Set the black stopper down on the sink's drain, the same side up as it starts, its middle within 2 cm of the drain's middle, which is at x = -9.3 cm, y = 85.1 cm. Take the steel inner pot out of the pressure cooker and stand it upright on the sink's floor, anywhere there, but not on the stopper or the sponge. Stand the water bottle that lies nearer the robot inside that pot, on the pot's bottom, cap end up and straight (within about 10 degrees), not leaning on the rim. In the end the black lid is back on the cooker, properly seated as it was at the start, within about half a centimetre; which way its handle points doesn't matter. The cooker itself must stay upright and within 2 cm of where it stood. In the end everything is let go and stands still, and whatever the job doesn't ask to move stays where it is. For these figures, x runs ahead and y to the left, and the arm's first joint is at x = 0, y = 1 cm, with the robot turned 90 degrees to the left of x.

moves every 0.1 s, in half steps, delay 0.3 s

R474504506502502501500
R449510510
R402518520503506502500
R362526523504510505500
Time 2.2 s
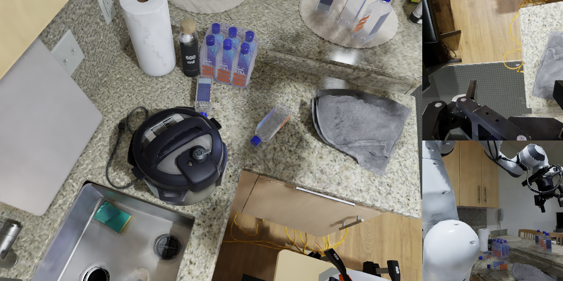C563 R668588317523597491413524543088e611526210

R336528525504512505495
R329528521505514506495
R328528519505514506495
R331528515505516506500
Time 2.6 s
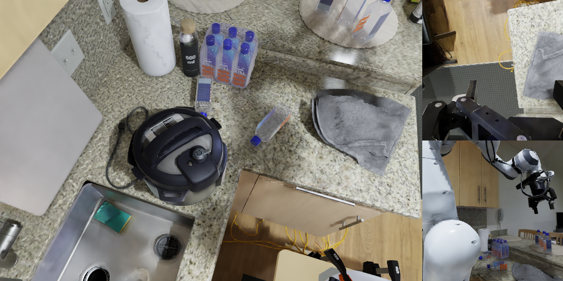C563 R655591321521597492414523545088e610526210

R333528515505516506500
R335530519505516506500
R336532522505514506500
R335534526505514506500
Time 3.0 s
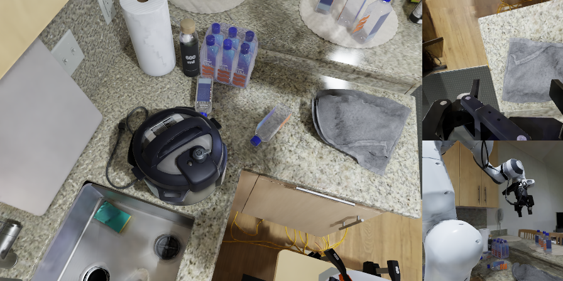C563 R629595326518598493416520550082e608526211

R334536528505514506494
R332534527504516508494
R331532528504516508494
R330532527503516510500
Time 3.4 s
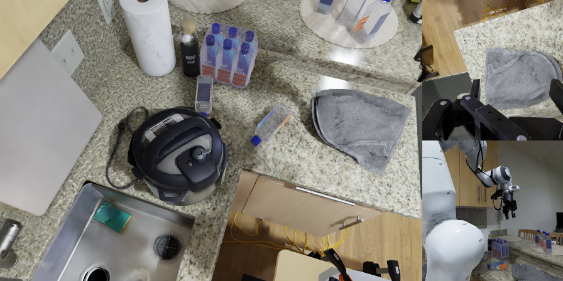C563 R604599328516598494419517556081e606526212

R328532526503516510500
R328532523503516510500
R325534519503516510500
R325534519501514508500
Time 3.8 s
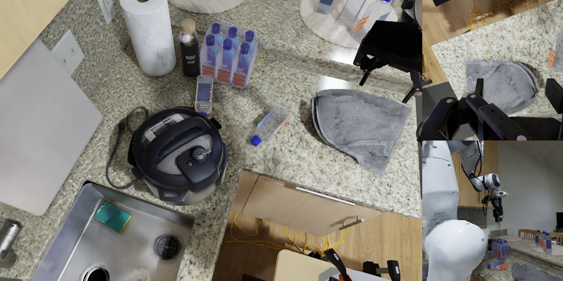C563 R579605331514599496422514561074e605526218

R328534516501514508494
R331536518503514507494
R332538517503514507494
R331538515503514507500
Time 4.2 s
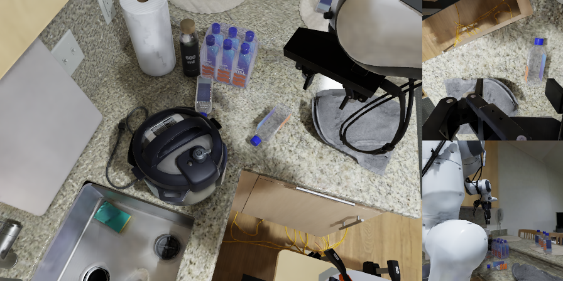C563 R553610331510599497426509566073e603528227

R329540511503514507500
R327540510501514506500
R326542508501516506500
R326542508501516506500
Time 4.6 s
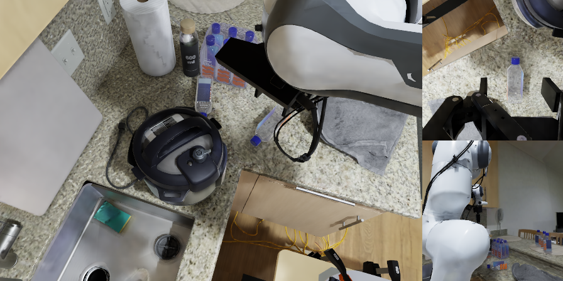C563 R528616331506600498429506571066e601531240

R338540506501514506494
R350538505501514506494
R379530506501512506495
R403524508500510503500
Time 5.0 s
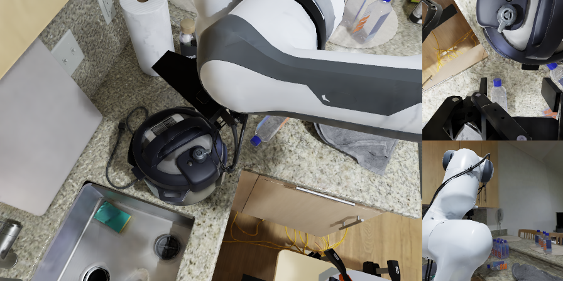C563 R507622329504600499433503574066e595537251

R424516509502508501500
R437512509503508500500
R461506509501506498500
R480500510501506496500
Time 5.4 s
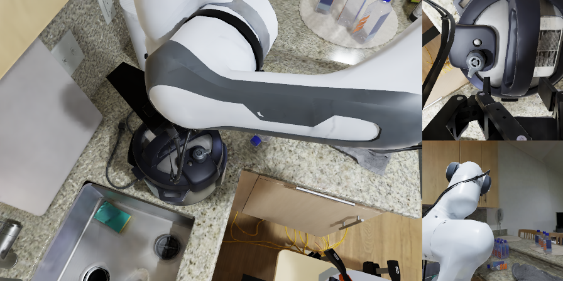C563 R485628327500600499437500578059e585546260

R497496510501504496500
R505494511
R506494509
R506496505
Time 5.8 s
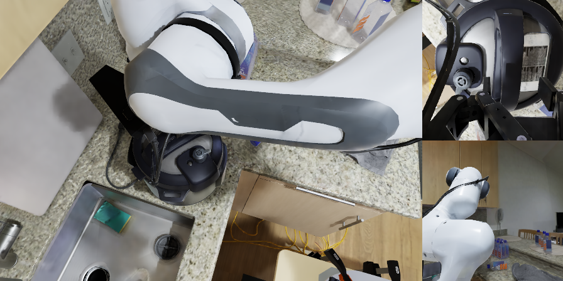C563 R478630327498600499438499579059e581550263

R505496504
hold
hold
hold
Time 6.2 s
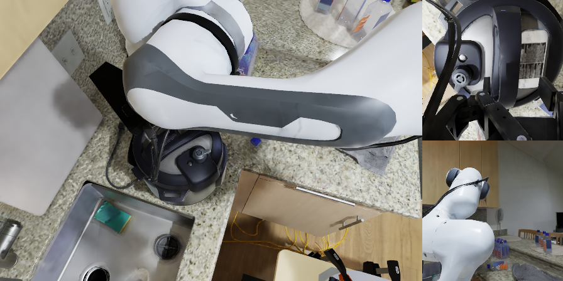C563 R479629328499600500439500579059e581551263

hold
hold
hold
hold
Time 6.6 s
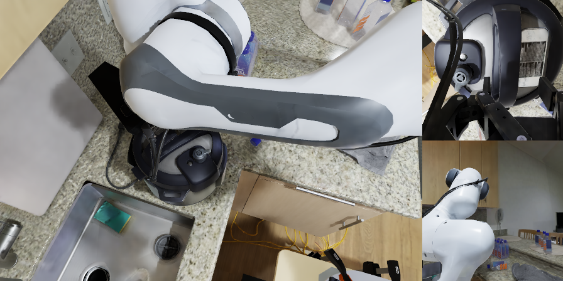C563 R479629328500600500439500580059e580551263

R498522496500498500495
R497546493500498500495
R497564493
R498576496
R497570498
R497558500
R498536499
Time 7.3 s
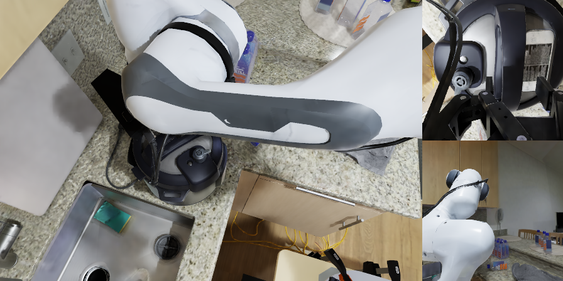C563 R479634328502600499439502579054e579553264

R498518499
R498506499
hold
hold
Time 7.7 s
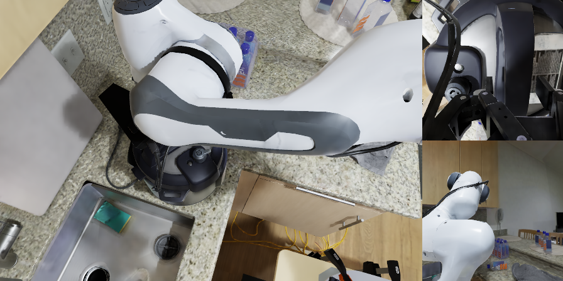C563 R479642328502600498439503579054e579555266

hold
R506500499
R508496499
R508494499
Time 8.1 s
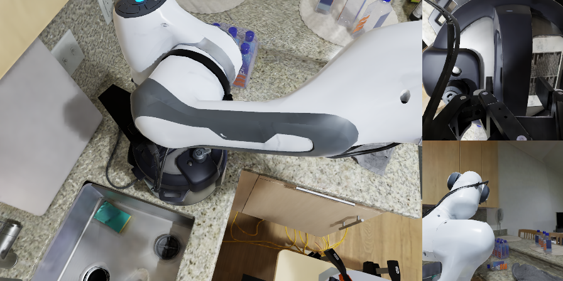C563 R478643328501600499439501579054e579555266

R506494499
R503496500
hold
hold
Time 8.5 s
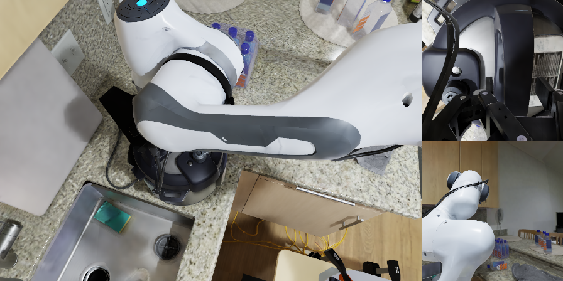C563 R478643328500600500439500579054e579554265

hold
R498502499499500502460
R497502498499500502460
R497502498499500502460
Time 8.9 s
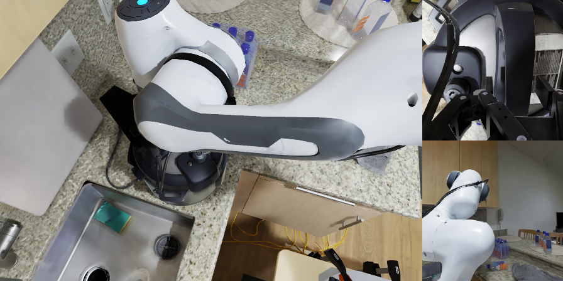C563 R479643328501600501439500579054e579553265

R497500498499500502460
R497500498499500502468
R497500498497500500470
R497476498497500500470
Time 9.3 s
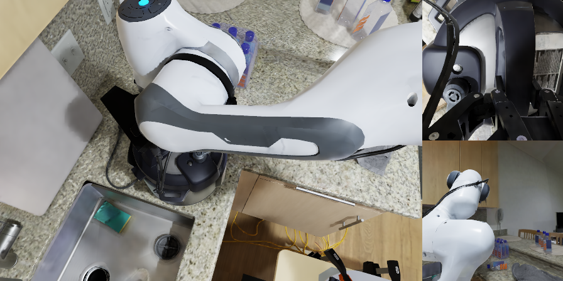C563 R479643328501600501439500579032e580553265

R497450498497500500470
R504426498
R510402500
R549392508
R587392513
R629408520
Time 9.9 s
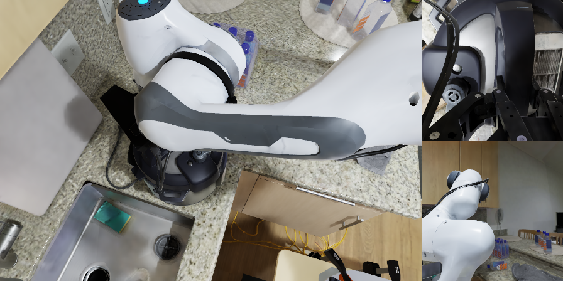C563 R479641328501600500439500579031e580552264

R659428519
R676446516
R675456514
R669470512504496501490
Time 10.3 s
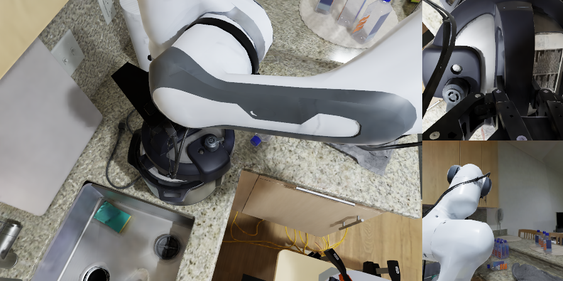C563 R489632332500600499440500580031e586547261

R665478508506496502490
R660494507506496502490
R657508505506496502490
R650526505506496502490
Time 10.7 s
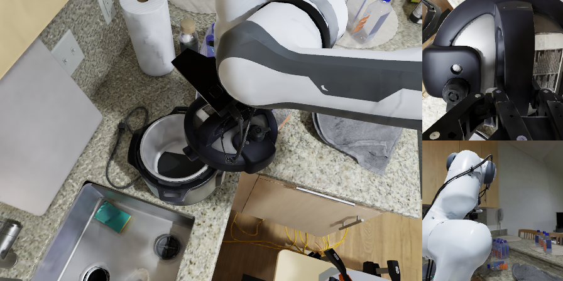C563 R515630336501600497440503580031e597538253

R641540503506494502490
R626556500506494502490
R614566499508494503490
R600576498506496505490
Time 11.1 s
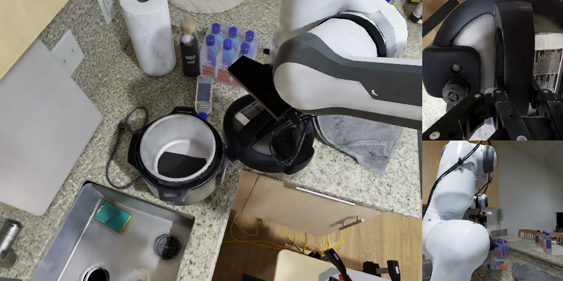C563 R536636337501600497440503580031e603533245

R591580497506496505490
R579576500505496504490
R568572505506494502490
R553564512506494502490
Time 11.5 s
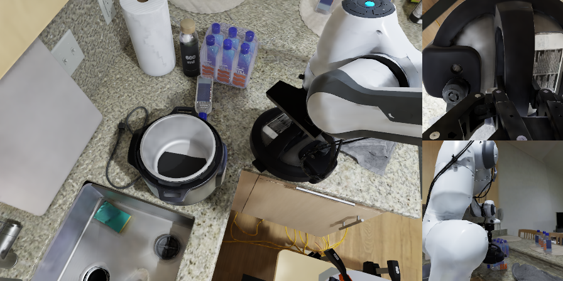C563 R558653336501600498440503580031e606531244

R546560518506492502490
R540552524506492499490
R534546527506492499490
R525540530506492499490
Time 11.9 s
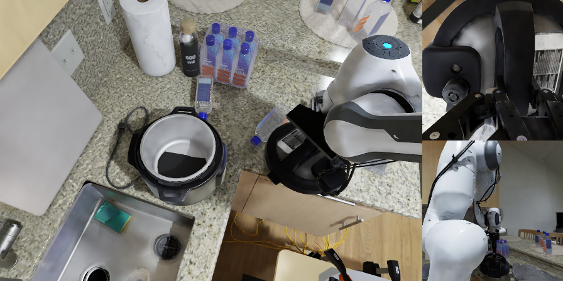C563 R569667333500600497441502581031e608532246

R518536530506494499490
R508530530506494499490
R499528532506494499490
R495522531507496497490
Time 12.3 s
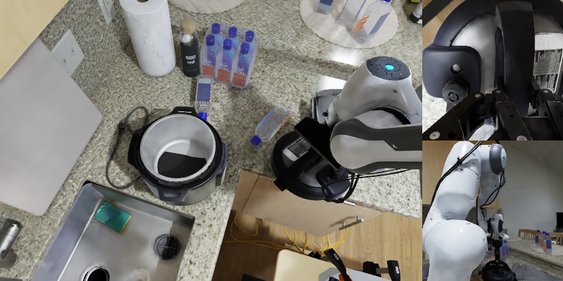C563 R577679332499600497441502580031e611535252

R494520533507496497490
R491516533507496497490
R491512533507496497490
R490508535507496497490
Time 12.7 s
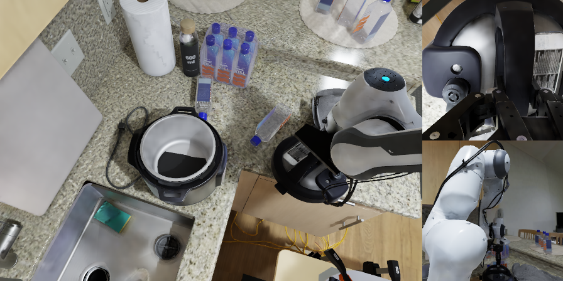C563 R578686332499600497440502580031e612538257

R493506534505496496490
R494502533505498496490
R494502533
R494500533
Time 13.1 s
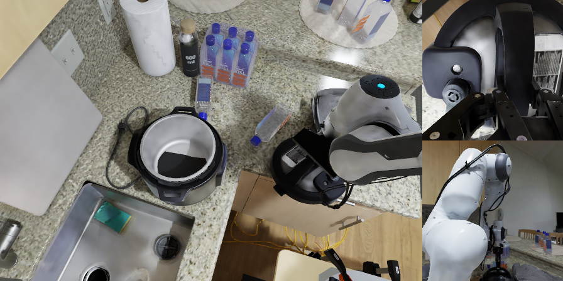C563 R578689332499600498440501580031e612539260

R492500531
R492500531
R492500531
R493500530
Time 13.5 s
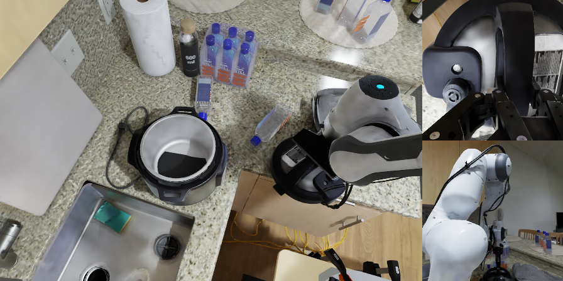C563 R578690332499600498440501580031e612540260

R494500525
R496500519
R495500516
R495500514
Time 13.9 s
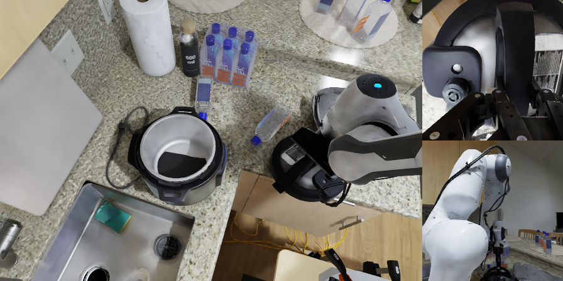C563 R578690334500600500440500580031e611540261

R497500510
R498500506
hold
hold
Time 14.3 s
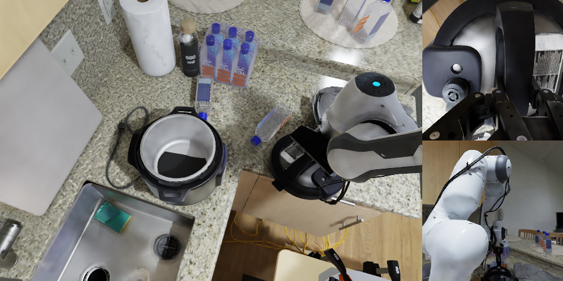C563 R577690335500600500439500579031e611540262

hold
hold
hold
R501500496498498499526
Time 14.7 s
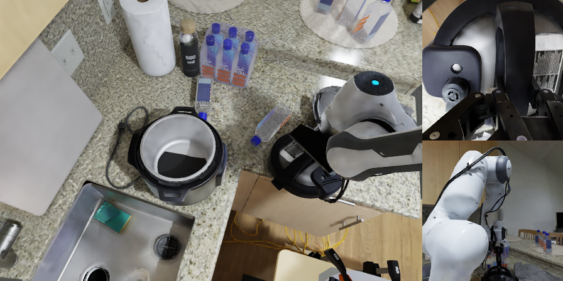C563 R577690336500600501439500579031e611541262

R501498496498498499526
R501498496498498499526
R501500491497500500518
R504478488497500500509
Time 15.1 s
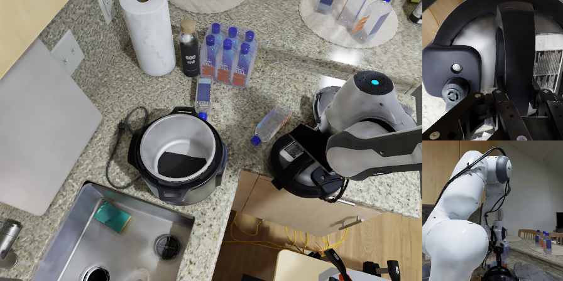C563 R577690336500600500439500579031e611541262

R504456488
R488434479
R475416467499498502500
R443410439500496500500
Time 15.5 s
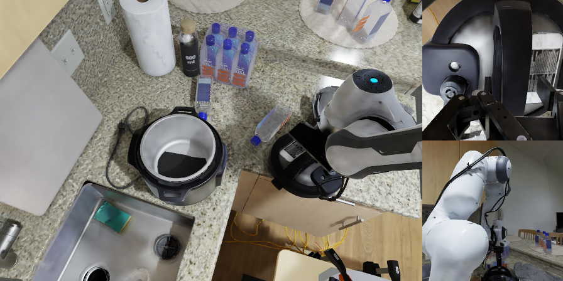C563 R577689337501600500438500579057e611541262

R417410413
R401420388501494498500
R392430377
R392438372502496497500
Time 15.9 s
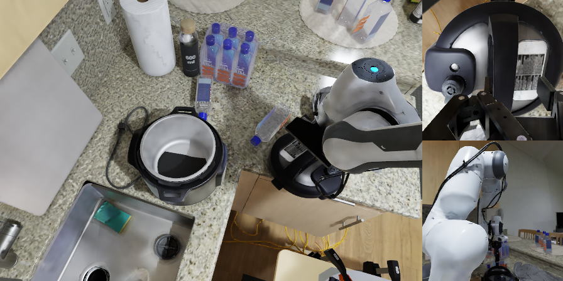C563 R571680335501600500437500577057e609537256

R396444375
R398450379502498497500
R397454383502498497500
R393464388502498497500
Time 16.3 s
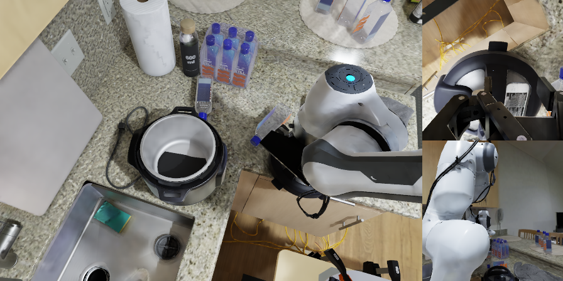C563 R552670321501600501432500573057e604532244

R389470390502498497500
R384482394501498498495
R378488402501498498495
R375500410502498497500
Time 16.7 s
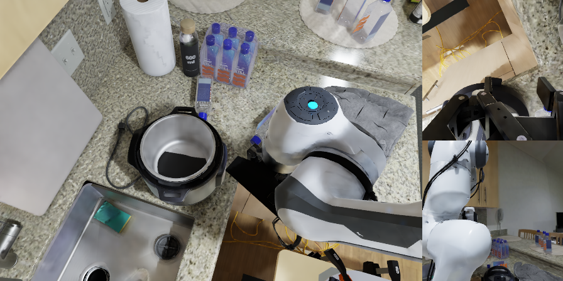C563 R533664305503600502429500570057e599530235

R371512416500496497500
R364530421497496498500
R359542425497496498500
R355556431495498496500
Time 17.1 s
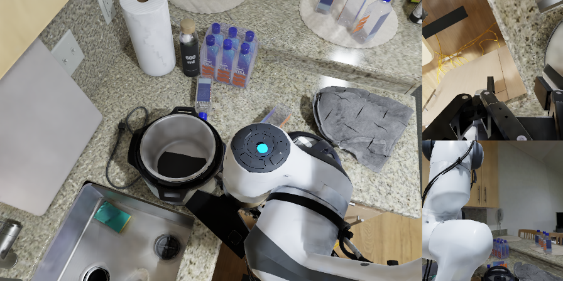C563 R515662290504600505426500567052e595530234

R353568433494498498500
R356586443494496498500
R362604452495496496500
R377626465495496496500
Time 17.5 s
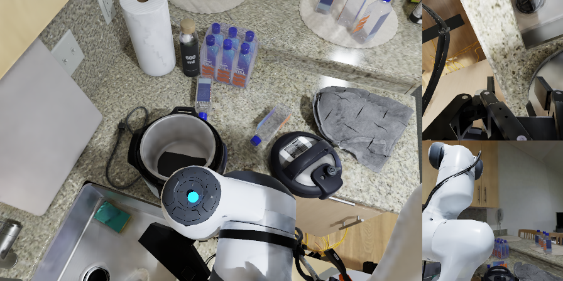C563 R495666278505600506423500564052e587536243

R387642475496494495500
R405656488498494496495
R420662498498494496495
R435666507498494499500
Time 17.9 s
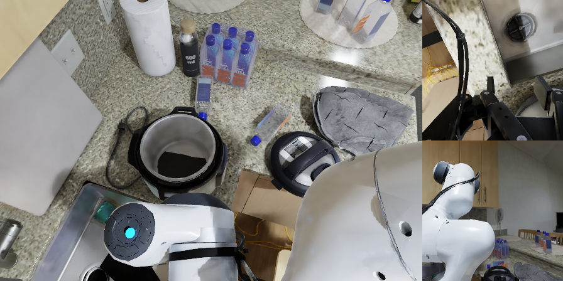C563 R477679270506600506420501560052e573549252

R443666513498494499500
R454650516
R458636517498496503500
R465610514498496506500
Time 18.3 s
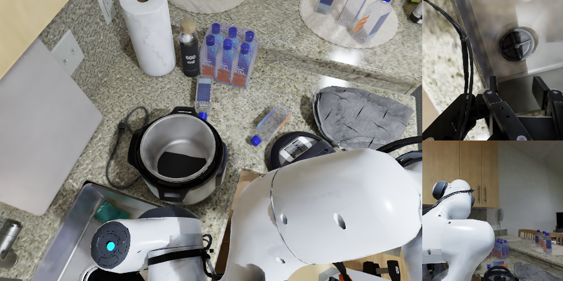C563 R468702270510599507417505556046e559567258

R469588512498494506500
R473566510498494506500
R475552507498496506500
R477532501498496506500
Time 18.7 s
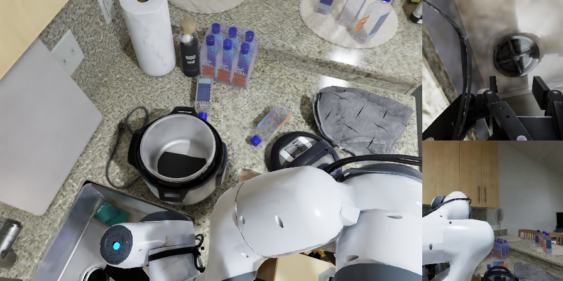C563 R466721273512599507416506555046e551582259

R480518498498498506500
R482506494498498506500
R485500494498498506500
R487498493498498506500
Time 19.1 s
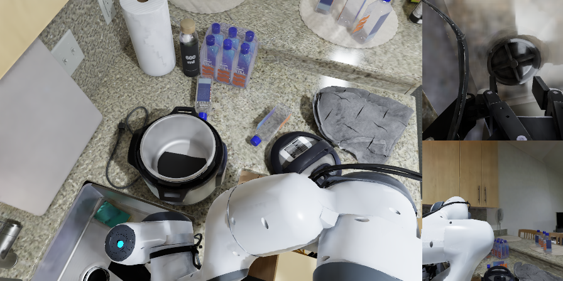C563 R465730275512599508416506553046e549590260

R489500492496498505500
R490500493496498505500
R495502494
R499502494
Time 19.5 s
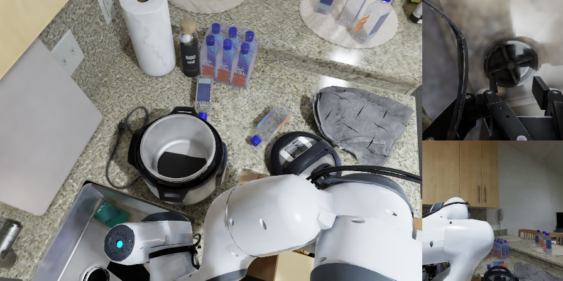C563 R463730275511599508415505553046e549591260

R501502496
R502500497
R504498498
R504498498
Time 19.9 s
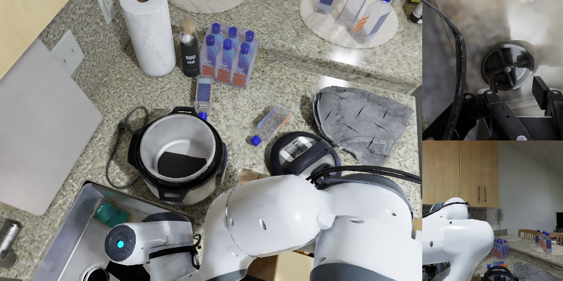C563 R462731275509599507415504552046e548591260

R504498498
R504498498
R504498498
hold
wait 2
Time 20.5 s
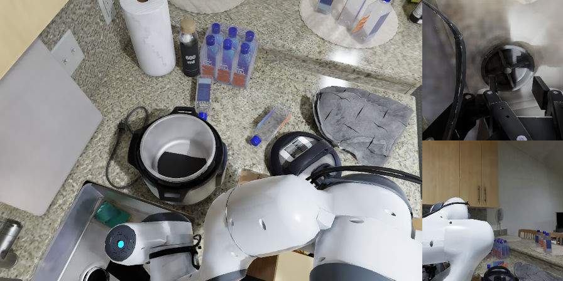C563 R462731274509599507415504552046e548591260

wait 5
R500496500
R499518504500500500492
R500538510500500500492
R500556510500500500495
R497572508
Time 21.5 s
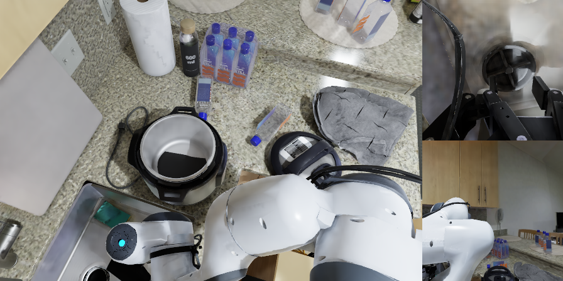C563 R463731274509599506415505552045e549591260

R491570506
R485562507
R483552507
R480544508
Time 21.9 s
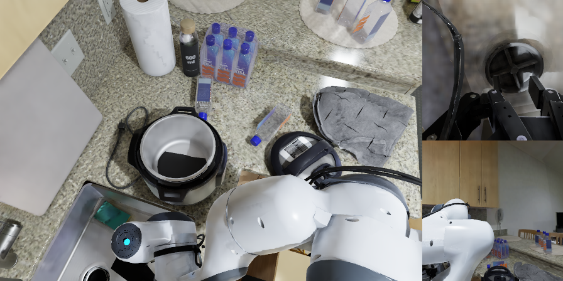C563 R464735275510599506415505552038e548593260

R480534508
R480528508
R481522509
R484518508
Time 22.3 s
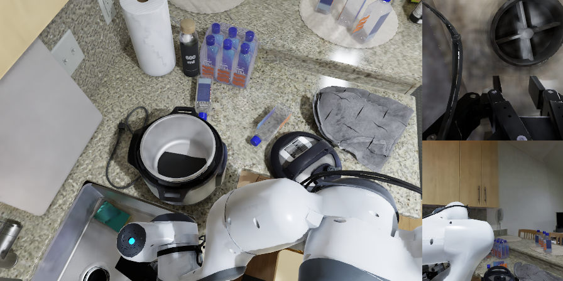C563 R465741275510599504415506553038e548598261

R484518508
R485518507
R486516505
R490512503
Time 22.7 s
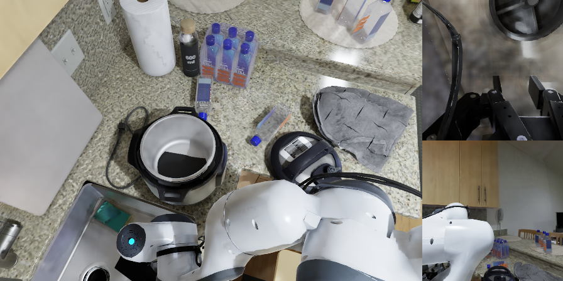C563 R464742275509599505415506553038e547600260

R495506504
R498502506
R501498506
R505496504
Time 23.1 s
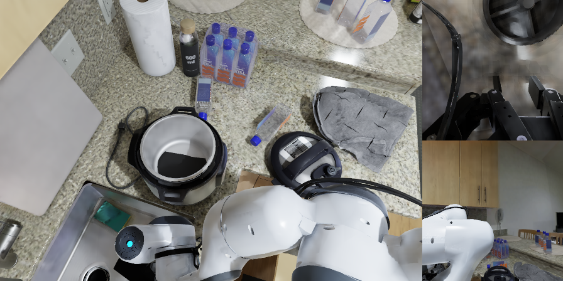C563 R463744275509599506415505552038e546602259

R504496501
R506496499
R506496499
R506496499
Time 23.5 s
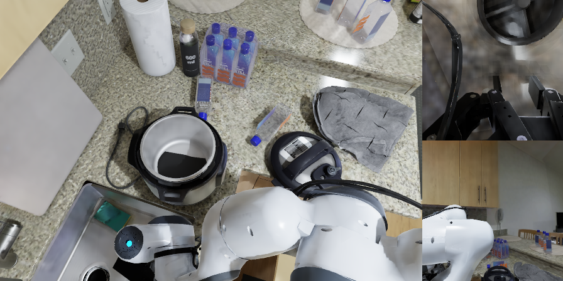C563 R462745276509599506415504553038e546603259

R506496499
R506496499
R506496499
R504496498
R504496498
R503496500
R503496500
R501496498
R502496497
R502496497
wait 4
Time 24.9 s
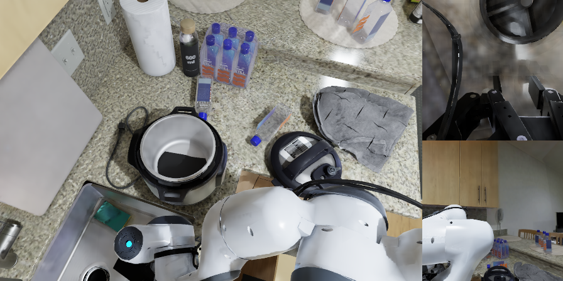C563 R462744276509599507415505552038e546603259

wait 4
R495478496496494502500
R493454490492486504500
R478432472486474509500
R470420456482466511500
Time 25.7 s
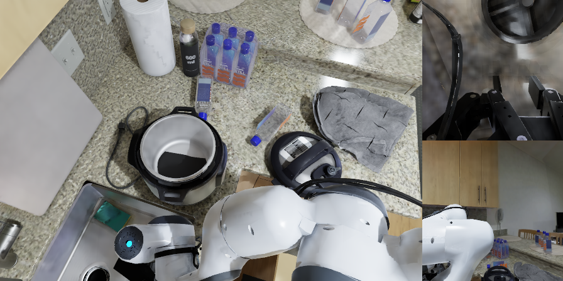C563 R463744275509599506415505552038e547602259

R460436436481464513500
R453460422481464513500
R458488422483470510500
R460506429483474510500
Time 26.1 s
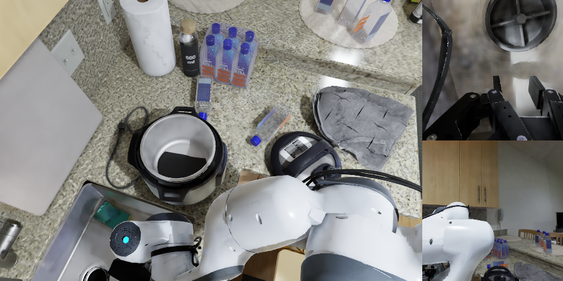C563 R459737272506600502410504544038e548598261

R466518445487482508500
R469526458487486508500
R472526474490492507500
R475524487493498507500
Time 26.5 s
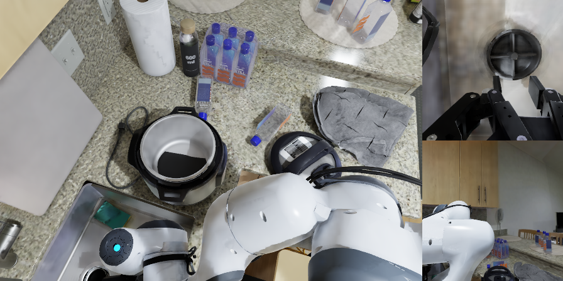C563 R453730261501600495404502526038e549595262

R476520495494500505500
R477518498494502505500
R476516500494502505500
R477516498494502505500
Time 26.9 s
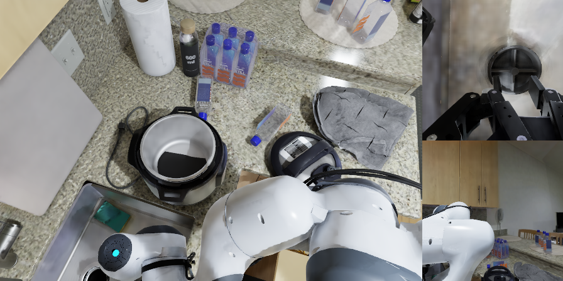C563 R452731256501600492402502521038e549597262

R480516498496502505500
R485514497
R491510499
R496504499
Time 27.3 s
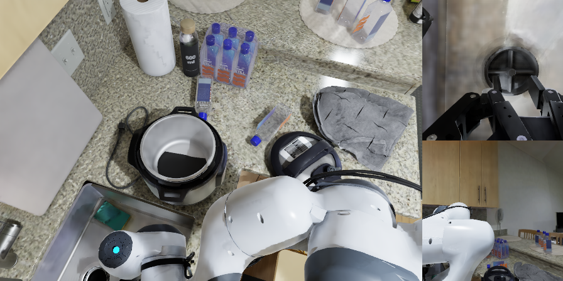C563 R451732257499600490402501521038e548598262

R499500504
R503496507
R504496505
R505496504
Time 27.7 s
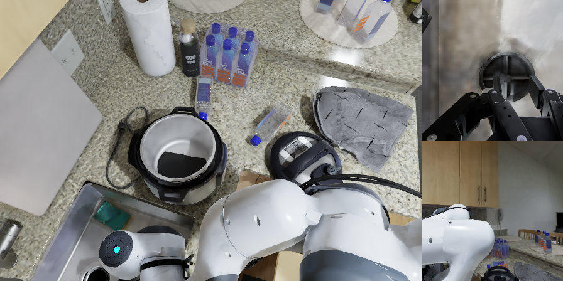C563 R449734255498599489402500522038e548600261

R506496502
R504496501
R504496501
R504494501
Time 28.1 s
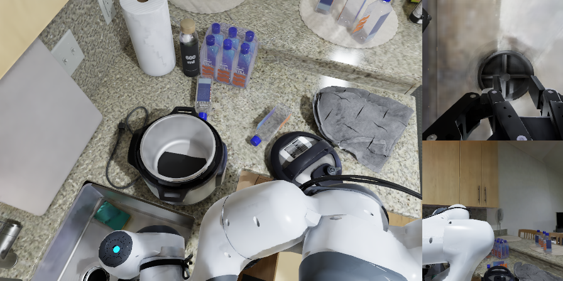C563 R449734256498599490402500522038e548601261

R504494501
R506494499
R506496499
R507498497
R505500496
R504500498
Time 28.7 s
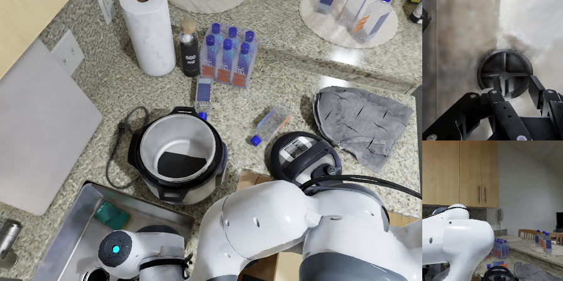C563 R449733257498599490402500522038e548600261

hold
hold
hold
hold
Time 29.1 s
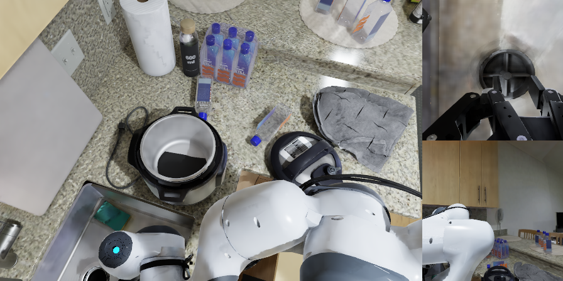C563 R449733256498599490402500521038e548600261

R502518501
R504536501
R503550500
R498560496
R492556494
R486552495
R481544499
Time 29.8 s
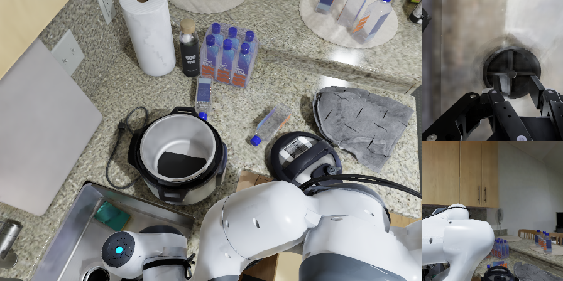C563 R451736257499600491402501521038e547600261

R480540500
R479532502
R480526503
R482522501
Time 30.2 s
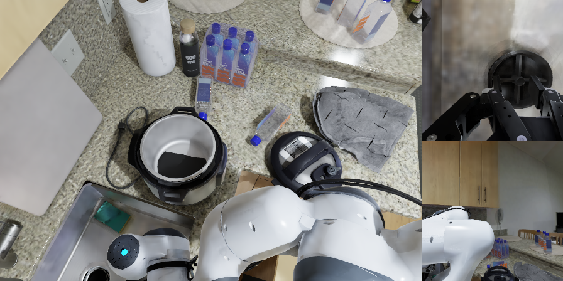C563 R452741256499600490402501522038e547604260

R482520501
R483518500
R484518501
R486516499
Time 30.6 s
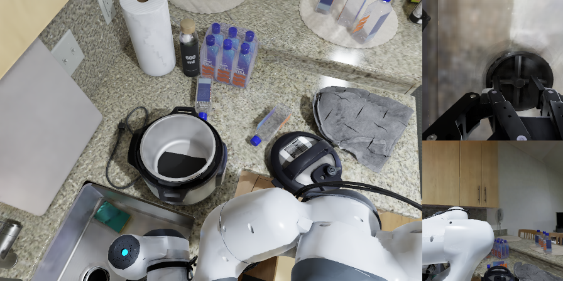C563 R452742256499600490402501522038e547605260

R490512500
R490512500
R492512501
R492512501
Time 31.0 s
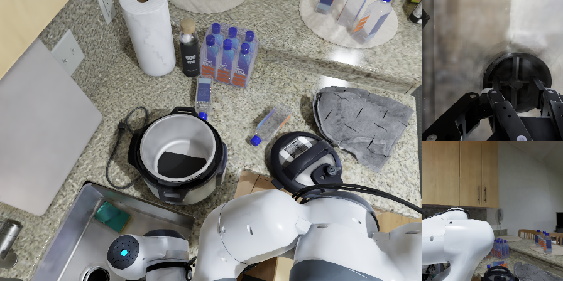C563 R451743256499600490402501522039e546607259

R492512501499500502462
R492512501499500502462
R490512500499500502465
R493514500499500502475
R497514498499500502484
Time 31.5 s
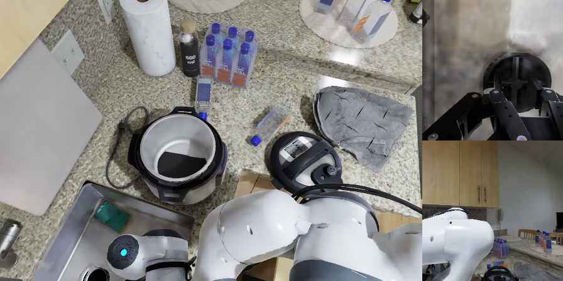C563 R451743256499600490402501521030e546607259

R498514496499500502488
R495488496499500502488
R494464495498500503488
R461438492495500516490
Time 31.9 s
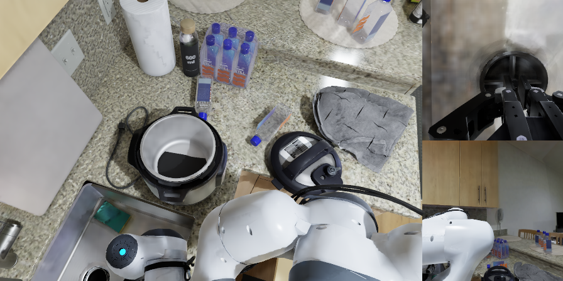C563 R450743257499600491402501521013e546607259

R432414488493500527490
R397412485489500542490
R376418484487500552490
R370438482487498555490
R368458481486498557490
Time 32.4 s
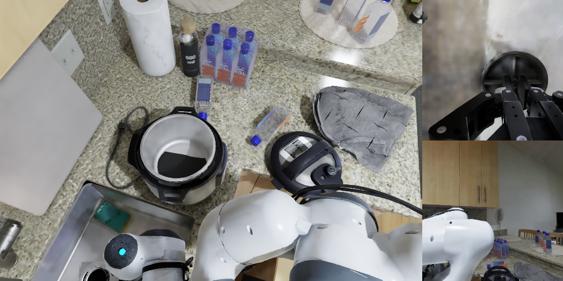C563 R442738255489599489403491522013e546607259

R381484480486500549490
R394504482488502543490
R418524490492502531490
R433534493494502523490
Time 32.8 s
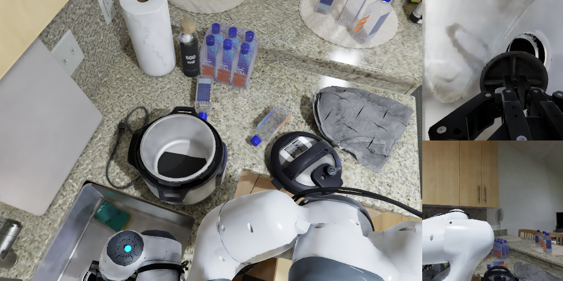C563 R423729252463592484408466521013e546611259

R450534498497502515490
R459528502497504510490
R468520507498504506490
R474514506e490536456
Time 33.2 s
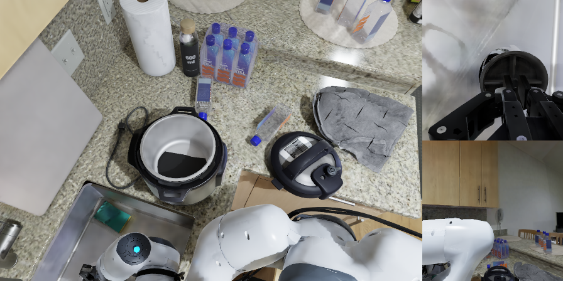C563 R413733249450584481414454522013e546624255

R481504506e492520467
R484494505
R489490505
R494492505
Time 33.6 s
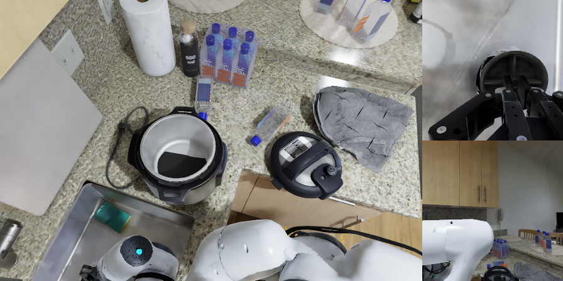C563 R410738249447583481416451523013e545633249

R497492508
R498490506
R498492503
R500494500
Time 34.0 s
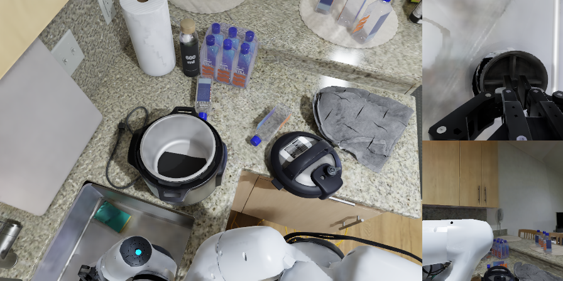C563 R409739249446582481416450523013e545634247

R500494497
R501494496
R500494497
R500494497
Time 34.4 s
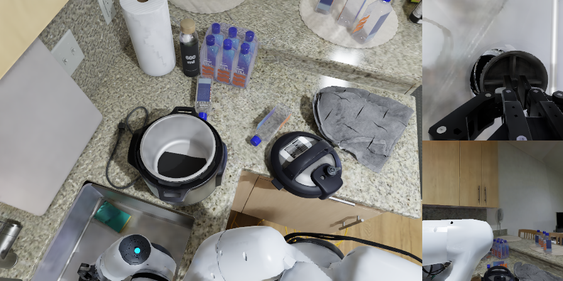C563 R408738250446582481416451524013e545634246

R501496498
hold
hold
hold
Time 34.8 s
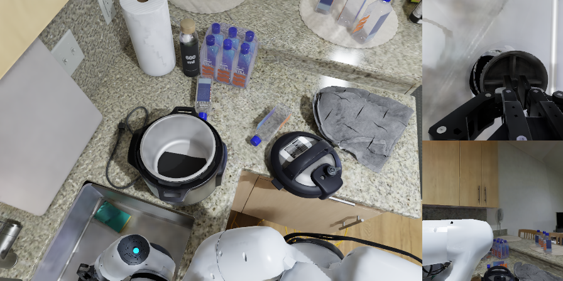C563 R408738250447582481416451523013e544634246

R502500497
hold
hold
hold
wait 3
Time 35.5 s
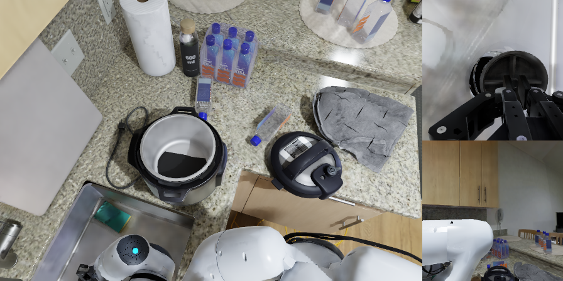C563 R408738250447583481416451523013e544634246

R502502504
R502502504
hold
hold
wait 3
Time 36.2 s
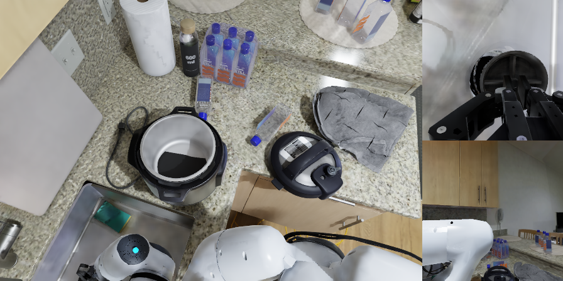C563 R408737250447583481416452523013e544634247

R498498499500500500518
R498498499500500500518
R498498499500500500518
R500498500500500500509
R508478513500498503500
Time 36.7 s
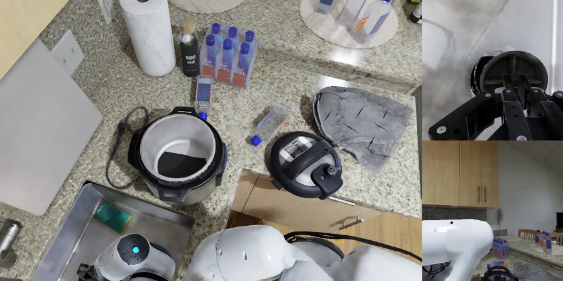C563 R409738250447583481416452524018e544634247

R514458528500498507500
R525416548502496504500e510390574
R539382563504494501500e517352586
R549354565507490493500
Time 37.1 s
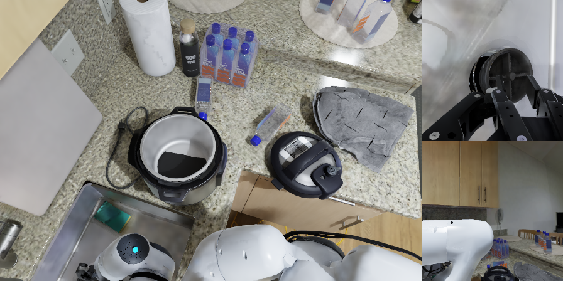C563 R408737250447583480416452524031e544633247

R557338561509488487500
R569336555511488481500
R576342548512488477500
R586346545512488477500
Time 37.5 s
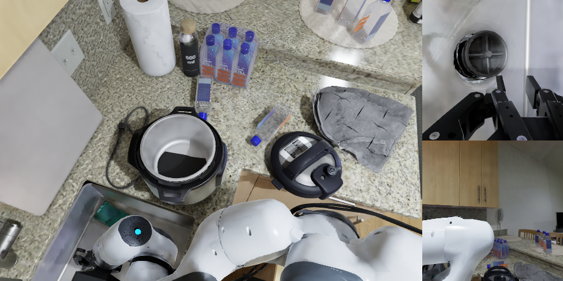C563 R410721260445581482417449523031e546617257

R589350545512490477500
R598354546512490477500
R599354544509490477500
R603358542508488479500
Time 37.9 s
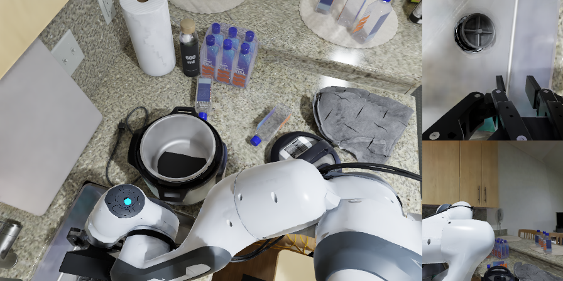C563 R418698271453587484412455516031e552593265

R605360542510488480500
R609366544510486483500
R610370545510484483500
R612378549509484484500
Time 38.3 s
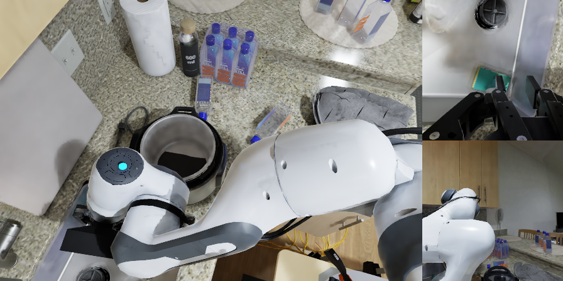C563 R432678282464593488407466513031e562573267

R613384555509484484500
R615400563509482484500e569420466
R617414570509482484500e562432466
R618436576508482486500
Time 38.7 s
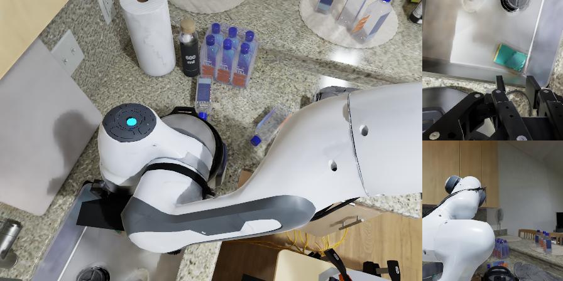C563 R450661292475596491403476508031e574558265

R618450583508482486500
R614466588508482486500
R612474591509482487500
R595478584508482489500
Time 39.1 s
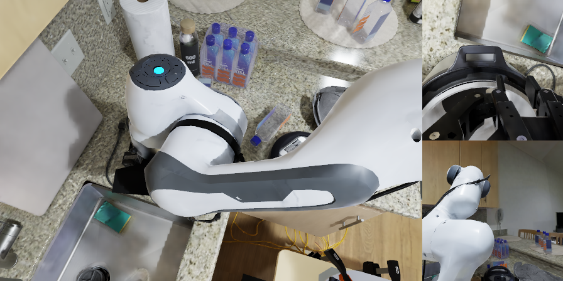C563 R471652305486599494401486504031e584548262

R584480576507482490500
R560480561507484493500
R544480552507484493500
R525480540508484496500
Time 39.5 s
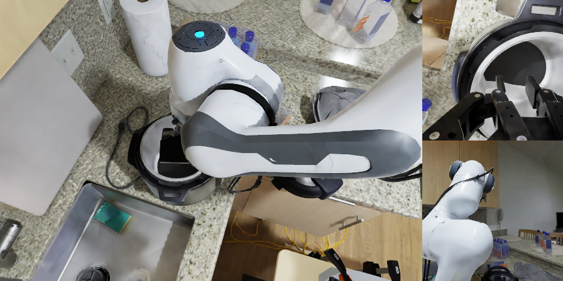C563 R491651320495600496400495500031e591545261

R513480534508484496500
R498478523508486499500
R487478515507486500500
R480478510506486502500
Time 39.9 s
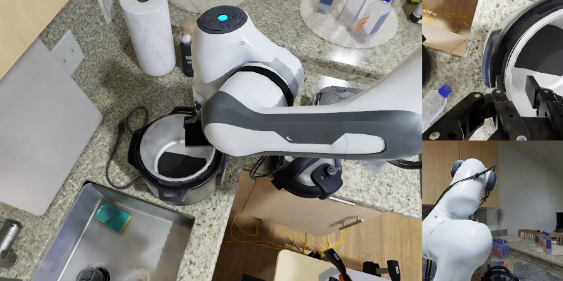C563 R501651327500600496400499499031e593544262

R477478508506486502500
R477478508506488502500
R477478508506488502500
R475480507506490502500
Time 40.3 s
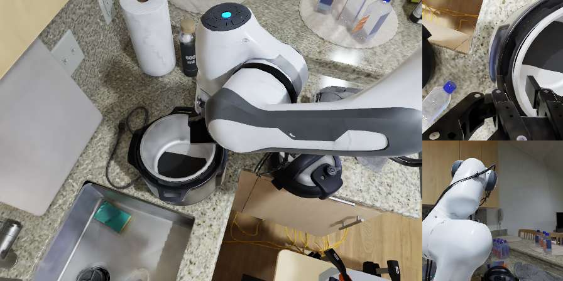C563 R504651329501600497400501498031e594544262

R476484505503492502500
R482492504
R489498505
R495504504
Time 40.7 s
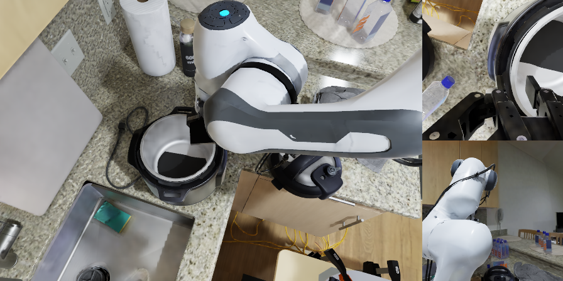C563 R503649329501600499400501494031e594543261

R497506500
R497508500
R497508500
R497506500
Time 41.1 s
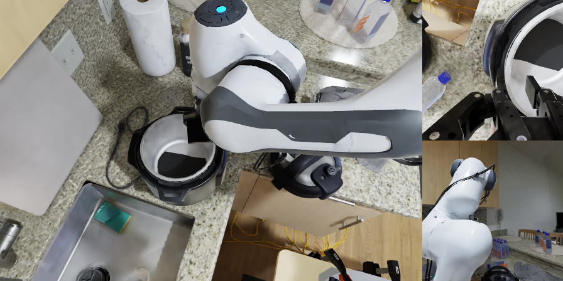C563 R502647330500600500400500492031e594543261

R497504500
hold
hold
hold
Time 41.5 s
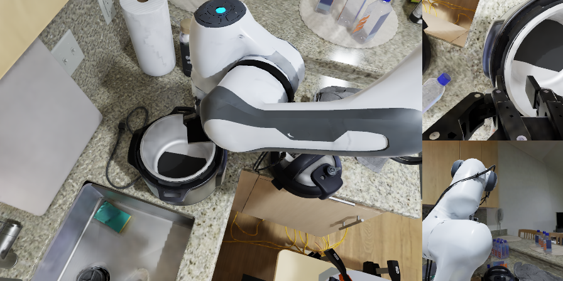C563 R501648330500600500400500492031e593544262

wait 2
R507520497
R511542495
R511562495
R508576496
R503572500
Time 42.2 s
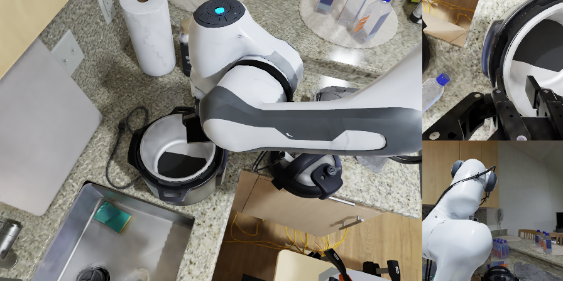C563 R501649330500600499400500492031e593544262

R498564499504504505500
R497548500504504505500
R497536500505504504500
R497522500505504504500
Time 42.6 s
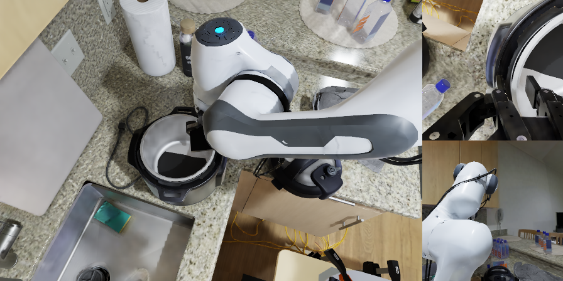C563 R503658329502600498400502490031e593547265

R497512500505504504500
R497508500505504504500
R500506500505504504500
R500506500505504504500
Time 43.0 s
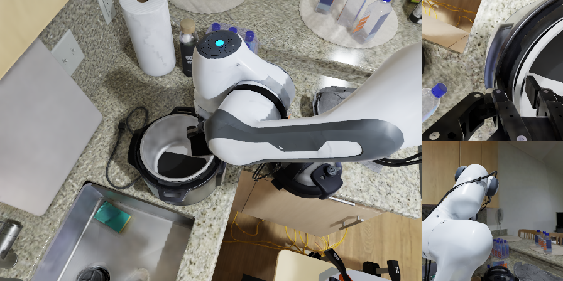C563 R502663329501600498400501491031e592549267

R502506501505504504500
R503504500
R506504499
R507504497
R507504497
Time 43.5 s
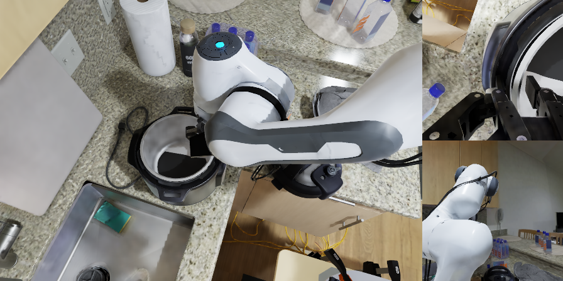C563 R502663329500600499400500492031e592549267

R507504497
R507504497
R507506497500500500470
R507506497498500499470
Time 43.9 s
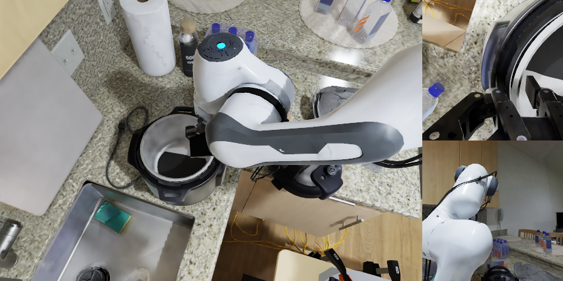C563 R501663330500600500400500492031e592548267

R505506496498500499473
R499506494497500500483
R496506495497500500489
R496506495497500500489
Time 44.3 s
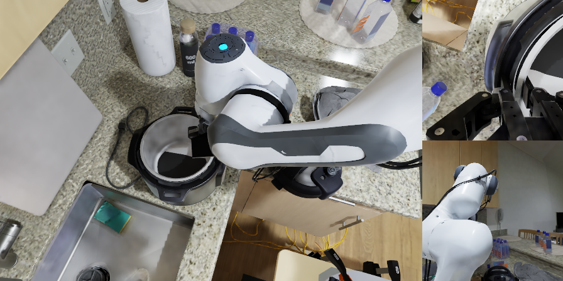C563 R503663330500600501400500492015e592548266

R496480495497500500489
R496454495
R496402495
R496352495
R496308495
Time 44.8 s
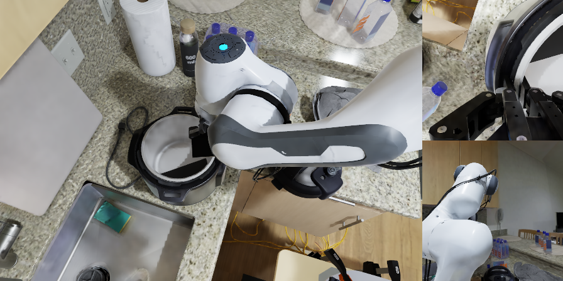C563 R503663330500600501400500493012e592547265

R498276496
R502270497
R505280496
R496314482
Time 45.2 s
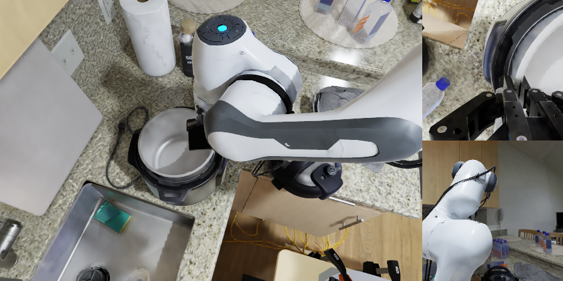C563 R502651330500600501400500494011e593544262

R481344469494496501490
R444386430492494504490
R412414399492494504490
R384440374493496507490
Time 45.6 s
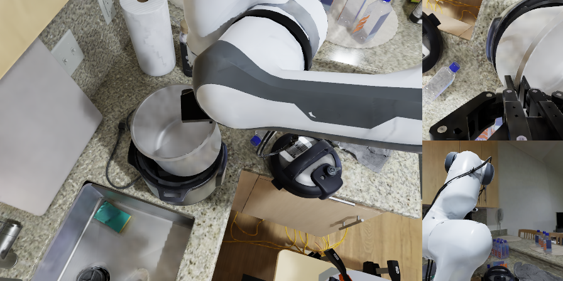C563 R502625329502600503400502495011e594538253

R376456361494498505490
R376472361494500505490
R382484367495500504490
R388504379495500504490
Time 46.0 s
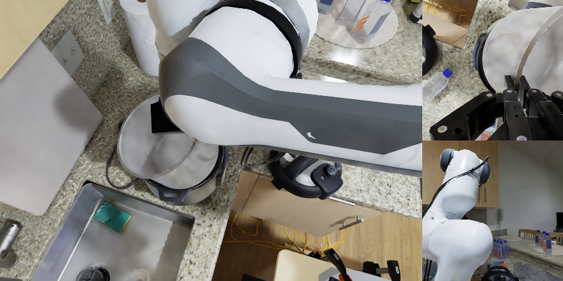C563 R491617316502600502400502492011e592537250

R388520389
R391544401496500505490
R391562408495500506490
R403586422495500506490
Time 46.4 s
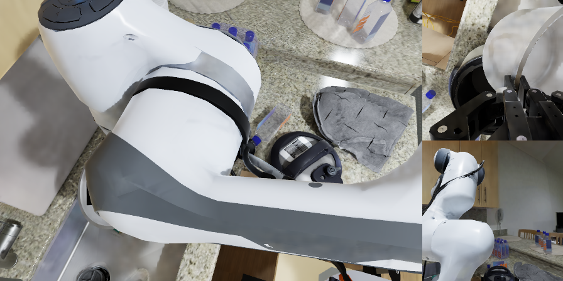C563 R477619296502600502400502492011e586538247

R415602433495502506490
R432618451498502506490e444550523
R445628463498502506490e445550522
R456634473
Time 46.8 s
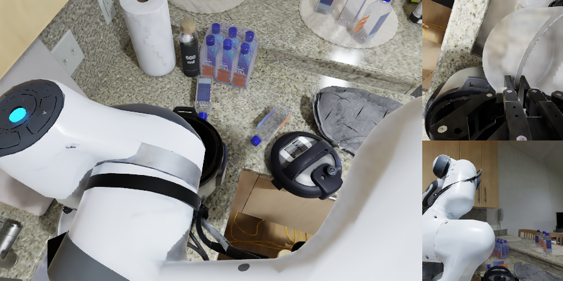C563 R463634277503600501400503491011e578544250

R464634479
R467634481
R466636483
R465636484
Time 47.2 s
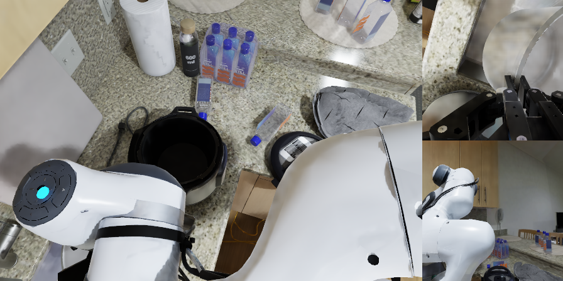C563 R458658270502600500400502492011e569551253

R463638486
R464628491
R464618499
R461590509
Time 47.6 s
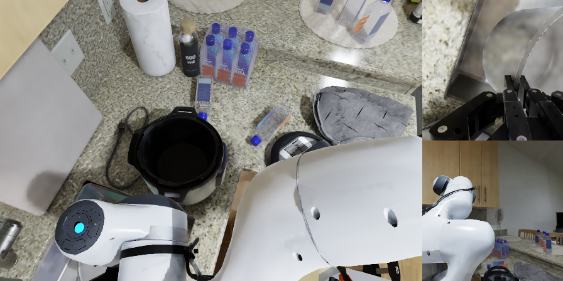C563 R457680266502600500400502491011e563560256

R458564514501502506490
R464538519501504506490
R471522519503504507490
R489518519
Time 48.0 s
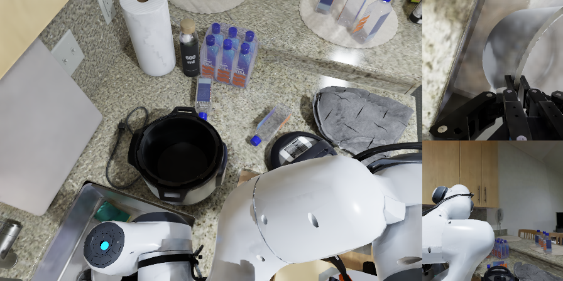C563 R458705263503600499400503491011e556572259

R505524516
R518530513
R527536510
R531538508
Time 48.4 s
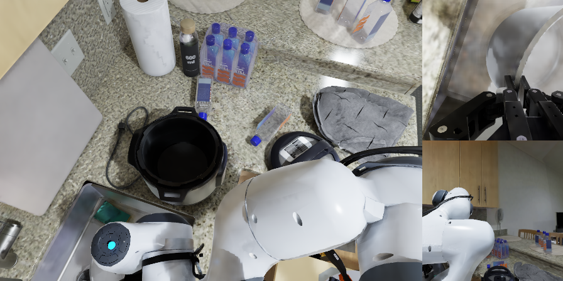C563 R457709264500600500400500491011e554576259

R530536507
R524534508
R521530508
R516526509
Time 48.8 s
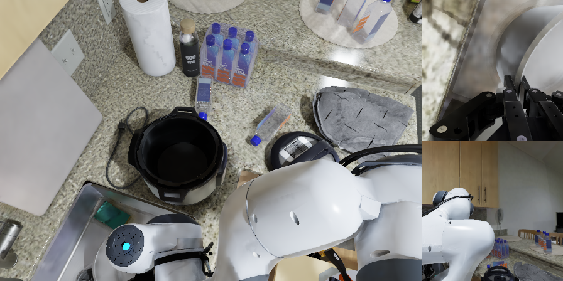C563 R462715265500600501400500491011e554576260

R511522508
R504514508
R500508507
R495504506
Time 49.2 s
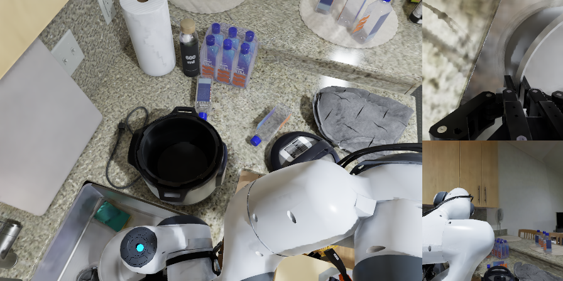C563 R466720265500600501400500491012e555577261

R495502506
R495502506
R495502506
R495502506
R495502506
R495502506
R495502506
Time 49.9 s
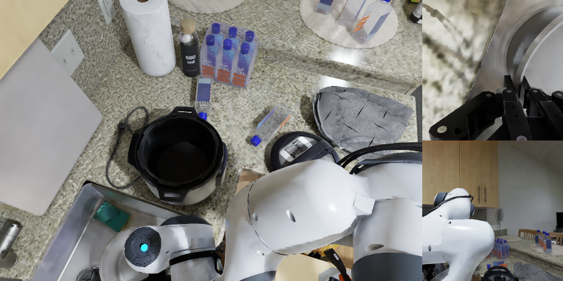C563 R467721265500600501400500492012e555577261

R495502504
R496502502
R496502502
R497502500
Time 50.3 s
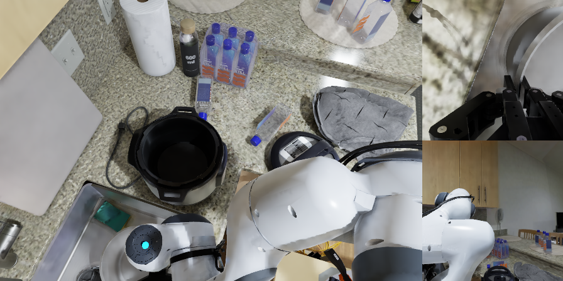C563 R467721266499600500400499492012e555577262

R497500500500500497515
R497498500500498497515
R497498500500498497515
R494494498500498500507
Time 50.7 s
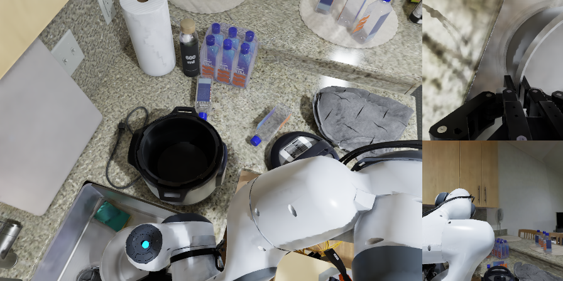C563 R467721266499600500400499493012e555577262

R494464498
R494436498
R499388502
R505346506501498498500
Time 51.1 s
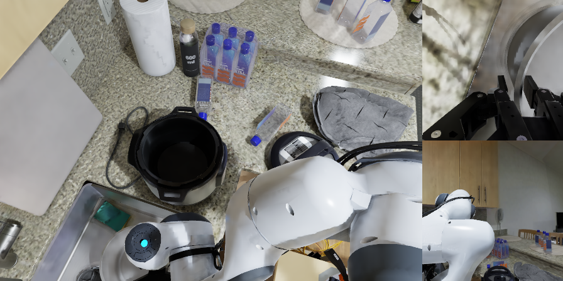C563 R467722266500600500400500493027e555578263

R529316514501502498500
R554304514500506497500
R592316523501512496500
R622332526501516496500
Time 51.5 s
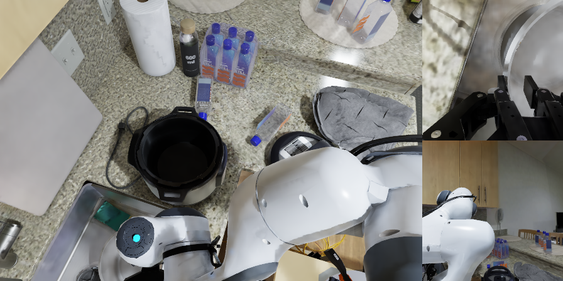C563 R464711268499600500400499495027e559573263

R650360535501522496507
R667382539501526496507
R679404546502530494507
R681418550502532497500
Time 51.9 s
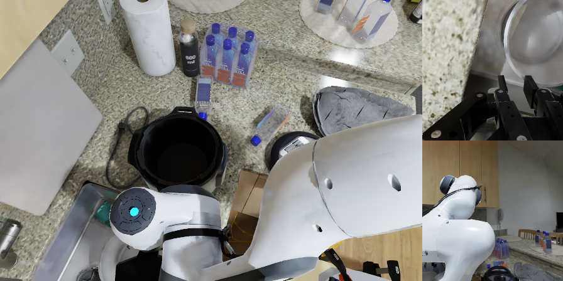C563 R470686274498600499400498503028e571557261

R679432556502532497505
R675442562503534500500
R669458571504534501505
R662468576506534502500
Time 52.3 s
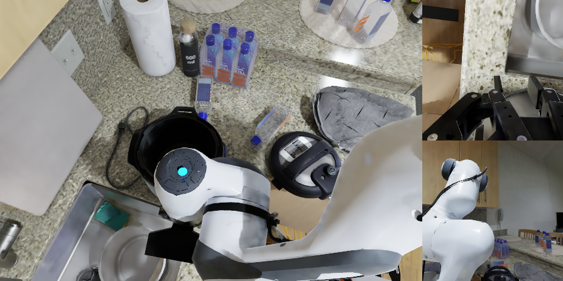C563 R491674284500600498402501520037e585543255

R656482581506534502505
R650492586508534503500
R647500590506536505505
R646504589506536505500
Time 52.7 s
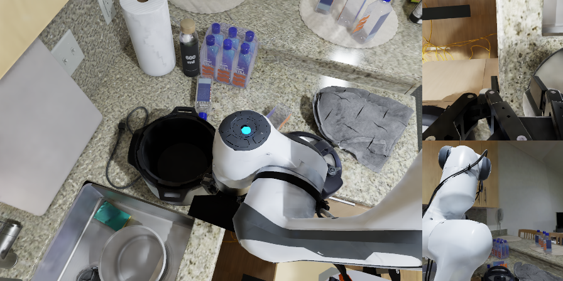C563 R514669297502600497407503537043e595535247

R644504587505536504505
R644504585505534504500
R641502582504534505505
R637504580505534506500
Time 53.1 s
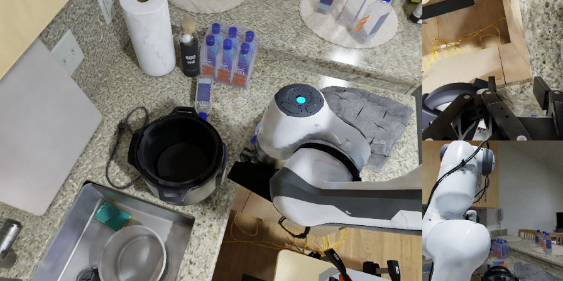C563 R536671312502600498416503554049e601533246

R623504572505532506505
R612506564504528505500
R585504549504522505500
R564502544504518505500
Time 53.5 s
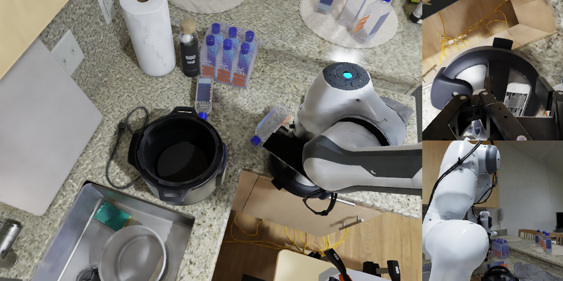C563 R559673325503600498427503569055e606533248

R546498538505514506500
R537496534505510506500
R521494525504506505500
R508492516504502505500
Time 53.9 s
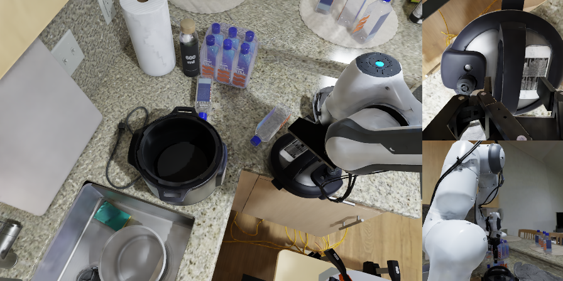C563 R574675332502600498437503577057e610534251

R499492512504500505500
R497490508504500505500
R497490508505500504500
R497490508505500504500
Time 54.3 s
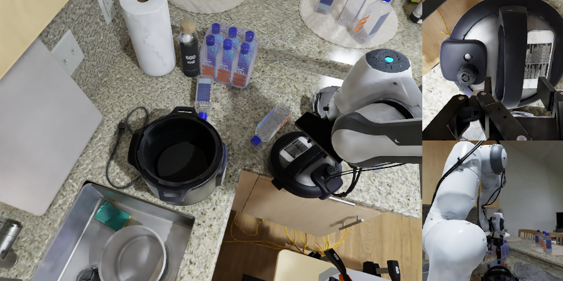C563 R578676335502600498440503580057e611535252

R498490506
R499490502
R498492499
R500492497
R499494494
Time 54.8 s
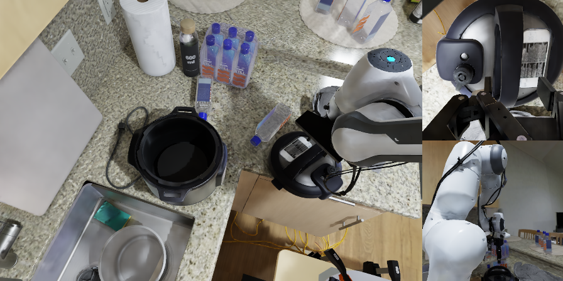C563 R577676336500600499440501580057e611535252

R499496494
R502498494
R503500492
R505502494
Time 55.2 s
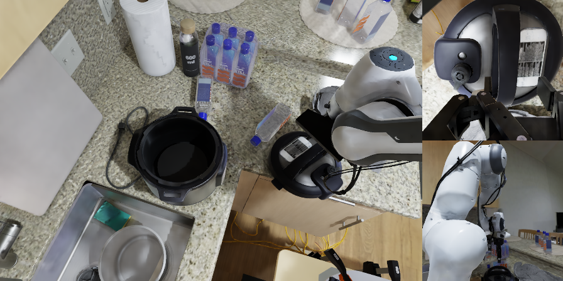C563 R577675337500600500440500580057e611535252

R504502495
hold
hold
hold
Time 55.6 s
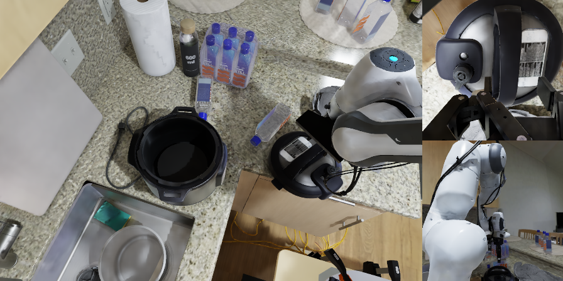C563 R577675336500600500439500580057e610534251

hold
R497522500
R496546499
R496566499
R496580502
R496578505
R497570508
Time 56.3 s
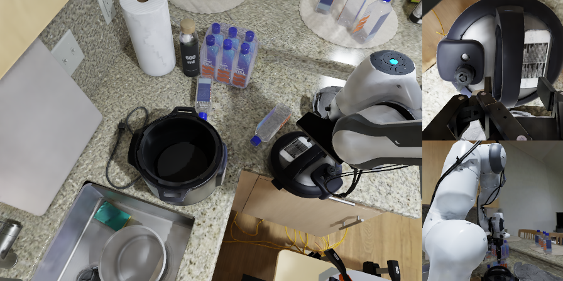C563 R577676336500600500440500580057e610534251

R496550509
R496532512
R495518514
R494512515
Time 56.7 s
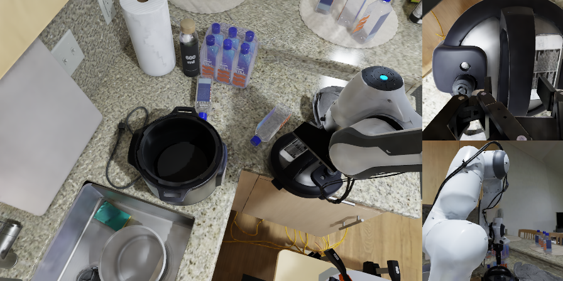C563 R577685334500600500440500580057e611538257

R494512515
R497512515
R496512512
R497510510
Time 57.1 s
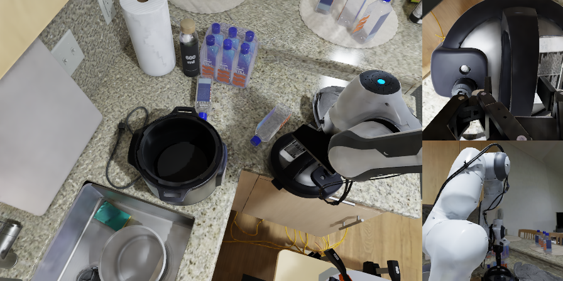C563 R577687334499600500440500580057e611539259

R498508506
R499504502
hold
hold
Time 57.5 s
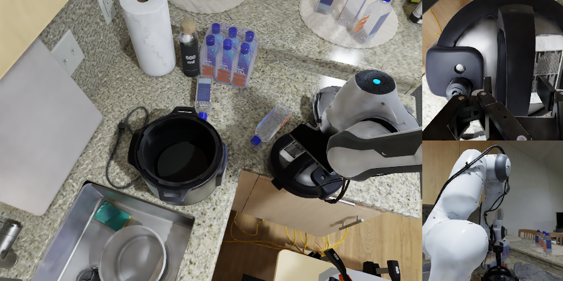C563 R577688336500600500440500580057e611540261

R501496498
R501496498
R501496498
R501496498
R501496498
R501496498
R501496498
R501496498
R501496498
R501496498
R501498498
R501498496
R501500496
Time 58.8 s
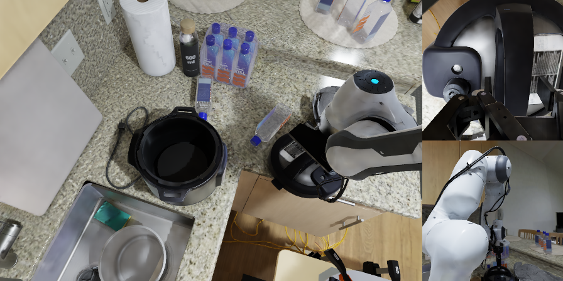C563 R577689336500600500440500580057e611540262

R501500496
R501500496499500502460
R501502496499500502460
R501502496499500502460
R502500497500500500460
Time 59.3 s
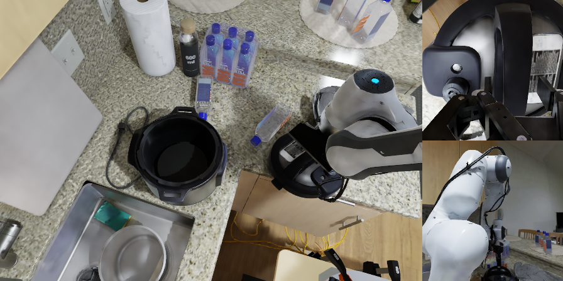C563 R577689336500600500440500580055e611540261

R501500498500500500466
R501498498500500500470
R501474498500500500470
R501448498500500500470
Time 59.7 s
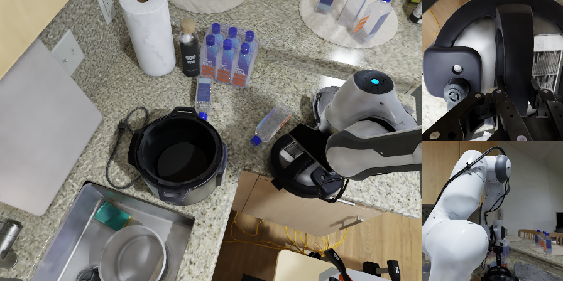C563 R577689336500600500440500580030e611540261

R492408501
R483372507
R457340518
R437322526
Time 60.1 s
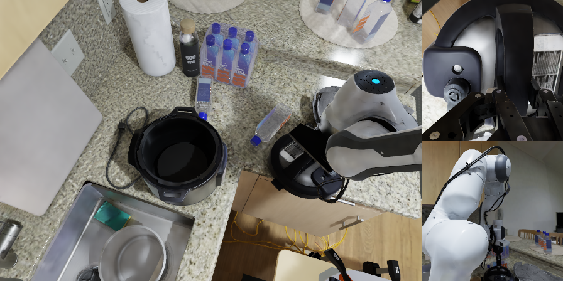C563 R576688335500600500440500580030e611539260

R417320533
R406322538
R396332538
R387340539
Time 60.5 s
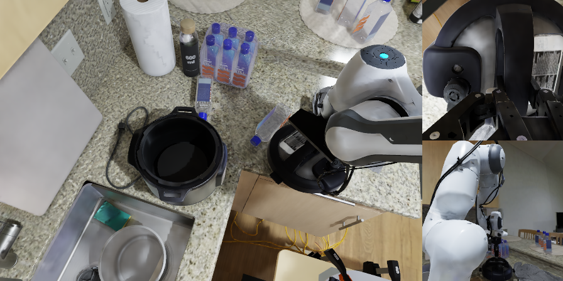C563 R573673336500600499440501580030e609534251

R372354533
R361364528
R347380517
R339396511498500503490
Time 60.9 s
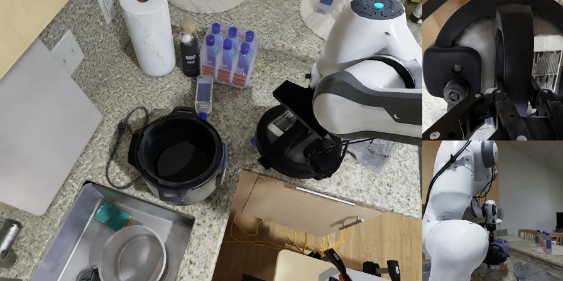C563 R558649339502600500439501579030e606531242

R330420505
R326440505
R327460503
R327472500
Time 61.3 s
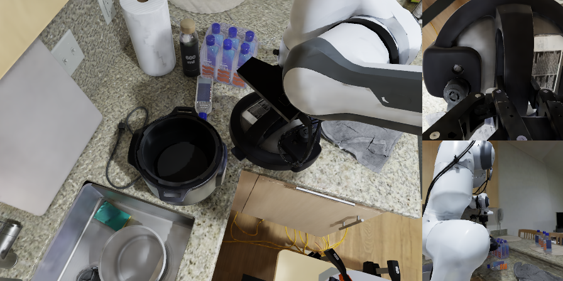C563 R537634337501600501438500579030e602532242

R335482499
R344486500
R362488503
R375488506
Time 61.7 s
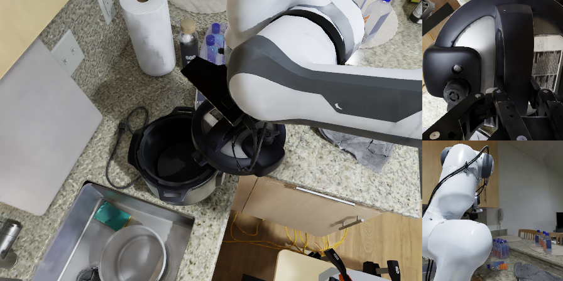C563 R513630332501600500437501578030e596536249

R391488510
R402488513
R415490515
R424494516
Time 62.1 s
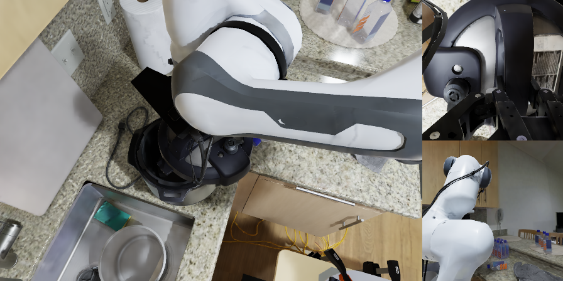C563 R494631327501600500437501578030e589542256

R440502518
R455510522
R471516523
R483518527
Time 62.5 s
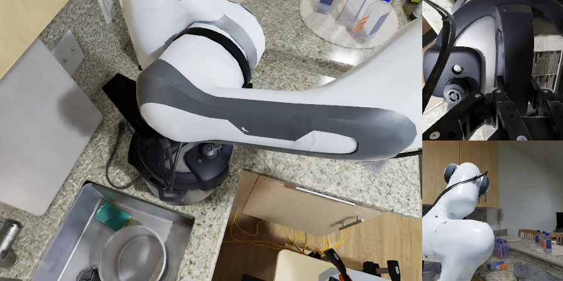C563 R483632325501600499437501578030e583547260

R487506528
R486496529505504504490
R484486528505504504490
R483484527506504505490
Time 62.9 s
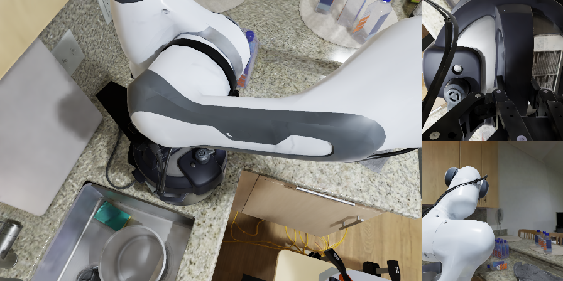C563 R480637324502600498437503578030e580550262

R483484527505504504490
R483484527505502504490
R484486523505502504490
R488492516
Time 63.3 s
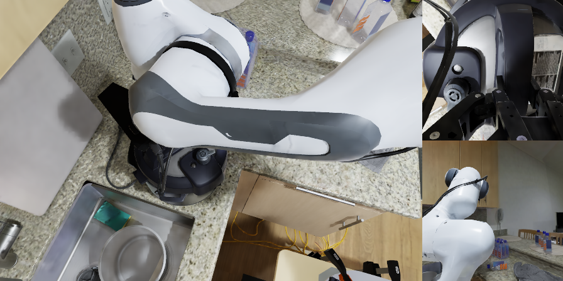C563 R480637325502600498438503578030e580551262

R493498507
hold
hold
hold
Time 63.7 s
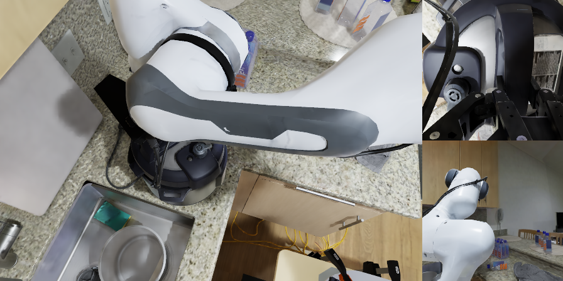C563 R479635328500600500438500579030e579551263

R504500498
R504498498
R504498498
R503506500
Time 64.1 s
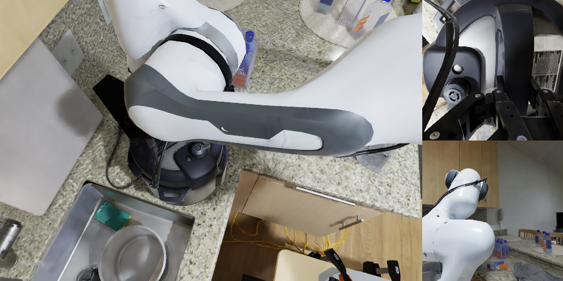C563 R478636328500600500439500579030e579552263

R503514500
R503520500
R503526500
R501530498
R500530497
R501524496
R501516496
R501508496
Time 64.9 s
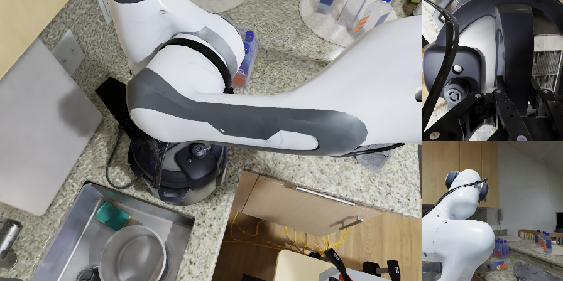C563 R478639328501600500439501579030e578553264

R502504497
R502504497
R502504497
R504504495
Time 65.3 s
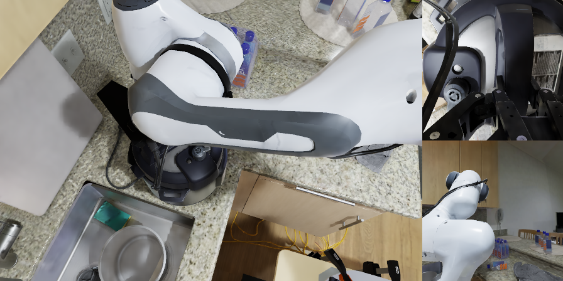C563 R478640328501600499439501579030e578554264

R505502496
R507500497
R506496499
R506494499
R506494499
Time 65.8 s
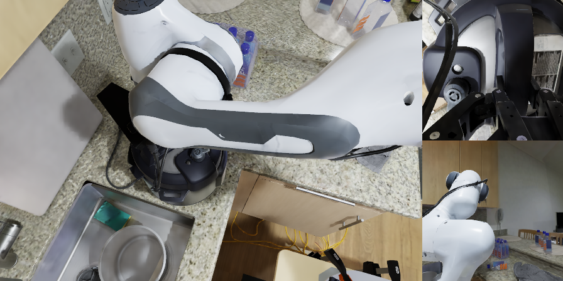C563 R477642328500600500438500579030e578554264

R506494499
R503498500
hold
hold
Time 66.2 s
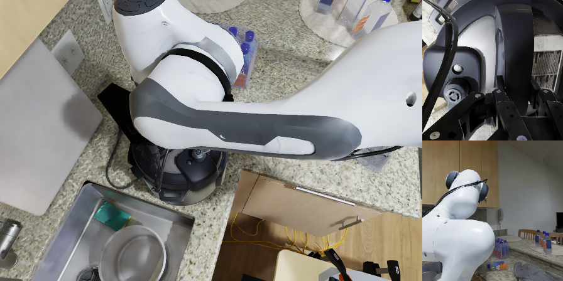C563 R478641328500600500438500579030e578553264

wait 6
R497506498
R497512498
R498516499
R498518499
R497516500
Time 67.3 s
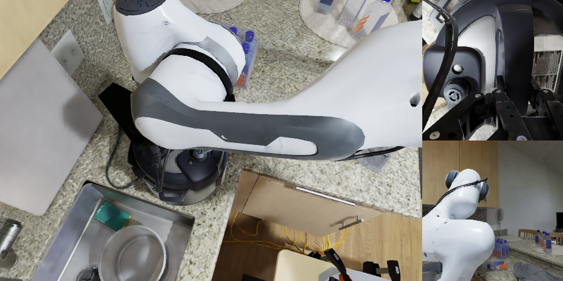C563 R479641328501600501439500579030e579553264

R497514500
R497508500499500502526
R497502500499500502526
R497502500499500502526
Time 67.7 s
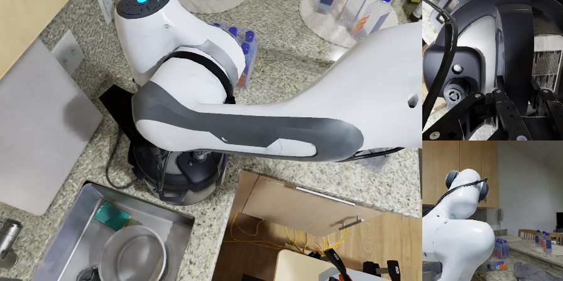C563 R479642328501600500438500579030e579553264

R501506498498498499518
R501490496496498499509
R502474494494498498500
R513456499492488497500
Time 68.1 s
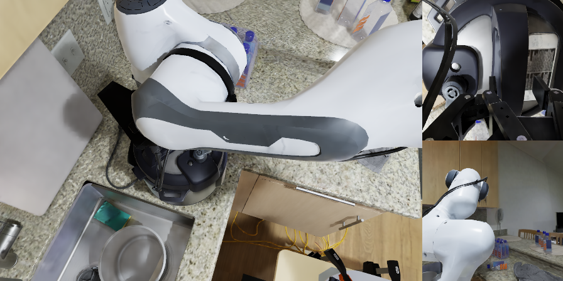C563 R478640329499600502439498579047e579552263

R528446503491476496500
R549454514491456496500
R564468521491440496500
R573488528489430495500
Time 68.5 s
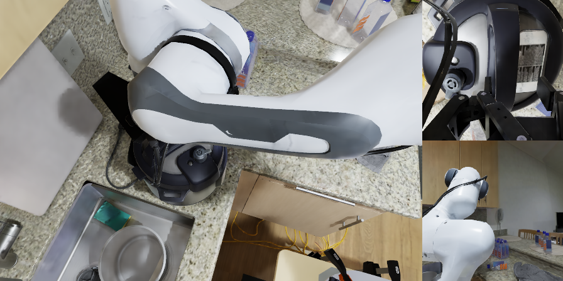C563 R478633330499600504437496578057e580550262

R577502526489426495500
R578512525489426495500
R579518520488424496500
R577522516489424495500
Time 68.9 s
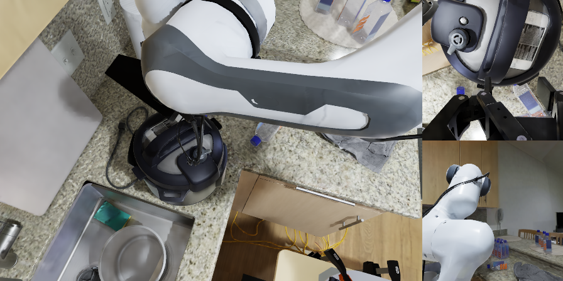C563 R485624335499600505421496561057e584548261

R575524515489422495500
R569534511491422496500
R565540510490422497500
R559550508490424497500
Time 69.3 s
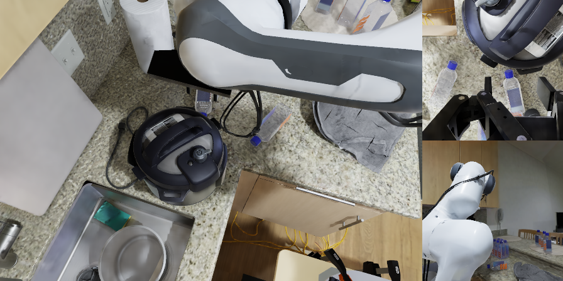C563 R497622343499600504403498525057e590546263

R554556507491424499500
R547562507493422500500
R544568507494422501500
R541572508496422499500
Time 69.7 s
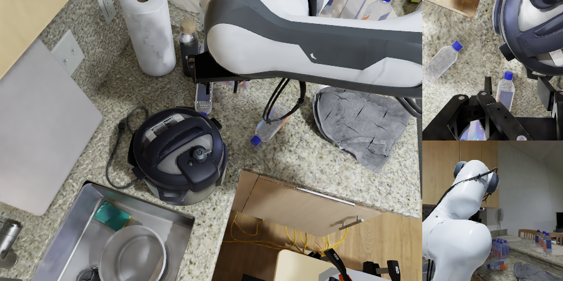C563 R507624347500600502401501488057e595545264

R540576509497422500500
R537580510497422500500
R535582510497422500500
R533586509497422500500e520520530
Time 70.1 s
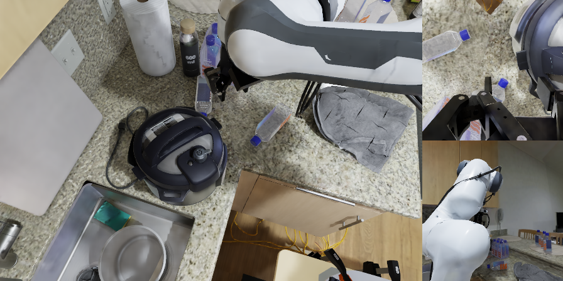C563 R514630349500600501412501453057e599545265

R530588510496422502500
R527590507496422502500
R527590507496422502500
R525592506496422502500
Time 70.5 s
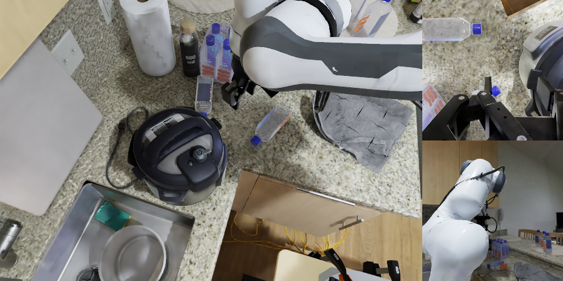C563 R520639350501600502435502424057e603546267

R524592505496422502500
R521594505496422502500
R519594504495422504500
R518596503495422504500
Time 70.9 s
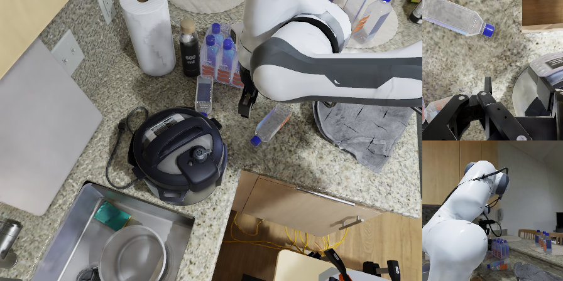C563 R526649352501600502468502405057e606548270

R518598503495422504500
R516598502495422504500
R514600501495422504500
R513600499495422506500
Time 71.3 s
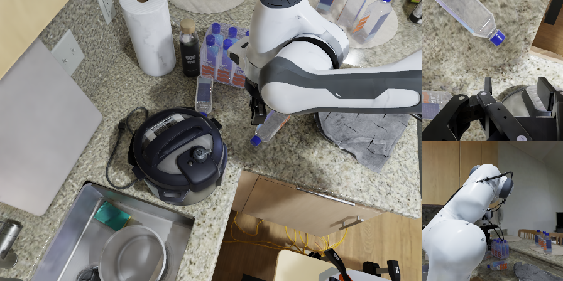C563 R530658352502600501500501400057e609551274

R511600498495422506500
R510596497495428506500e521552540
R508590496494434505500
R505584496495440504500
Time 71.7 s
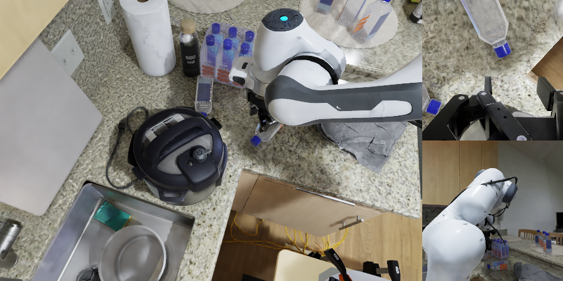C563 R535671353503600502541500409057e612556279

R507580497496444505500
R501564498496460505500
R498548496496476505500
R495536496498488503500
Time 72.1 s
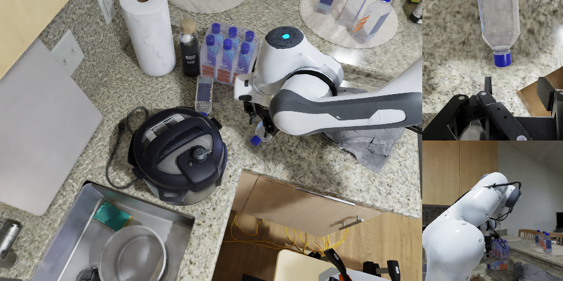C563 R537680353502600501565499424057e615561282

R494528498498492503500
R492526497498494503500
R492526497498494503500
R492524497
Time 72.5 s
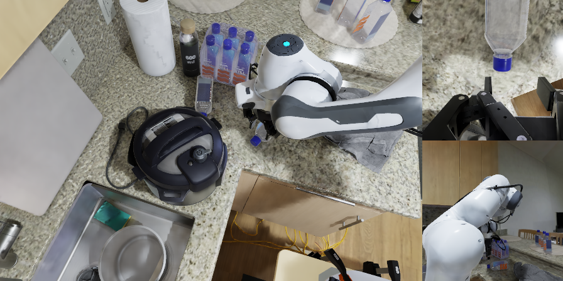C563 R538684353501600501575499434057e616563284

R496520499
R497512500
R499504504
R499496504
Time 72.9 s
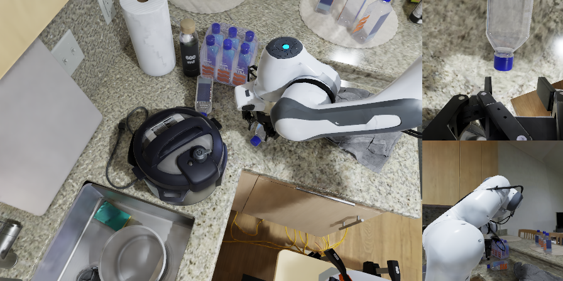C563 R538686353501600500577500436057e616564284

R501494506
R499494504
R500496500
hold
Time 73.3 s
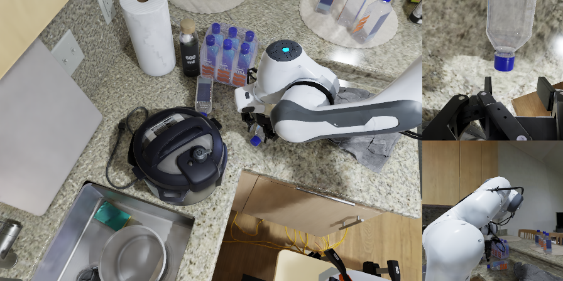C563 R538688353500600500577500436057e616566285

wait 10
R500518500498502499500
R498538503498506499500
R495562504
R494582505500506500500
R490586510
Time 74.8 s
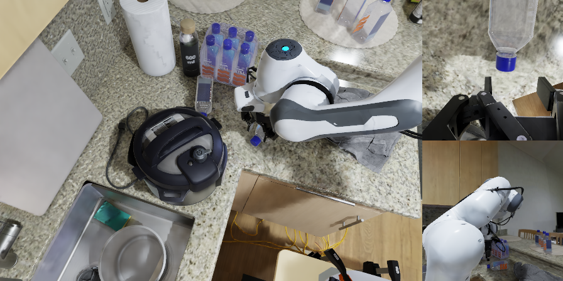C563 R537688353500600500577500436057e616566285

R488582513502504504500
R487568515502504504500
R487556518502504504500
R487540518505504504500
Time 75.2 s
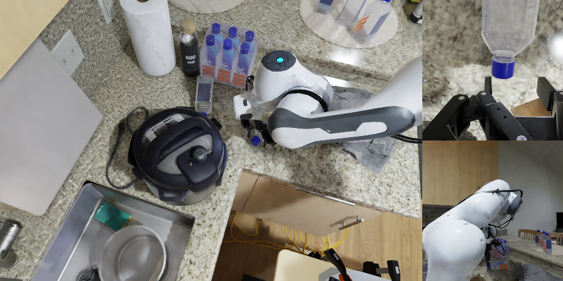C563 R538695352502600499577498436057e614569287

R487526518505504504500
R488518516505504504500
R489514515503504502500
R492514514503504502500
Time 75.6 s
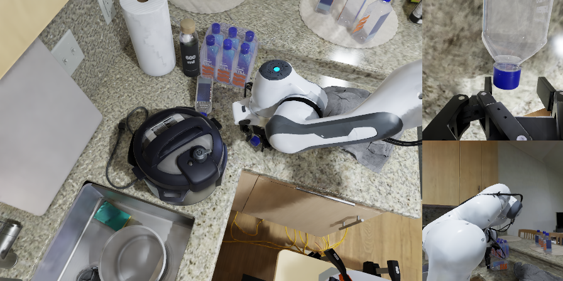C563 R538703352501600498577498436057e613574289

R493514513503504502500
R493514510
R495512506
R496506505
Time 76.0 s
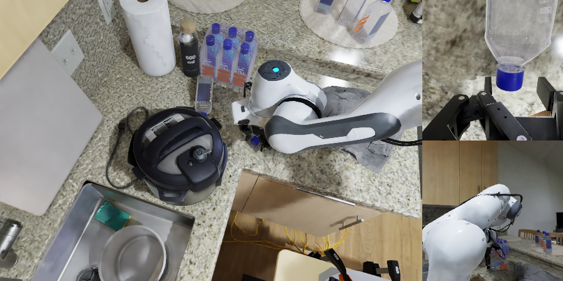C563 R537704352501600499576498436057e613575290

hold
hold
hold
hold
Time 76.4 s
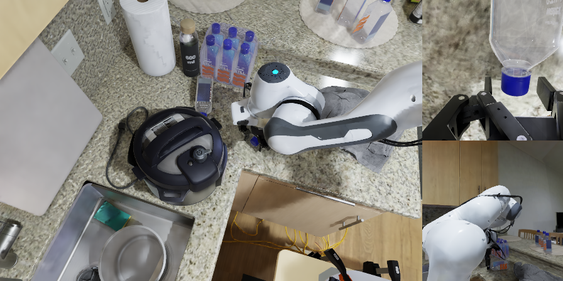C563 R537706353500600500576500435057e613576290

R501498496
R502498497
R502498497
R502498497
R502498497
R502498497
R502498497
R502498497
R502498497
R502498497
R502498497
R502498497
R501498498500500500460
R501498498500500500460
R503498500500500500460
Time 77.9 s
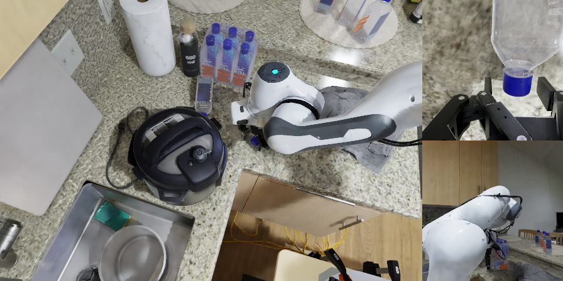C563 R536706354500600500576500435057e612576290

R503498500500500500460
R503496500500500500466
R503496500500500500470
R503470502500500500470
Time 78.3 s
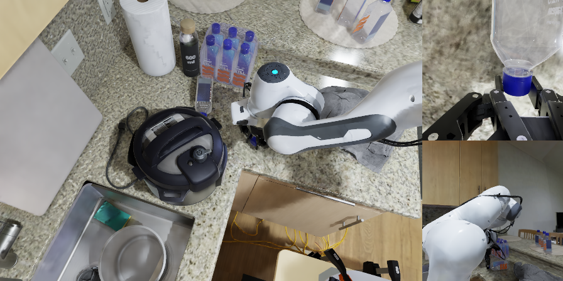C563 R536706354500600500576500435033e612576290

R506444505500500500470
R509402509
R511368508
R514344508
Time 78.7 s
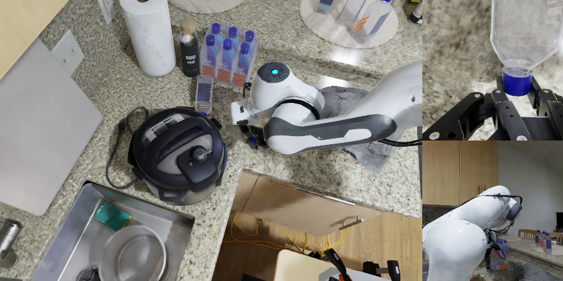C563 R536705354500600500576500435031e613575290

R515334503
R514334501
R514338498
R512344497
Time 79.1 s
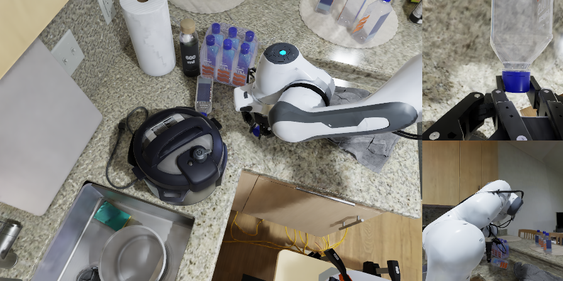C563 R537692356500600501575501434031e615570287

R511350495
R503374465496502502490
R497392439496508502490
R492426395496514502490
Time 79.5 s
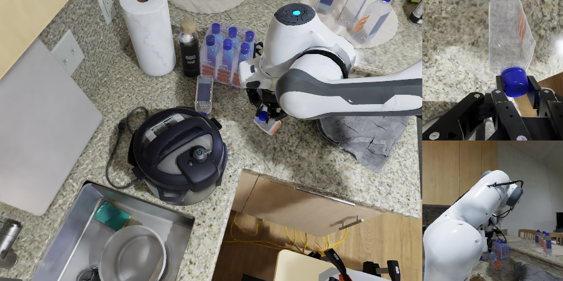C563 R539668358501600502575500434032e618558279

R489454361497520500490
R486480339497524500490e480406384
R482496334502526501490e467408375
R478502336503528500490
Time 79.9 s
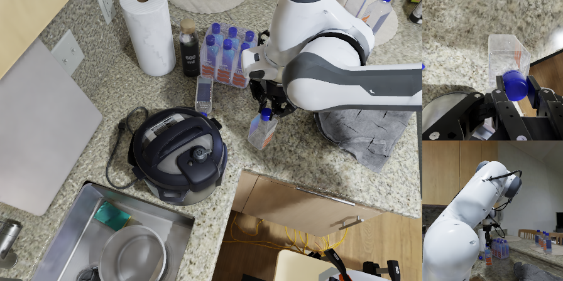C563 R538656352500600501573500432031e619550273

R474502342506528499490
R456498352508530499490
R439494362510530500490
R416486377510530500490
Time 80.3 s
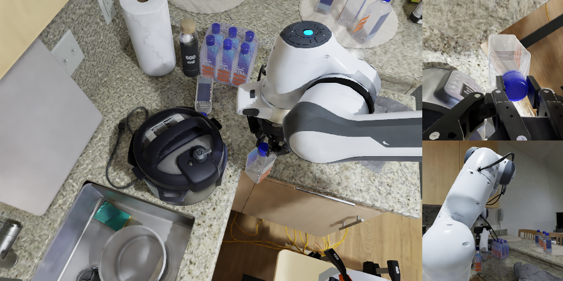C563 R534658322500600496564497423031e616539258

R396482388509530501490
R370472403509528504490
R347466411507528507490
R326462420505528511490
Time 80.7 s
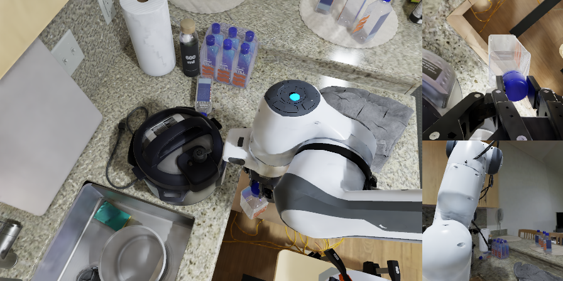C563 R528662298502600497552496415031e609532245

R315458432503526510490
R303460444500526510490
R300468449496526509490
R299480453493526507490
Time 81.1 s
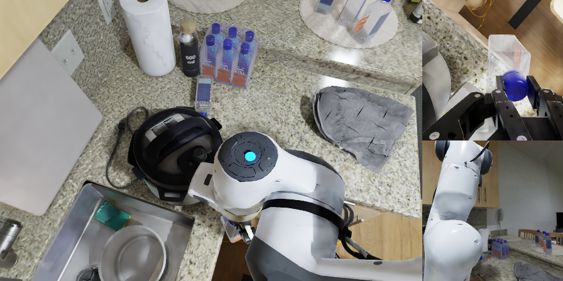C563 R512662281504600501540499408031e601532242

R300490459489526505490
R298498465490528503490
R297504469492528501490
R309508477493526500490
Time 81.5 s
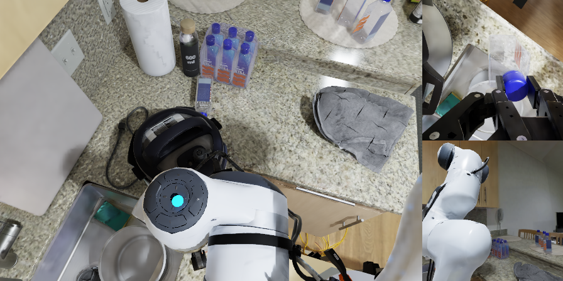C563 R488659271501600504528504404031e591537249

R323510482493524500490
R351510491493520500490
R375508498494516498490
R400504504496514499490
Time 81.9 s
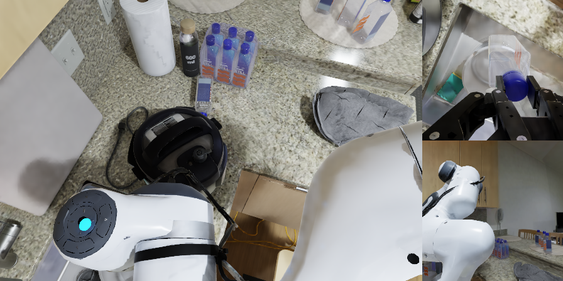C563 R464660264500600503516503401031e576549256

R416502506497512498490
R438498507497508498490
R457496508
R470494508
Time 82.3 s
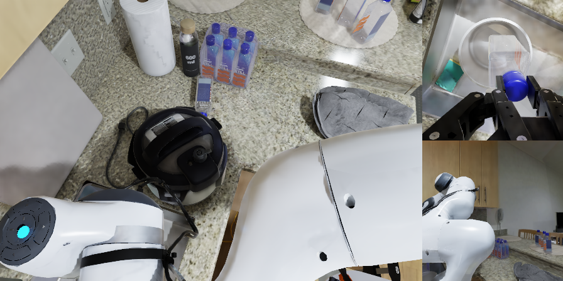C563 R450662261499600501509501400031e564559257

R479492509
R483492507
R483492507
R483490507
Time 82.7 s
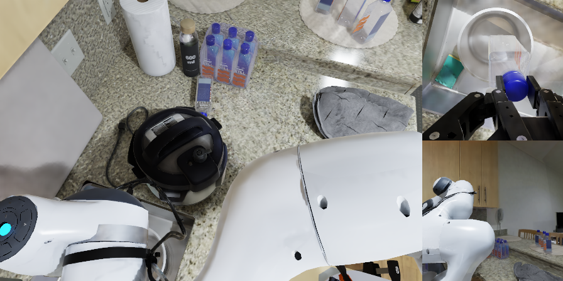C563 R445663261500600500506500400031e560563257

R487490508
R493492507
R499496504
hold
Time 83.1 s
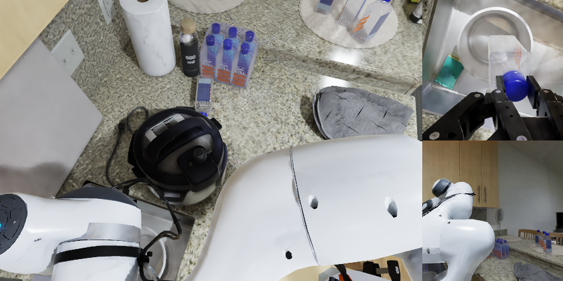C563 R443663262501600500506500400031e559565256

hold
R504502498
R502526501
R500552503
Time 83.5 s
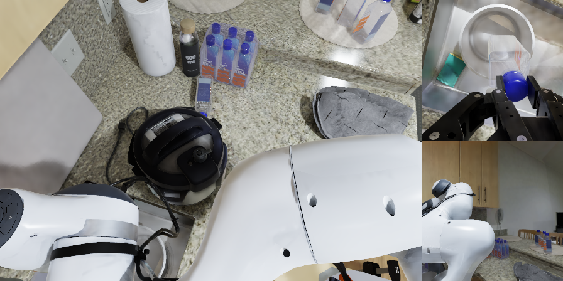C563 R442662263500600500505500400031e558566256

R499588504
R494614501
R491632499
R491640496498500506490
R489632495498502506490
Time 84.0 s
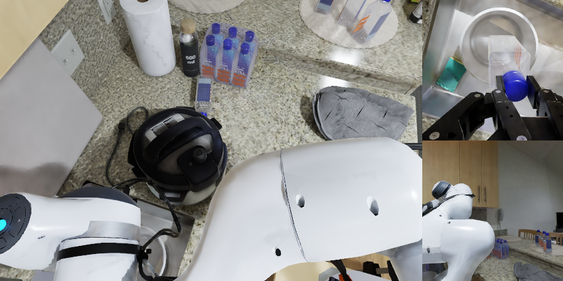C563 R443669263502600500506500400031e557569257

R489624495500502507490
R487600493500504507490
R485580494500504507490
R484556495498504506490
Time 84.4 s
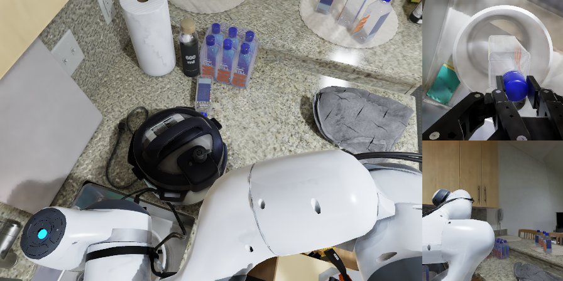C563 R444689264503600500508500400031e553578259

R482538497499504504490
R484526498501504506490
R484522498501504506490
R485516497501504506490
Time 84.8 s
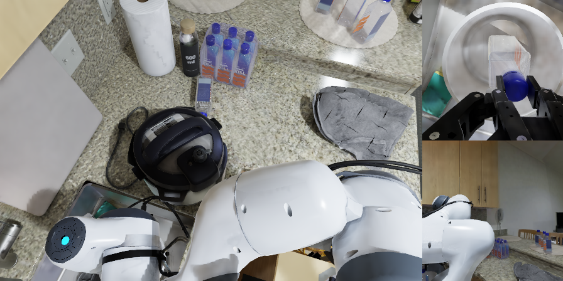C563 R444701263502600500508500400031e551584260

R488510496498504506490
R489506495498504506490
R491506496499504504490
R492506494499504504490
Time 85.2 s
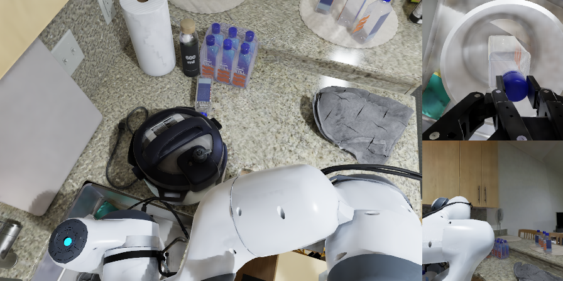C563 R443705264502600500508500400031e550587260

R492506494499504504490
R492506494
R495504496
R498504496
R500504497
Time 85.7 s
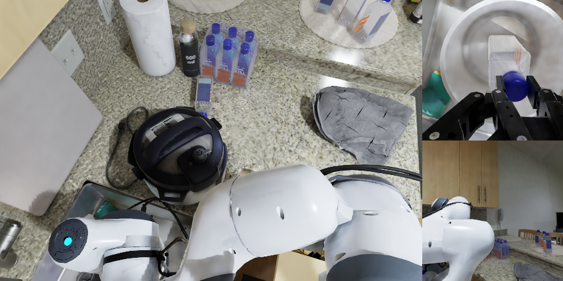C563 R443705264501600500507500400031e549587260

R501504498
R502504497
R504504498
R504504498
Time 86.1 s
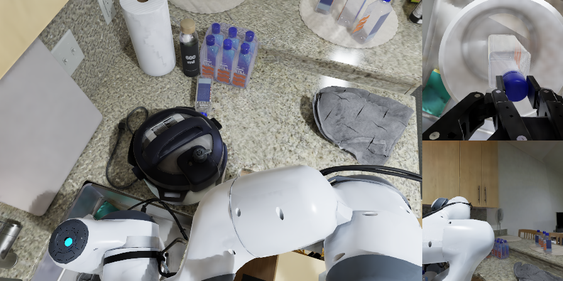C563 R442705263500600500506500400031e549587259

R504504498
R504504498
R504504498
R504504498
R504504498
R504504498
R504504498
R504504498
R504502498500500500532
R504498498500500500532
R506498499500500500532
R503496502500500500523
R503468507500500500515
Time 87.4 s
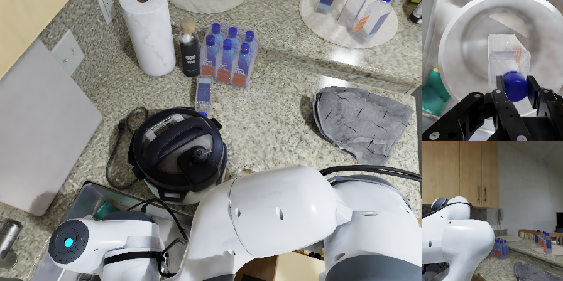C563 R442705263500600500506500400031e549587259

R501442508500500500506
R505398506
R509358504
R523344502
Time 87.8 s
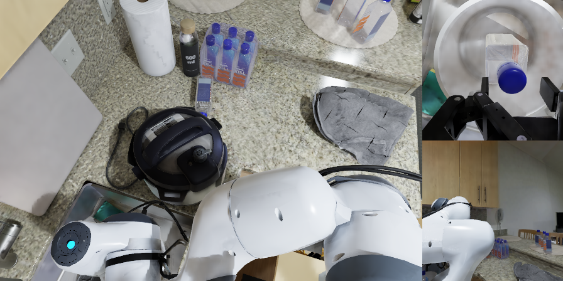C563 R442706262499600500506500400063e550587259

R536346499499500492500
R542372496497500490500
R542396493497500490500
R540420492496500492500
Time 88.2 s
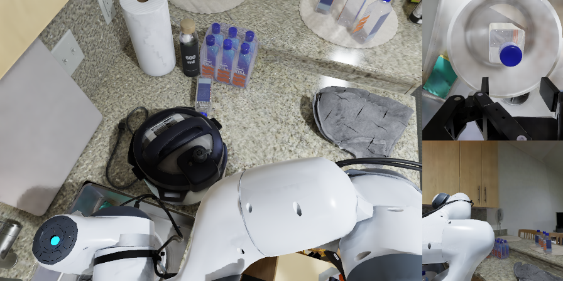C563 R439691263496600501506501400063e552580259

R537434493496500492500
R535452493496500492500
R532464493493500493500
R527472493493500493500
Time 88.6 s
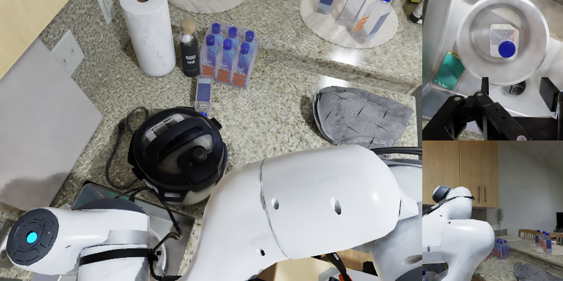C563 R440678263497600502505502400063e555572258

R525476493493500493500
R525476493495498494500
R522476494495498494500
R520476497496498495500
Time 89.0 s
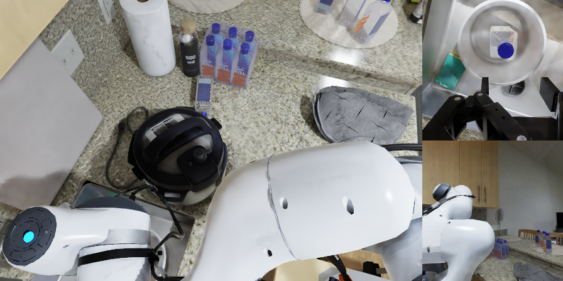C563 R441675263497600502505502400063e557570258

R514482498
R508490499
R503498500
hold
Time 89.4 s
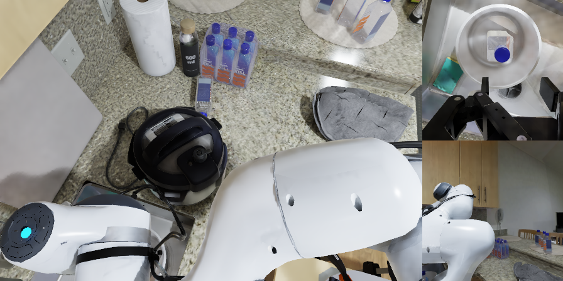C563 R444673262500600500505500400063e557569258

R497504500
R497504500
R496502502
R496502502
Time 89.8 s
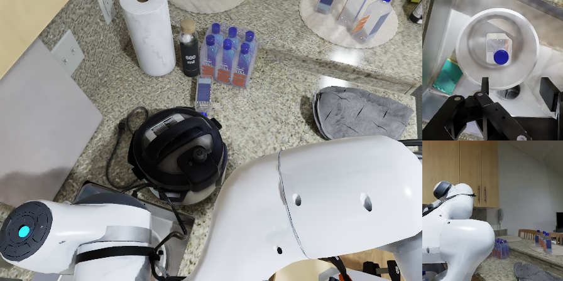C563 R445672262500600500506500400063e558567258

R496502502
R496502502
R496502502
R496502502
R496502502
R496502502
R494502501
R494502501
R496502499
R494502501
R496502499
R494502501
R494502501
R496502499
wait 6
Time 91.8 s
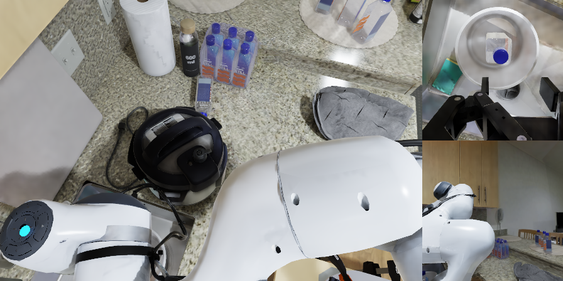C563 R444672262500600500506500400063e558568258

done
